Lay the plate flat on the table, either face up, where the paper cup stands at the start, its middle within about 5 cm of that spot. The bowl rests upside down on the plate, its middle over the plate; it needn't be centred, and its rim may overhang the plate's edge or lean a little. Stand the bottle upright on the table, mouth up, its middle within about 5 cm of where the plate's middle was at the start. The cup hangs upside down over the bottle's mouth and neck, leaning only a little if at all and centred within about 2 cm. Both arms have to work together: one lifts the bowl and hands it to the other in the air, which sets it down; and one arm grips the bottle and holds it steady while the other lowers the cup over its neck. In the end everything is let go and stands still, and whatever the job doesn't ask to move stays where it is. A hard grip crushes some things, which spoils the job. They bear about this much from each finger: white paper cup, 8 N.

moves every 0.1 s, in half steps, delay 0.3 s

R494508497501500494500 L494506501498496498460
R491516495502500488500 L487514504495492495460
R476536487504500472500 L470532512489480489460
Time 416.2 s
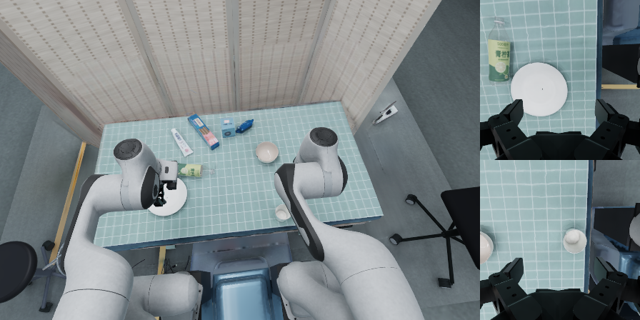C564 R548716331501600498508498400085e556632214 L424715327498600501504501400085e431630209

R466550481505500460500 L459544519486472486460
R455566476507498448500 L444558525480464481460
R453572478505498444500 L440564526479460477470
R448574479506500442500 L436566530477458475480
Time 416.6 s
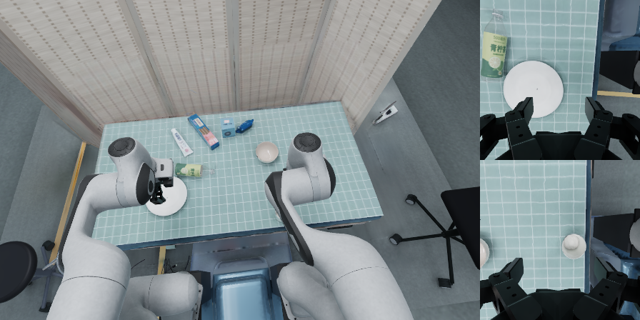C564 R544722328519598500508498400085e553631215 L418721328505600494517493402052e430628218

R446572479505500444500 L436564530477458477489
R450570479506500442500 L440562528477458477500
R450570479506500442500 L438562530477458477500
R455566486505500450500 L436564528477458477500
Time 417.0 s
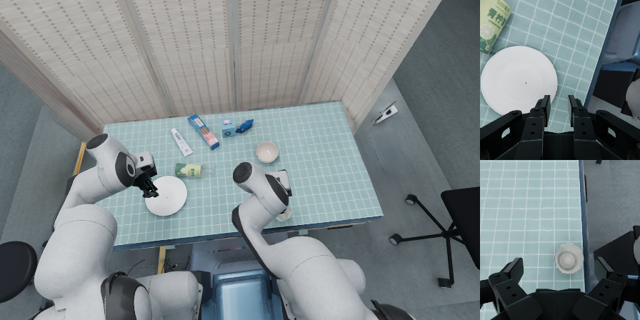C564 R535736323552585504509499400085e546629224 L407734332523596484542475413023e426624238

R468544496504502468500 L463536519488478486500
R480536499504502472500 L465536520488476486500
R480528497506498472500 L486514512491482491500
R475558489505498464500 L455542516486476484500
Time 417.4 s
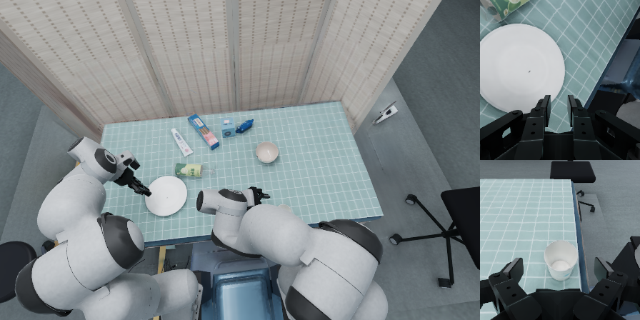C564 R526751318581558506508498400085e537628262 L392749337545587478559453435022e418627264

R483574494505500458500 L448556525480464481500
R492576501505500462500 L432568529479458475500
R494564503504500472500 L430570529479458475500
R501528508502500484500 L445554531481462479500
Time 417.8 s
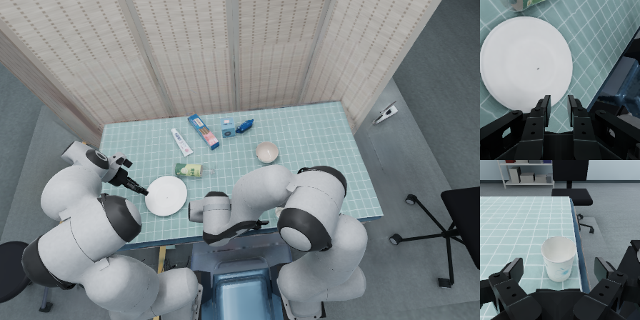C564 R523761315593535508509499400085e533641294 L386756340558579481567441455022e411635277

R501518506501500490500 L452544528482468482500
R500512502 L461536521486474486500
R500504502 L466530516489480489500
L480518512493488493500
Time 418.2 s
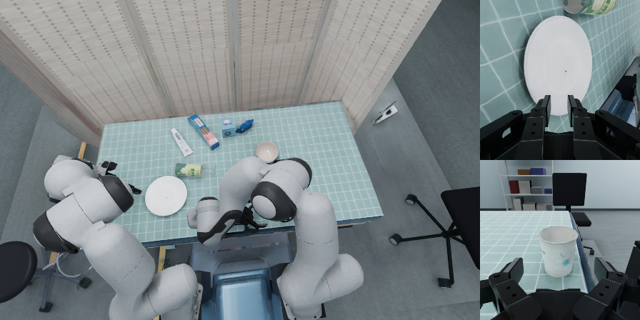C564 R523771316597522509509499400085e524657308 L373770345574567489565426484022e398649293

L491510511497492494500
L497504508
hold
hold
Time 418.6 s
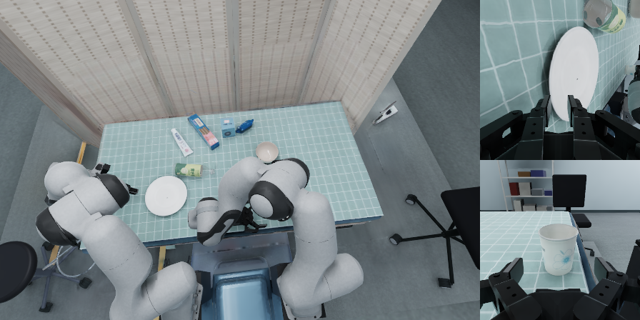C564 R523772316597521509509499400085e523658309 L369774347578562493562422495022e392657297

hold
hold
hold
R510502501 L504510501
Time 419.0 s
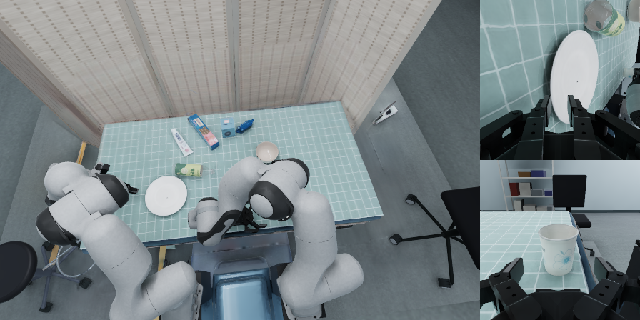C564 R523772316597521509509499400085e523658309 L368774348579561494561421496022e391658297

R520506503 L508520501
R546516504 L520540503
R566526507 L528552506
R580526508 L536540503
R580522508 L536520503
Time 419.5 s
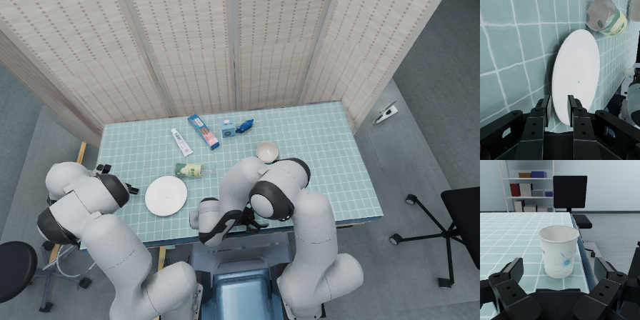C564 R526772316597520509509500400085e524658309 L370777348579561494561421496022e391659298

R563514508 L530500500
R550512505 L525498497
R534510504 L517502496
R528508502 L510502499
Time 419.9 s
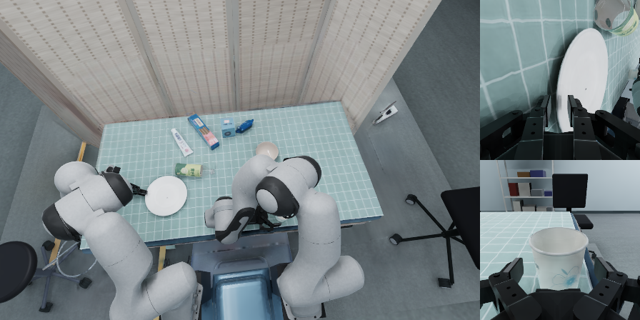C564 R543777318597520509509499400085e530656310 L377784348579561494561421496022e392660300

R520506503 L504500501
R512504502
R504504501
hold
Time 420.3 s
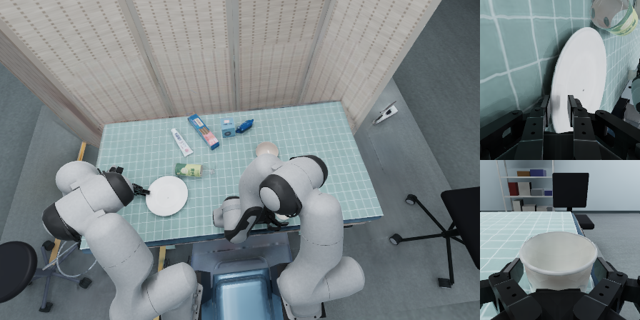C564 R549778318597521509509499400085e532655311 L379784348579561494561421496022e394659299

hold
hold
hold
hold
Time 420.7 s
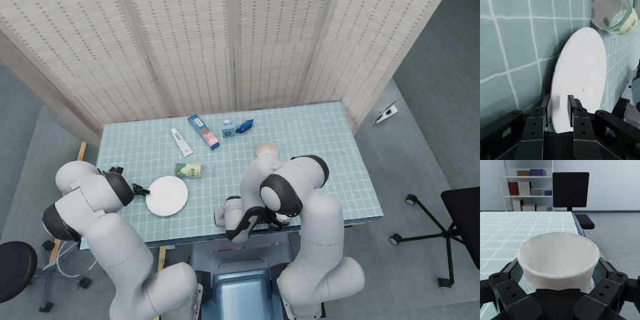C564 R549778319597521509509499400085e532655311 L379784348579561494561421496022e394658299

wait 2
R502500500500500500475 L500500500500500500478
R502500500500500500475 L500500500500500500478
R500500500500500500478 L500500500500500500482
R500500500500500500487 L500500500500500500491
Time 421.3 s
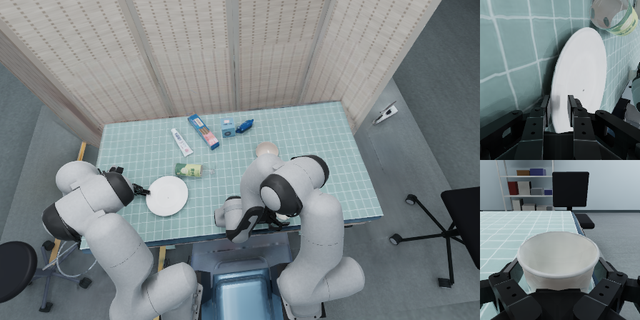C564 R549778319597521509509499400082e532655311 L380784348579561494561421496018e394658299

L500502500500500500494
L500502500500500500494
L500502500500500500494
hold
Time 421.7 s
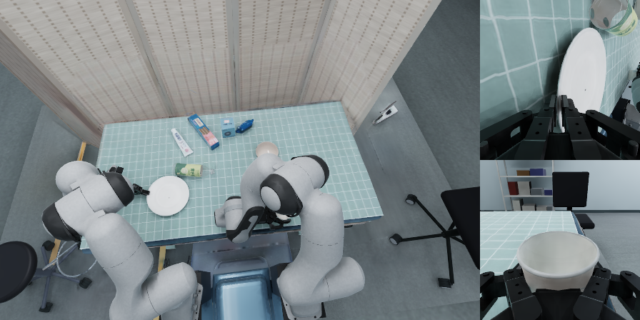C564 R550778319597521509509499400061e533654310 L380784348579561494561421496006e394658299

R500486500 L501488496499500496494
R500472500500500502500 L501474494499500492494
R500442502498500518500 L498440486499500478494
R501424506496500532500 L495414479498500469494
R508428513496500548500 L504402472496500465500
R510452515495500556500 L520406472496500467500
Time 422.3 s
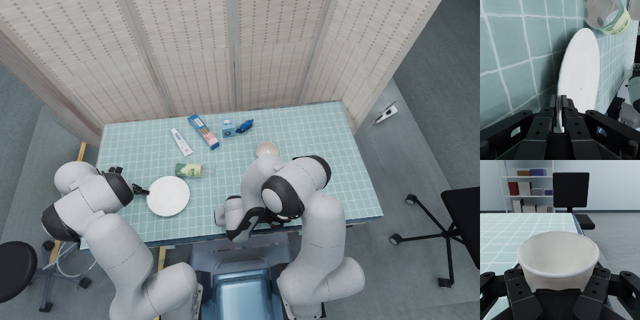C564 R549774319596525509509500400061e535647301 L381778347583555494555417496005e393657298

R508468517492500561500 L563436478497500477500
R508464517492500559500 L589468481499498490500
R504464517494498560500 L609492482500496498497
R504468515492500559500 L607496484
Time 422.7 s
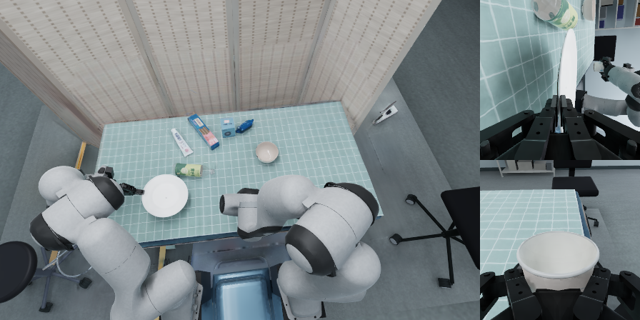C564 R550763323582556508509500400061e542628271 L383762342593536493536407498003e390655294

R504470515492500561500 L599496485500496502497
R500466518492500561500 L601496487500496500497
R498464518494498560500 L603496487500494500497
R495464520492498559500 L603496485
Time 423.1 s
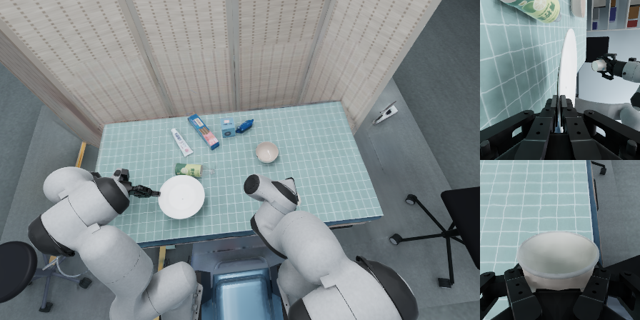C564 R551755328546589504509500400061e544625236 L407759338594534495534406499003e400645288

R495464524492498561500 L601496485500496502497
R495464526492498561500 L601496487
R494464528494498562500 L601496487500496500497
R494464528492498561500 L603496487500494500497
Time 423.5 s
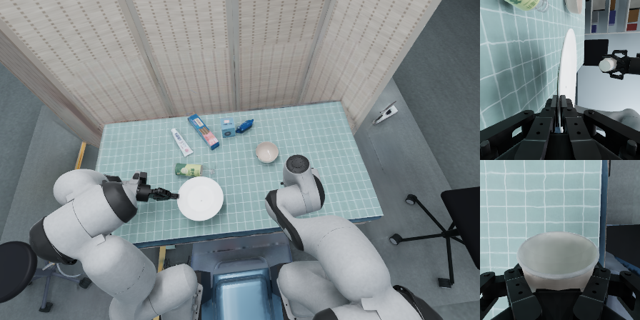C564 R551747332504600500509500400061e554626229 L429759334594534497534406500003e408638283

R494462531492498561500 L601496487
R494462533494498562500 L603496487
R493464535494498562500 L603496487502496500497
R493464535494500560500 L603498487
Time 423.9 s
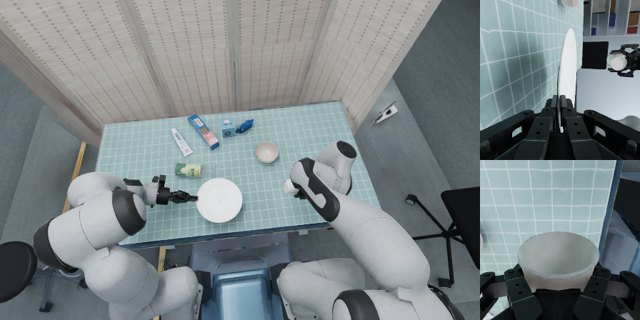C564 R551739338461592496510499400061e563625236 L451759331594534500534406501003e416633278

R495462540494500560500 L601496485500496500497
R493462539494498560500 L600496489500496500497
R497462540496498560500 L602496491
R498464544496498560500 L605496487502496500497
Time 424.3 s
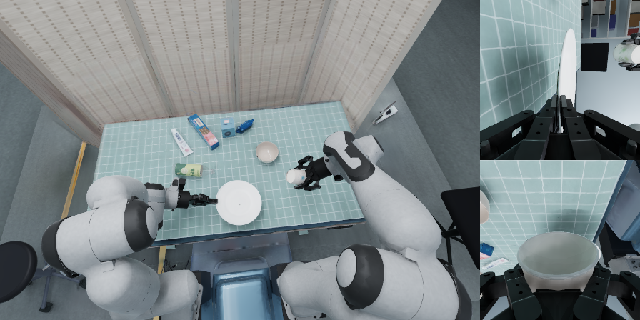C564 R549731344425566493509499400061e565625254 L472759328594534502534406501003e424630274

R497462542496498560500 L600496489502494500497
R501462540494500560500 L596496490
R499464538495500556500 L580496492
R500466534497500552500 L565496496500498500497
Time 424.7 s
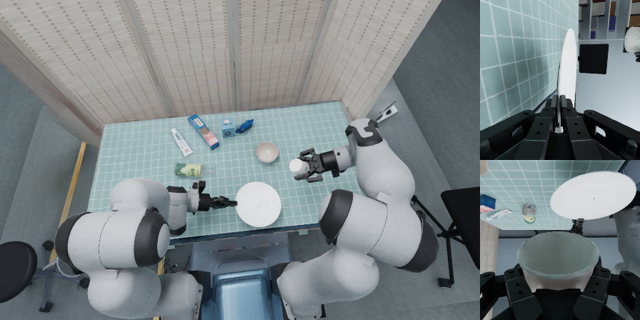C564 R548725351406532490510500401061e563629277 L491758325594534504534406502003e430629272

R498474528499498540500 L540496501
R501478524498498532500 L528498500
R500484516499500520500 L512496504
R500488512498500514500 L503498504
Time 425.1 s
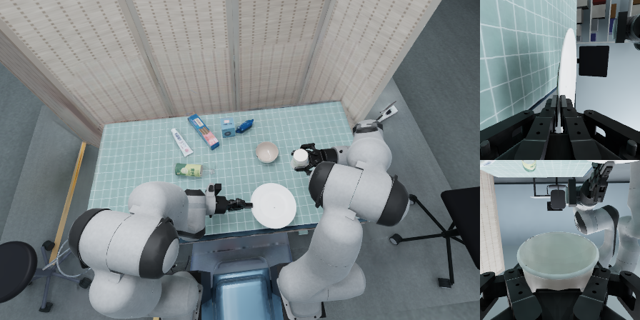C564 R548718358401490490510500401061e564641299 L507758323594534506534406503003e436629271

R499494506 L501498504
R499496504 L501496504
L501496504
L501496504
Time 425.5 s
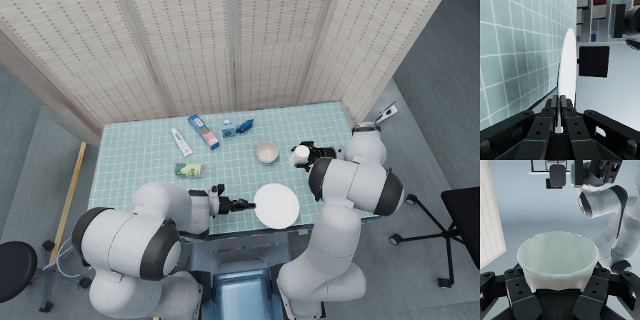C564 R548715360403479490511499401061e566645304 L509758323594534506534406503003e437629271

hold
hold
hold
hold
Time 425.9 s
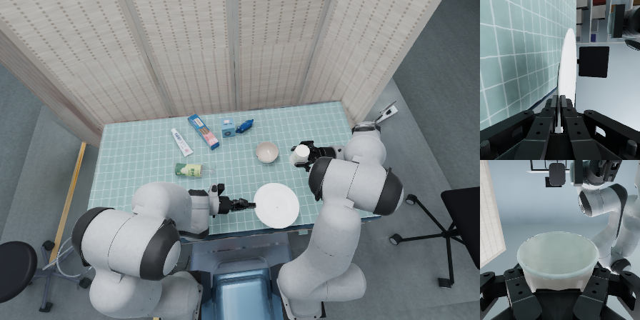C564 R548715360403479490511500401061e566646305 L509758323594534506534406503003e437629271

hold
L508512499500500502497
L514524498
L533556494499498508497
L547578492500498512497
L545586492499500522497
L533580498498500528497
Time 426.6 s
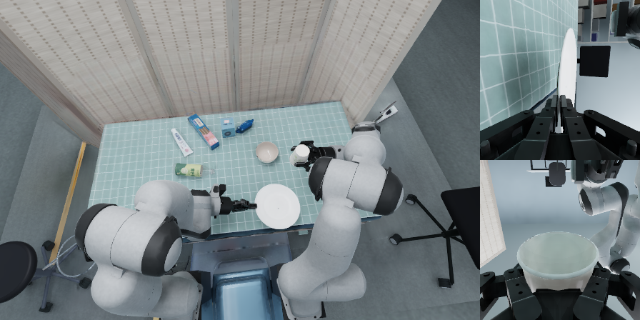C564 R548715360403479490511500401061e566646305 L511761323593535506535406503003e438630274

L511554506500498528497
L506538501501498524497
L498528498499500520496
L500524500498500516496
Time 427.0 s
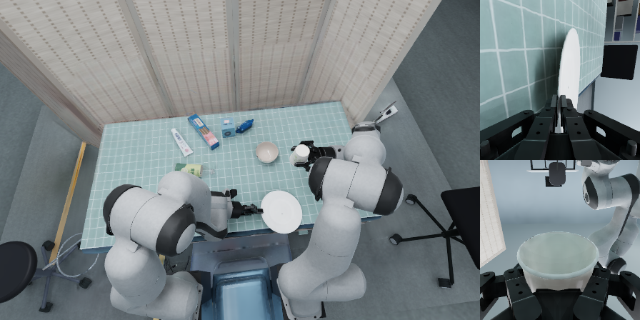C564 R548715360403479490511500401061e566646305 L518778321587549505549413504004e444636284

L500516500499500510495
L500512498499500506495
L500506498499500504517
L500506498499500504517
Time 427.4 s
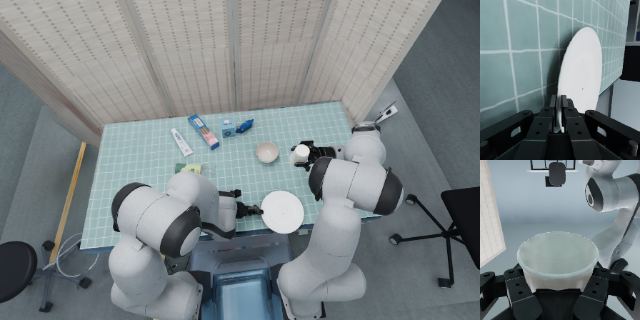C564 R548715360403479490511500401061e566646305 L518782321580560505559420505006e447637284

L500506498500500502516
L500502500500500500507
hold
hold
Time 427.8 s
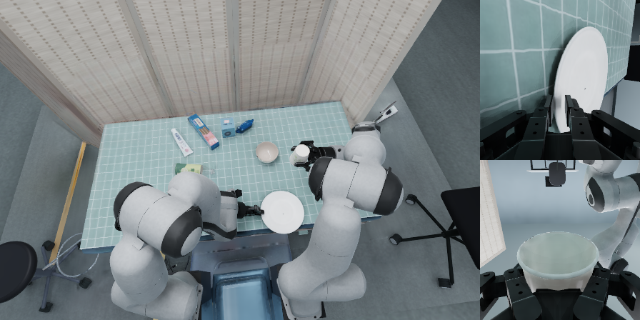C564 R548715360403479490511500401061e566646305 L518783321579561505561421505019e447637285

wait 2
L486498498
L474496497
L451478502503508504500
L436462508505516509500
L439442522508530517500
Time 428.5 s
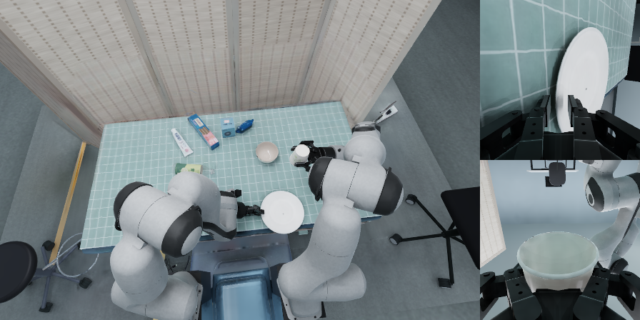C564 R548715360403479490511500401061e566646305 L516784321579562505562421505022e446636283

L452434528509544525500
L452444542510548530500
L439460547510548530500
L423484550509546527540
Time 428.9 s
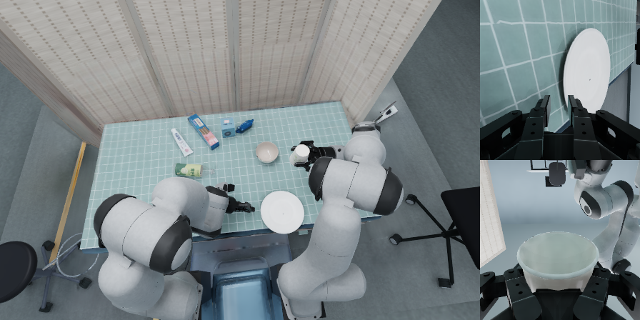C564 R548715360403479490511500401061e566646305 L505775324573568496568427489022e442631276

L418492554509546527540
L420494558511546528540
L420494554511546528540
L420492556511546528532
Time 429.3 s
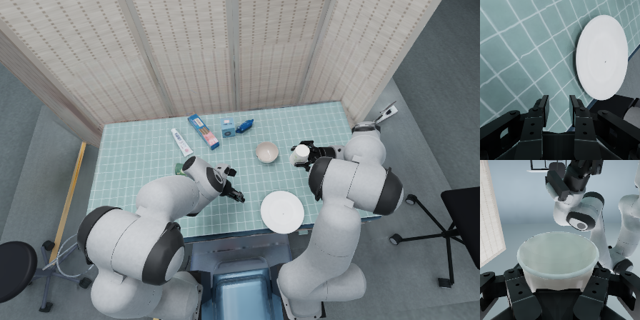C564 R548715360403479490511500401061e566646305 L490768336550584480571447453035e438629271

L416492556512546530522
L418494558512546530513
L418494556512546528500
L420494558511546528500
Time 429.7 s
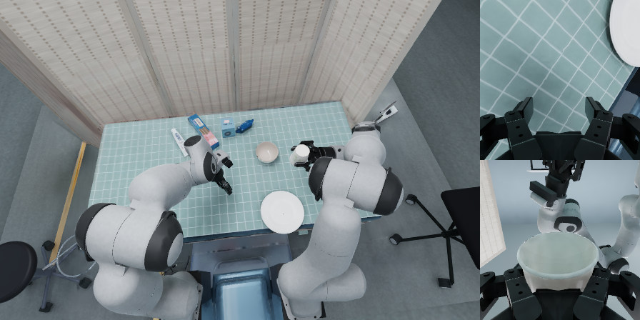C564 R548715360403479490511500401061e566646305 L472766348523594476558467426072e437630275

L418492558512546530500
L420492558512546530500
L420492558512546528500
L426494555511542524500
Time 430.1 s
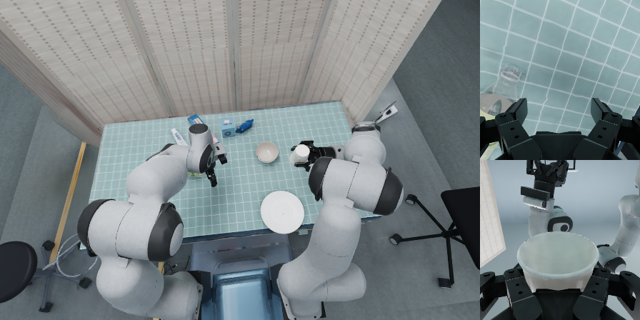C564 R548715360403479490511500401061e566646305 L457765359499598480537482409076e436632278

L435496550511536522500
L451496536510528517500
L460496529508524515500
L473498519505516511500
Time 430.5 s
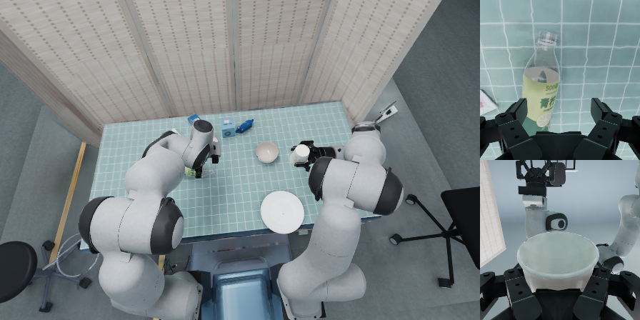C564 R548715360403479490511500401061e566646305 L440763372474596495504496400076e436633280

L484500512503508506500
L493502505
hold
hold
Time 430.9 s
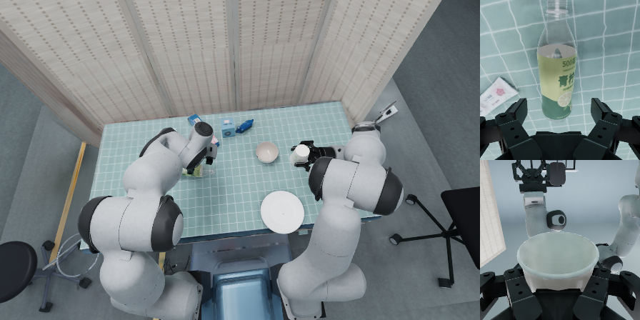C564 R548715360403479490511500401061e566646305 L434762376466594502491499400076e435633281

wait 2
L496510501
L492520503
L481548504
L473568505
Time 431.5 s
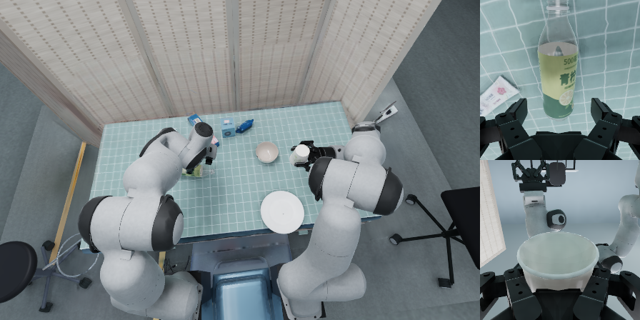C564 R548715360403479490511500401061e566646305 L433763377466594503491500400076e435634282

L471574504
L475564505
L483542506
L485534504
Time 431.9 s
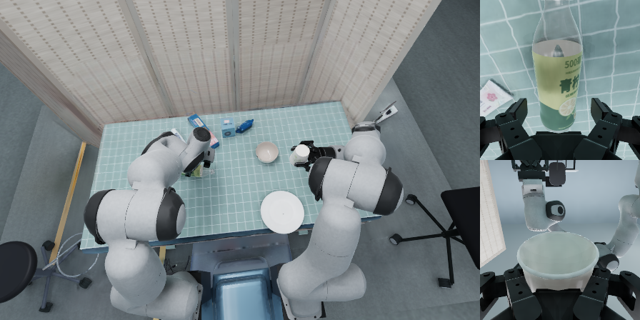C564 R548715360403479490511500401061e566646305 L429774377466594502491499400076e436637287

L490522503
L494514501
L498502502500500500460
L500500502500500500460
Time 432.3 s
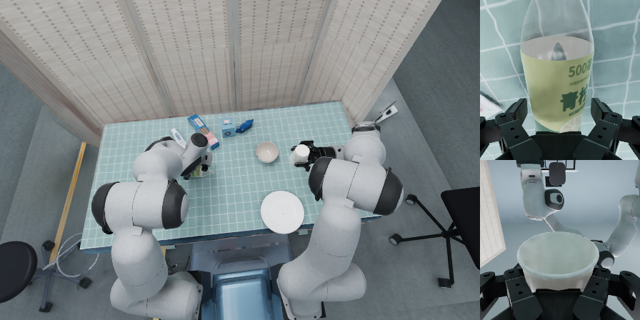C564 R548715360403479490511500401061e566646305 L425783377466594503491500400076e435642293

L500500502500500500460
L500500500500500500460
L500502498500500500460
L500502498500500500460
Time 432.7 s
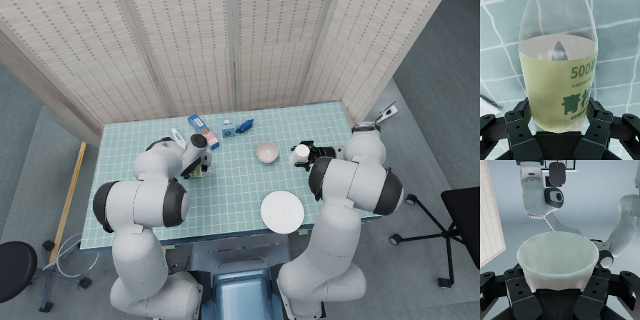C564 R548715360403479490511500401061e566646305 L425784378466594503491500400060e435642294

L500502498500500500460
R488500498500502498500 L500488498500500498490
R474500497 L500476498499500496490
R439500492500504500500 L499440494500498486490
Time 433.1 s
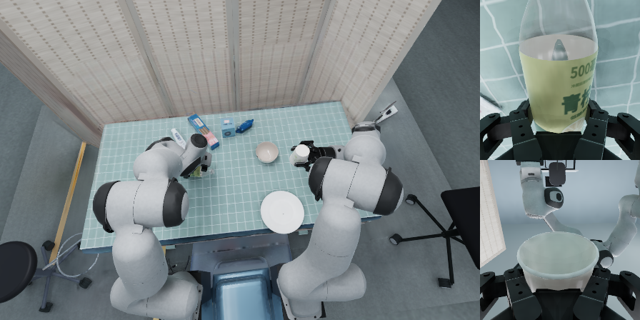C564 R548715360403479490511500401061e566645304 L425784378466594503491500400056e435642294

R411500488500506500500 L495412491499498478490
R385504483500510498500 L485424474499496460490
R375502482502510498500 L479458459499496447490
R372502479500510500500 L474490454500496441490
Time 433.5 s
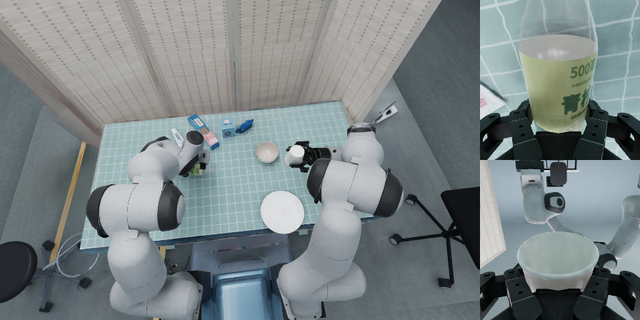C564 R537715359403479492509500400061e562642300 L425774378474596503492501400056e432638288

R371504481500510500500 L477492457502496442490
R371504481500512498500 L485486462502496442490
R371502481500510498500 L483486459502496442490
R373502481500510498500 L477486461502496442490
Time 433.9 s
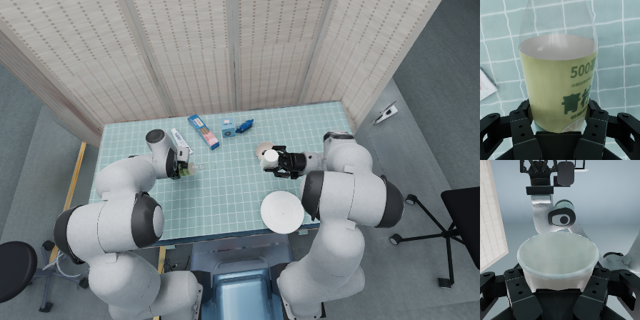C564 R514716356402479497503500400061e556635292 L419769370507600502497502400056e424632279

R375504484500510500500 L479486463504496442490
R373504481500510500500 L476486465504496442490
R373504481500510498500 L474488464504496442490
R373504483500510498500 L474486466503496444490
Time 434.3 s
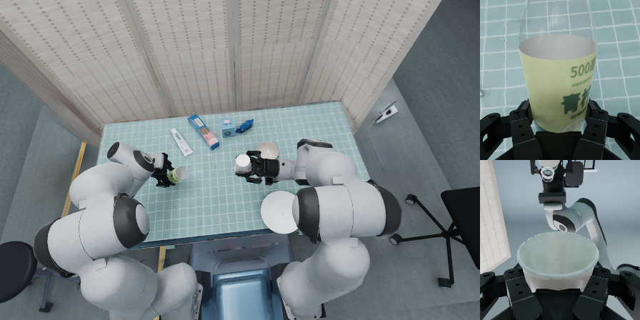C564 R487716352402479503497500400061e550631284 L415767360547588503502502400056e416632276

R375502484500510498500 L474488468503496446490
R373504483500510500500 L477488473502496454490
R373506483500510498500 L479490477501496462490
R373506485500510498500 L486498486502498472490
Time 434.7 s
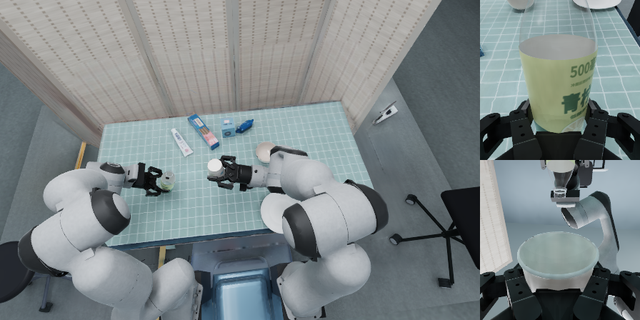C564 R457716348403479510490500401061e542630280 L409765350582557507507501400056e402638279

R375506486500510498500 L489510489503500478490
R374508492502510500500 L494524497502500486490
R373514498500508498500 L496526501501500492490
R386516509 L497520504
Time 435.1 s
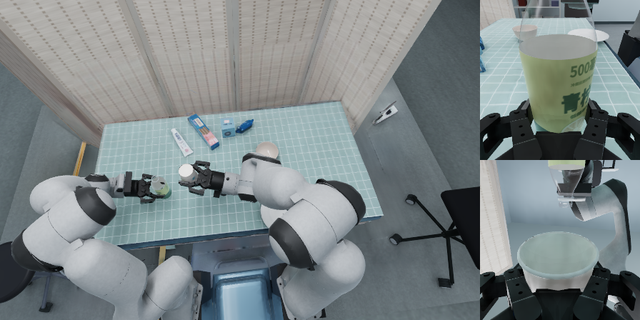C564 R430716344404479516483500401061e532632280 L406766346592537508509499400056e391645283

R397514515500504498500 L497514504
R423516516 L499510504
R436518512 L499506504
R461510509 L499500504
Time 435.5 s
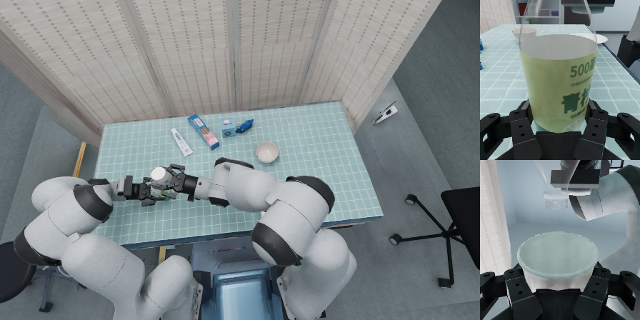C564 R406719345404479520479499402061e522638283 L406771345594534508510498400056e387650285

R475504509 L499498504
R492504501 L499498504
R496504497 L499498504
R500504498 L499498504
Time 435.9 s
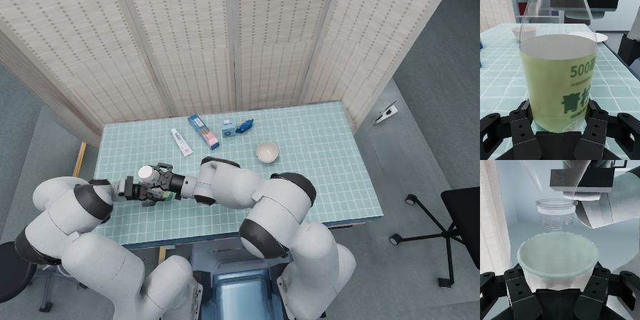C564 R397721347404479521479499402061e517642287 L406772345594534508509498400056e386651286

hold
hold
hold
hold
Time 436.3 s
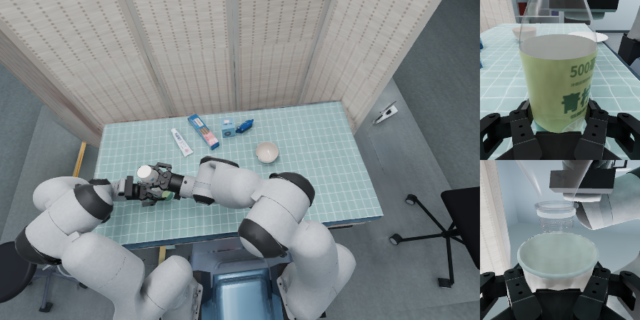C564 R396721347404479521479499402061e517643287 L406772346594534508509499400055e387651286

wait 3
R502512500
R502526500
R504556501
R506574501
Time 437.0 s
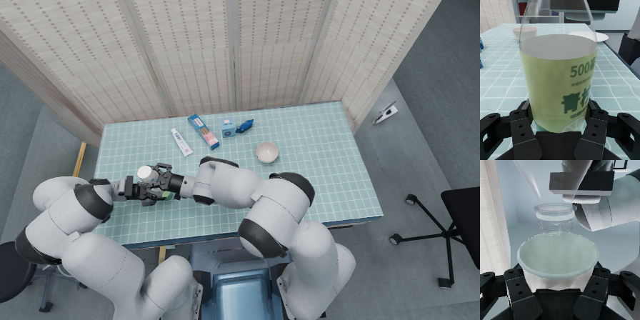C564 R396722347404480521479500402061e516643287 L406772346594534509509499400055e387651286

R504570503
R500554502
R498536502e496528530
R498534502e498528530
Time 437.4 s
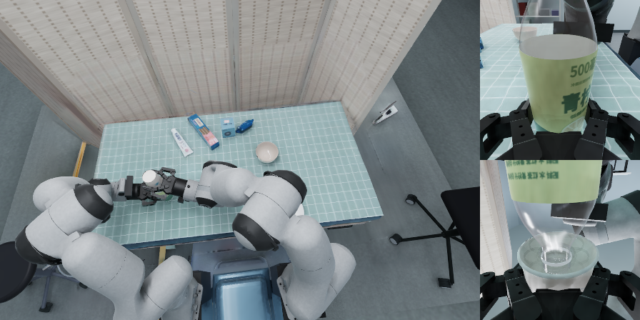C564 R397734347404480521478500402061e513648291 L406772346594534509509499400055e387651286

R500526502
R498522502
R498512498
R500506500
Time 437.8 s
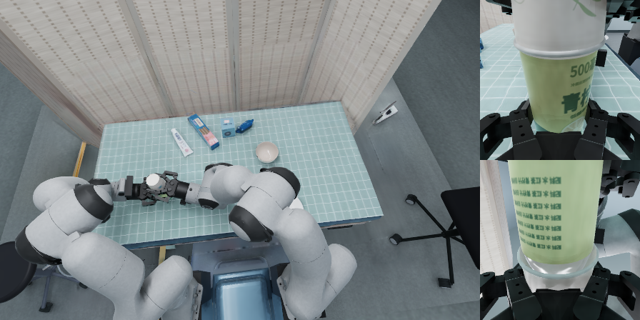C564 R397743347404480521478500402061e511654297 L406772346594534509509499400055e387651286

hold
hold
R500502500502498502520
R500502500502498502520
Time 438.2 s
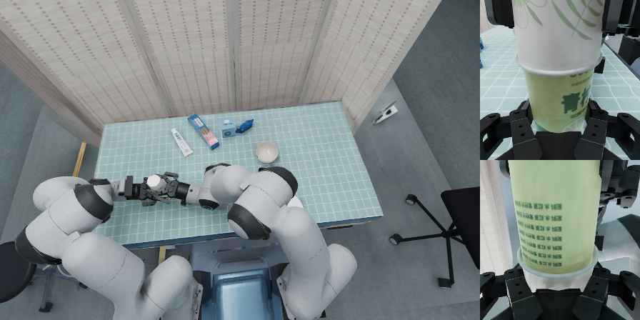C564 R397745347404480521478500402061e510656298 L406772346594534509510499400055e387651286

R500502502500500500517
R498498502500500500508e509500507
Re509500507
hold
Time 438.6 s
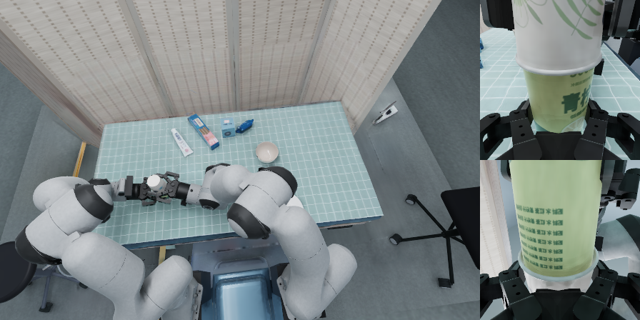C564 R397746347404479521479500402076e510657299 L406772346594534509509499400055e387651286

R502504500
hold
hold
hold
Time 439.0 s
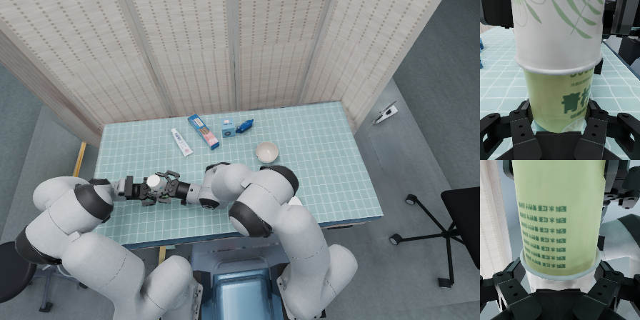C564 R397745347404479521479500402080e511657300 L406772346594534509509499400055e387651286

hold
R512498498 L500500500500500500530
R527498493 L500500500500500500530
R562496486 L500500500500500500530
R589494479 L500500500500500500522
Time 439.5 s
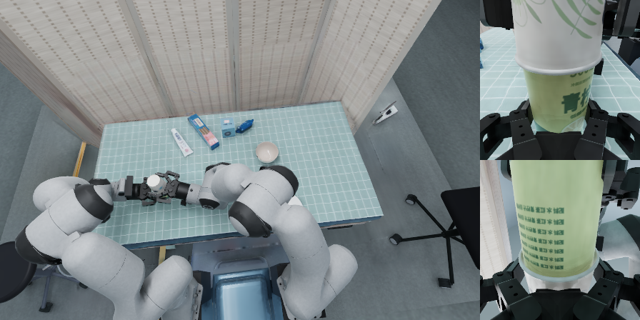C564 R397745347404479520479500402080e512656299 L406772346594534509509499400055e387651286

R614494489500500486500 L488496498500500500512
R625494502497502473500 L476492497
R615486527496502457500 L444480495
R604486540497502447500 L422472492
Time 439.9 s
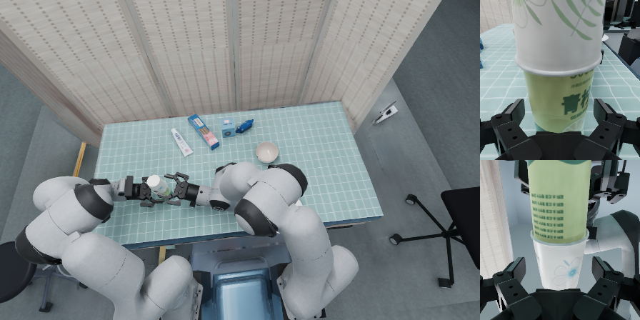C564 R411746345404481521479501402080e517651298 L406772346594534509510499400083e386651286

R597492547496502441500 L420438492500500498500
R599494545493502443500 L436414494501500494500
R607504542493502443500 L470386496499502492500
R613506545495502443500 L490378499499502492500
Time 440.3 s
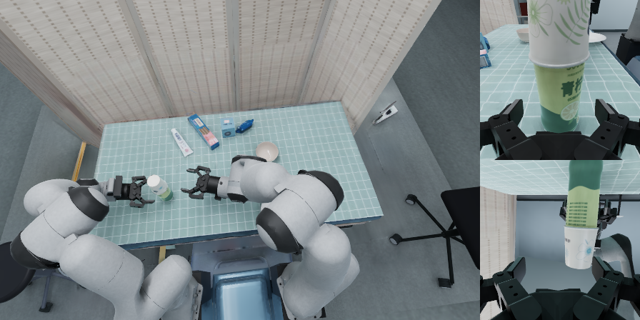C564 R435744351404513523478506403080e530636286 L394766344594534510510500401085e385650283

R617512544495502445500 L500378500499500492500
R620516540495502445500 L498378500499500490500
R622520536495504445500 L514380500501500490500
R625520534495504447500 L529384508501500490500
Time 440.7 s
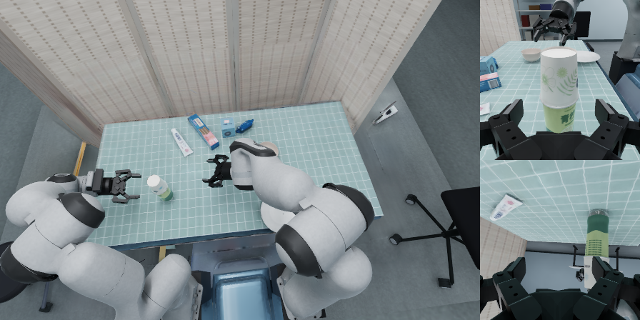C564 R458745361418553524480513403080e538629275 L388743344595529509510500400085e388644276

R623522530495502449500 L572416518499500494500
R623524530494504451500 L602446521499500496500
R574512518496504471500 L573484516
R571514515497502473500 L572500518500498500471
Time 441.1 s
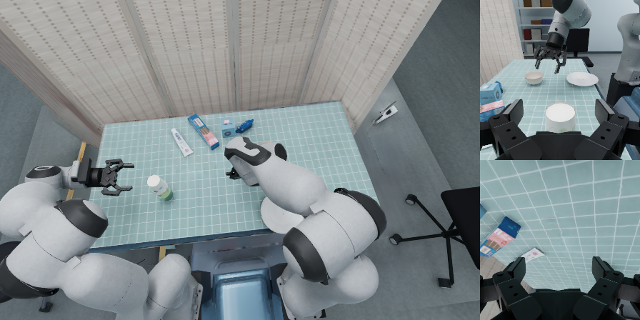C564 R488750370450583523485518403080e542627272 L394715345597522509509499400085e397635269

R547508510498500482500 L533502510500498498471
R578518518498504471500 L579504516500500500474
R547510514499502480500 L549500512500498502484
R568516519497504473460 L577500516500498500494
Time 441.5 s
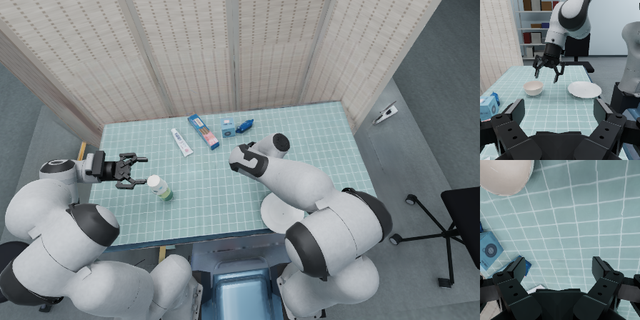C564 R502753374467592522488519403080e544627273 L408713348597520509509499400077e404631267

R580518521498502469460 L596502523
R588520522498504467460 L627506529
R568516519499504474468 L629504531
R533506512500502484477 L604498526
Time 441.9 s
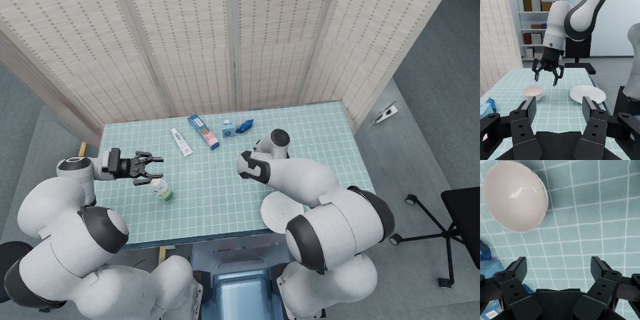C564 R515756377484596521491520402073e545628275 L422713351598520509510500400056e411629265

R523504509499502490486 L590500522
R510500503499502496494 L572502518
L561502514
L535500509
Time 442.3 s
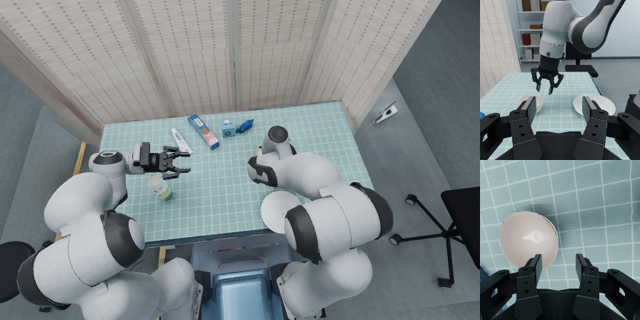C564 R528760381501598520493520402039e545629278 L447714357598520509509500400056e419627263

L523500507
L507498505
L504498503
hold
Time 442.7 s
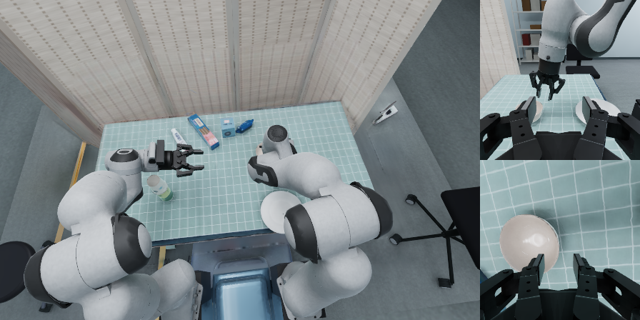C564 R529760381502598520493520402036e545629278 L458714359597520509510500400056e422626263

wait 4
R499514504
R499528506
R498558514
R495576520
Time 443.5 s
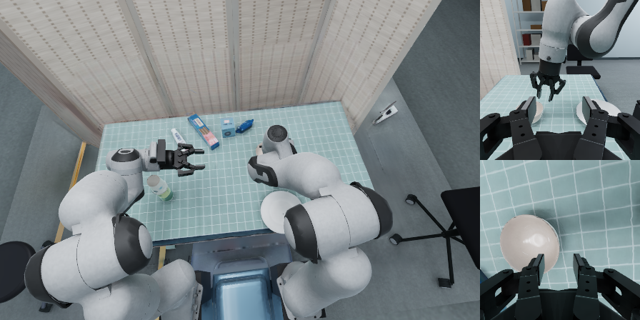C564 R529760381502598520492520402036e544630280 L459714359597520510510499400056e423626263

R497570520
R500550516
R499524508
R499516504
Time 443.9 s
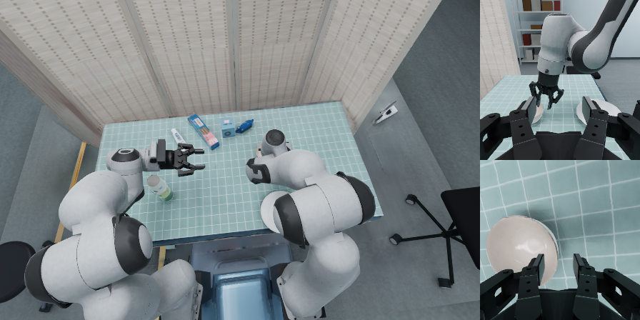C564 R529772383503598519492520402036e540634287 L459714359597520510510499400056e423626263

R497510504502498502464
R499504504502498502464
R500500502500500500467
R500500500500500500476
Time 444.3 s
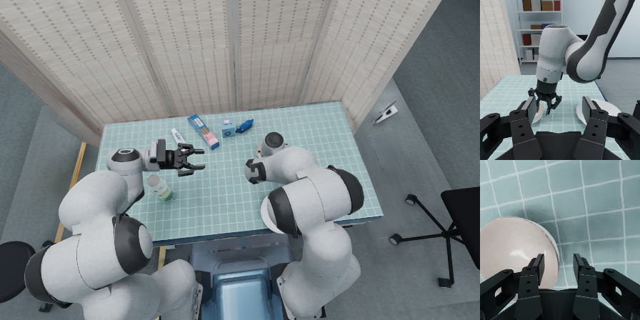C564 R529777385502598520493520402035e538637292 L459714359597520510510499400056e423626263

R498500500500500500484
R500502500500500500493
R500502500500500500495
R500500500500500500495
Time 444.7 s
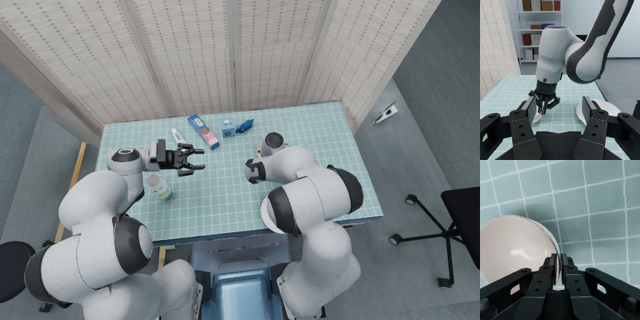C564 R529778385502598520493520402005e538637293 L459714359597520510510499400056e423626263

R500500500500500500495
R500488500
R500476500
R499440494499500506495
R500416488498500512495
R501422476498498530495
R501462478498496528495
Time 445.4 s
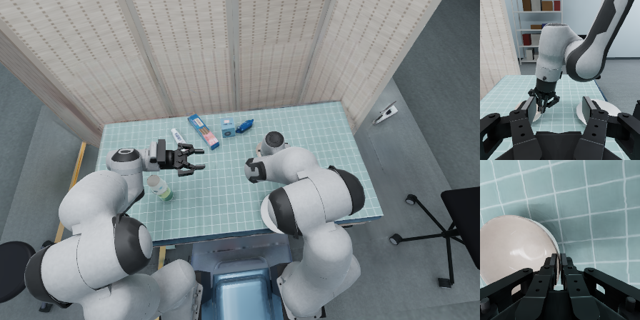C564 R529774385501598520493520402005e539636291 L459714359597520510510499400056e423626263

R503478476500496534495
R494484485501498524495
R493464477501496538495
R496462467500496548495
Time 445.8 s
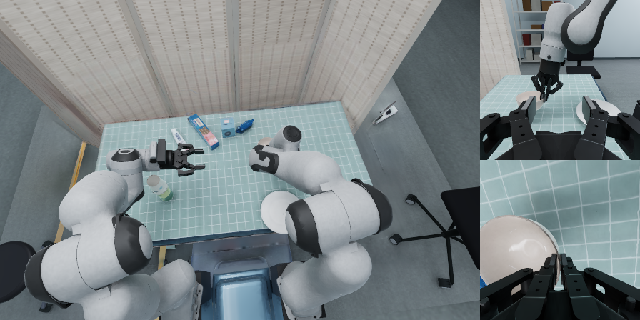C564 R529762381482597519490518402005e547629280 L459714359597520510510499400056e423626263

R497454461500494559495
R503450464503494557495
R495456461501494557495
R497456463501496557495
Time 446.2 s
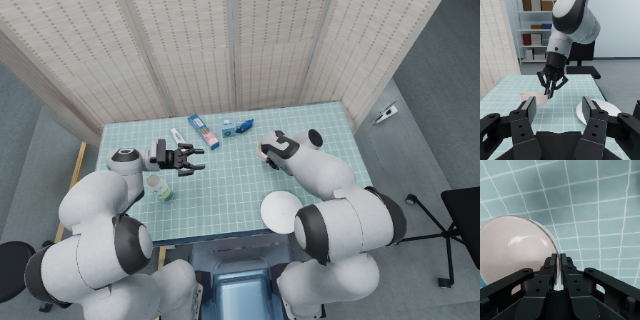C564 R528754375451585519486514402005e552627275 L459714359597520510510499400056e423626263

R501456464501496557495 L514504502
R498454466501496557495 L528506504
R498458466501494557495 L566514507
R500458466501494555495 L590518508
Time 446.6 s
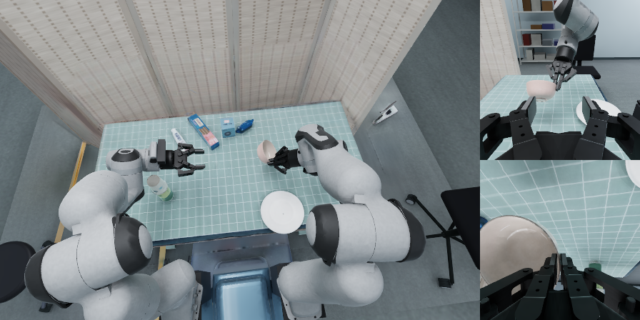C564 R528746368423562517485508402005e556627273 L459714359597520510510499400056e423626263

R502454466501496555495 L618524511
R502454466501496555495 L625524514
R500458470499496550495 L619524516
R501466474500496544495 L607522514
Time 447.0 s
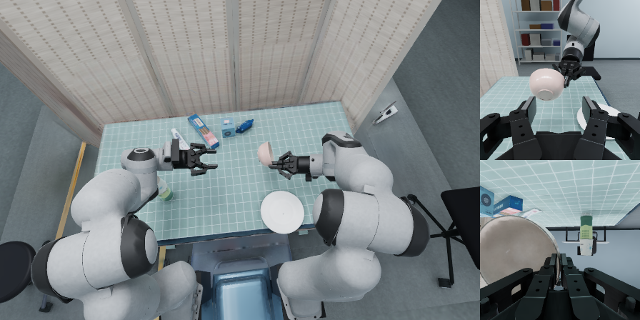C564 R528737361405526514486502401005e561629279 L474716360598520509509499400056e425626264

R501470480502496534495 L581516513
R502474482500496528495 L567514511
R501482490500498518495 L541510507
R501488494500498512495e515506506 L528508506
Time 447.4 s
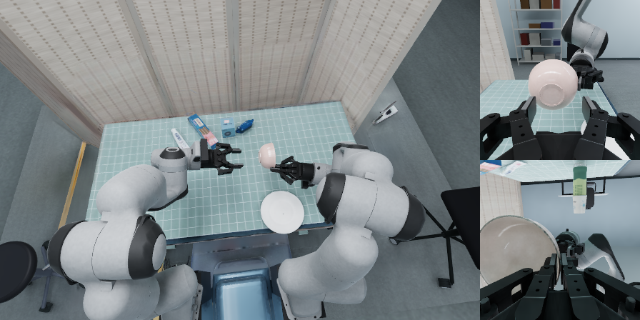C564 R528729354401492512488497401005e566634289 L498720363597520509510499400056e429627268

R500492498e512502500 L510504503
R502494498
hold
R498498498
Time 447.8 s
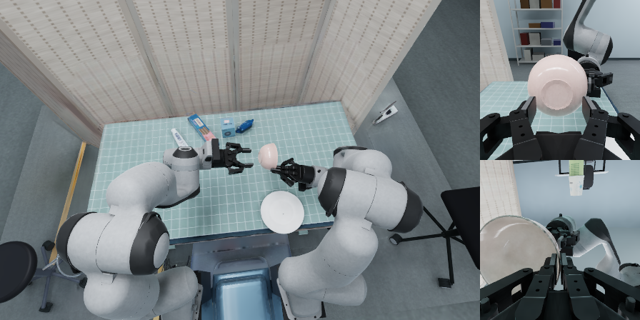C564 R528727353403480511489495401005e568637293 L507722364597520510510499400056e430628270

hold
hold
hold
hold
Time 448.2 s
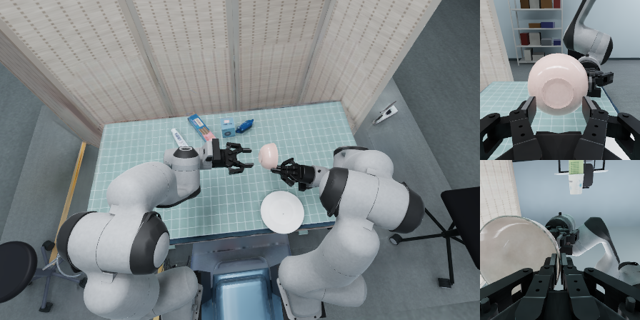C564 R528726352403480511490496401005e569637292 L507722364597520510510499400056e430628271

hold
L508502501
L518504502
L528506504
L531506506
L528506506
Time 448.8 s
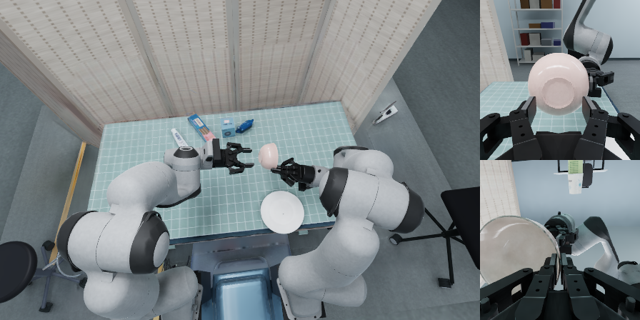C564 R528726352403480510490496401005e569637292 L508723364597520510510499400056e430629271

L524506503
L516504502
L514502502
L510502501
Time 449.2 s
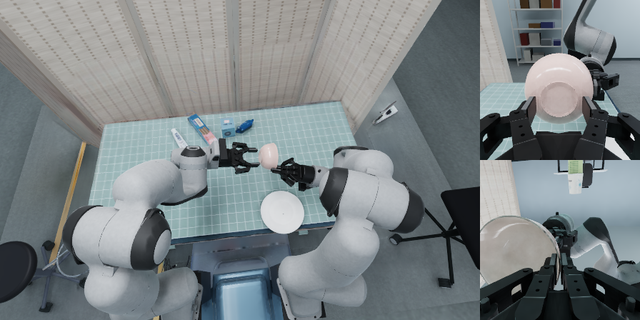C564 R528726352403480510490496401005e569637292 L514724365597520510510499400056e431630274

L506502501
L502502500500500502460
L502500500500500502460
L502500498500500500460
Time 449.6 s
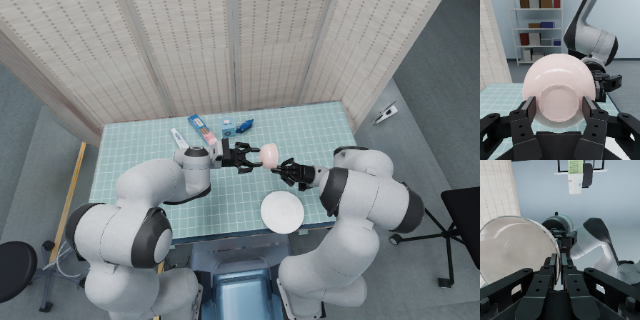C564 R528726352403480511490496401005e569637292 L516724365597520510510499400056e431630275

R494498497 L504500499500500500460
R494498497 L504500499500500500460
R494498497 L504500499500500500460
R494498497 L504500499
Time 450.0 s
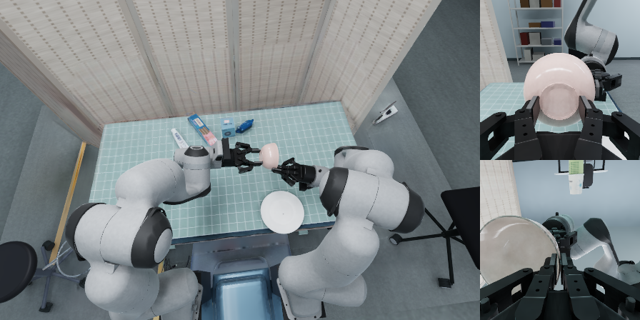C564 R529726353403480511490496401005e569637293 L516724366597521510510500401047e431630275

R494498497 L504500499
R494498497 L504500499
R494498497 L504500499
R494498497500500500525 L504500499
R494498497500500500525 L504500499
R506500497500500500523 L504500499
R526506499500502498515
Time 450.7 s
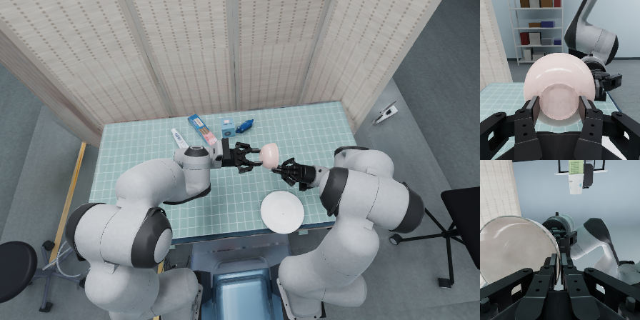C564 R529726353403480511490496401007e569637292 L516724366597521510510500401047e431630275

R561512498500502498507
R579514494
R604500508501500490540
R614482521503500480540
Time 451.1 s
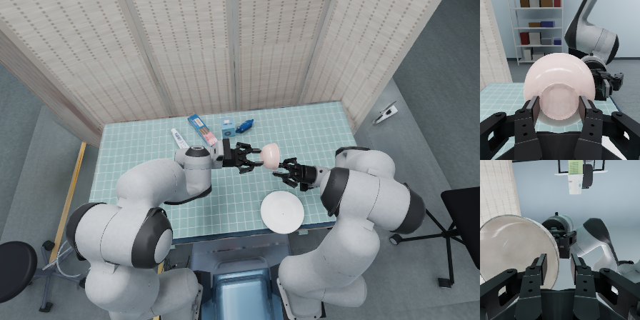C564 R533727352403480511490496401030e571637292 L516724365597521510510500401047e431630275

R612458537504498472540 L503504492499502506490
R606454540502498472540 L508510487498502512490
R590466538501500474539 L520522470497500526490
R582472533501500476531 L528532457495498538490
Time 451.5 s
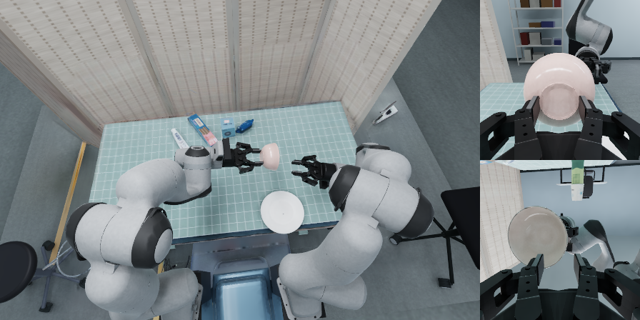C564 R552725355401489511489498401042e575638292 L516725365597521510510500400047e432630274

R564478522500500482522 L536542442495498550490
R554478519500500486514 L538544440495500554490
R535488513499500492506 L538550438493500556490
R525494507499500494500 L538550440493500556490
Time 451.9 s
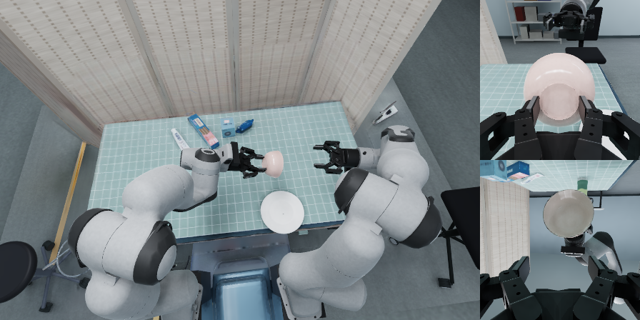C564 R571717362401507511489502401075e576636288 L520730359591541509510500400047e436628268

R512500504 L536550442494498558490
R506502501 L531544448495498554490
R504504499 L520530468498500534490
R504504499 L516526474496500530490
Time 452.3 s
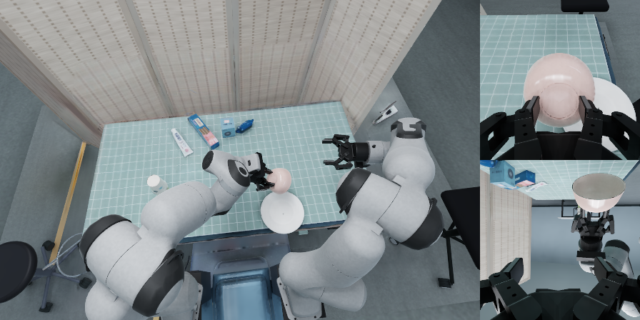C564 R577714365401513510490503401085e577636288 L530742344563577505510499400047e442626261

R504502499 L511522479499498526490
R504502501 L525526467498500534490
L520520474499500526490
L522528471498498534490
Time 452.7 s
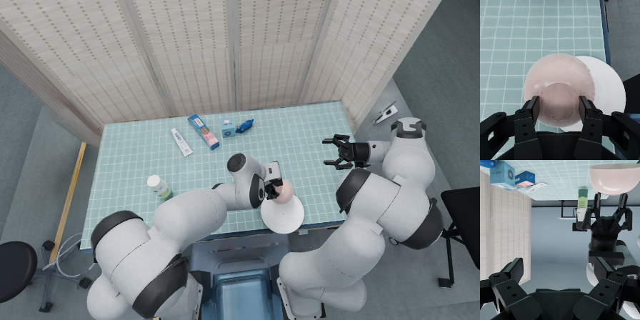C564 R577714365401513510490502401085e577637288 L533747337545589503510499400047e444627262

L515520480499498524490
L526528467500498534490
L522544469497500536490
L528562467497500536490
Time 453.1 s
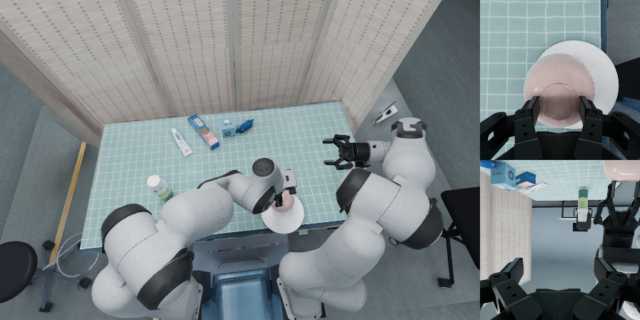C564 R577715365402514511490502401085e577637288 L537752330525597501510499401047e447629266

L522558485498500518490
L504550501501498508490
L499534504
L504532499
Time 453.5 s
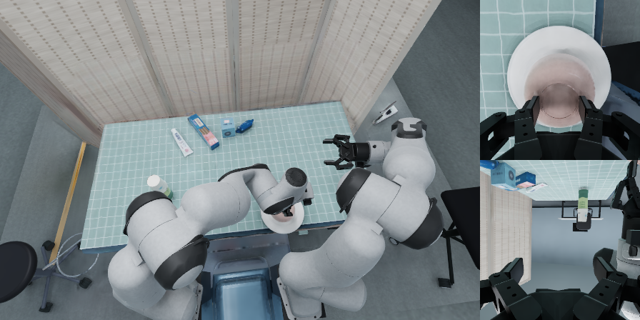C564 R577715365402514511490502401085e577637288 L542764322501600498510498401047e454634275

L504526499
L504522503
L504512503
L504508501
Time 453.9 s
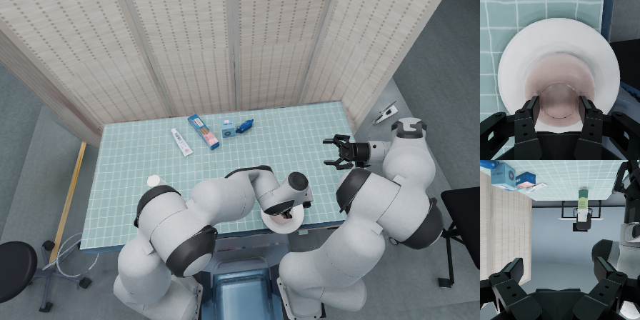C564 R577715365402514511490502401085e577637288 L541770323500600499511499401047e457638279

L504504499
L504504501
L504504501
L504504501
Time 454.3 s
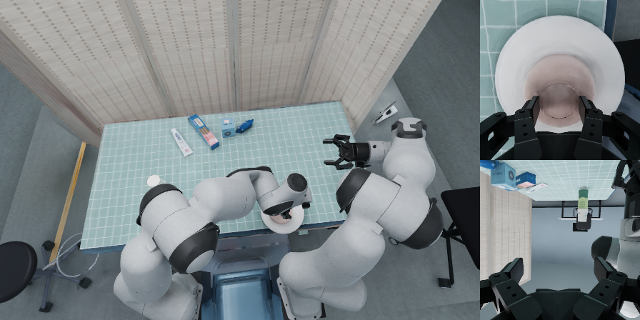C564 R577715365402514511490502401085e577637288 L541773323500600499511499401047e458639280

L504504501
L504504501
L502504500
L502504500
L502504500500500500538
L502504500500500500538
L502492500500500500538
L504478501500500498531
L502444498500500500521
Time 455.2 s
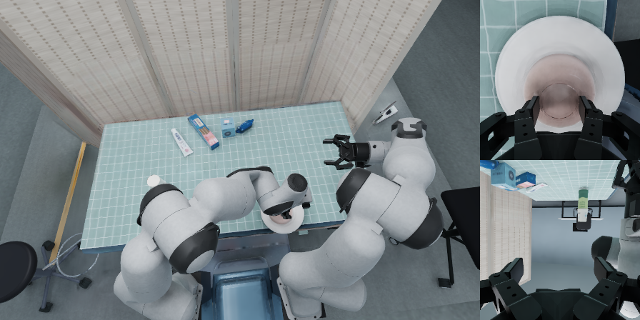C564 R577715365402514511490502401085e577637288 L541773323500600499511499401051e458639280

L497422496500502500512
L496408497
L497410496
L497432494
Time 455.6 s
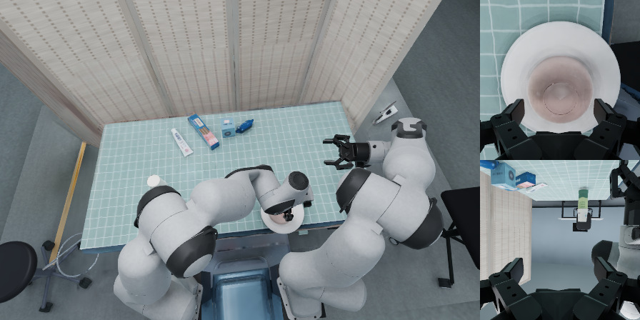C564 R577715365402514511490502401085e577637288 L542764323500600500510500401085e456636276

L499442496
L498466498
L498476498
L499490496
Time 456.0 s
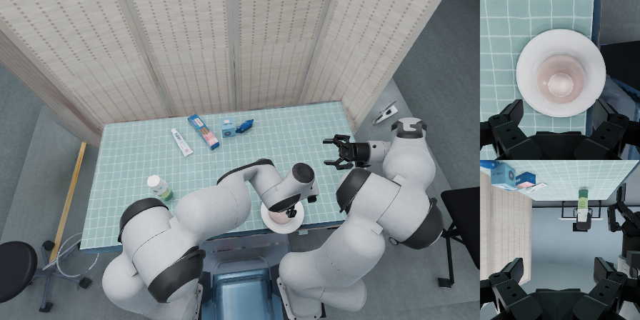C564 R577715365402514511490502401085e577637288 L542748323501600500510500401085e452631268

L499496496
L499498496
hold
hold
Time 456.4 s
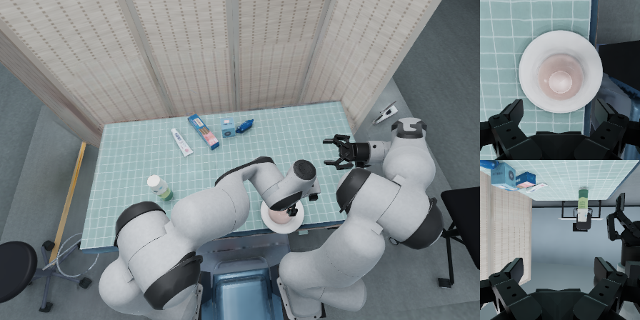C564 R577715365402514511490502401085e577637288 L542746323501600500510500401085e451630266

hold
hold
hold
hold
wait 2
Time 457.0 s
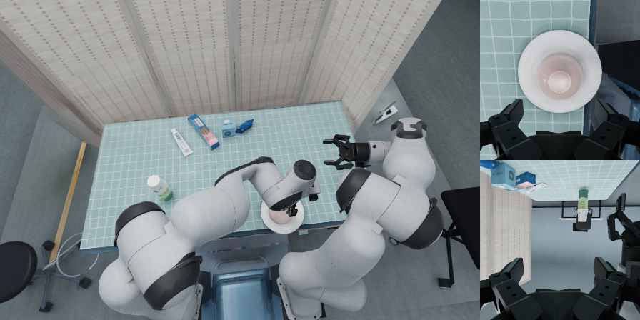C564 R577715365402514511490502401085e577637288 L542746323500600500510500401085e451630266

hold
hold
hold
hold
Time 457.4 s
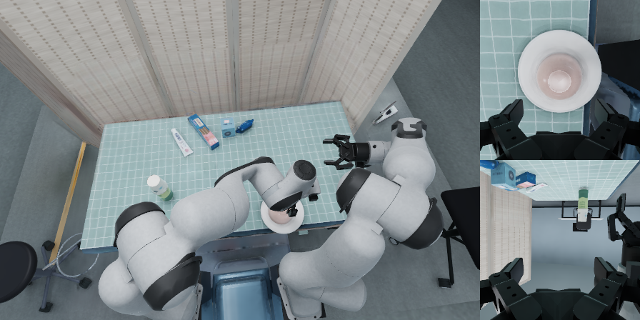C564 R577715365402514511490502401085e577637288 L542746323500600500510500401085e451630266

hold
hold
hold
hold
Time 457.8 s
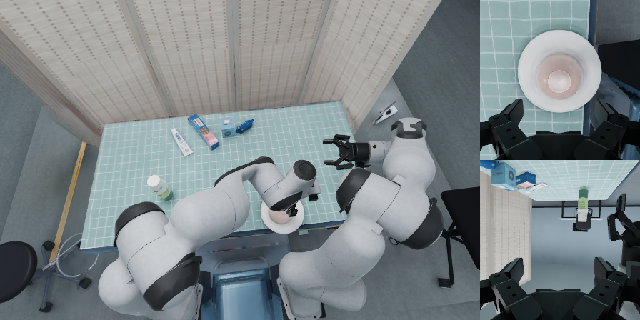C564 R577715365402514511490502401085e577637288 L542746323500600500510500401085e451630266

hold
hold
hold
hold
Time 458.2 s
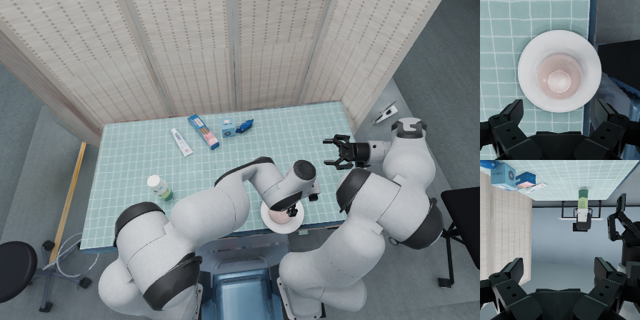C564 R577715365402514511490502401085e577637288 L542746323500600500510500401085e451630266

done
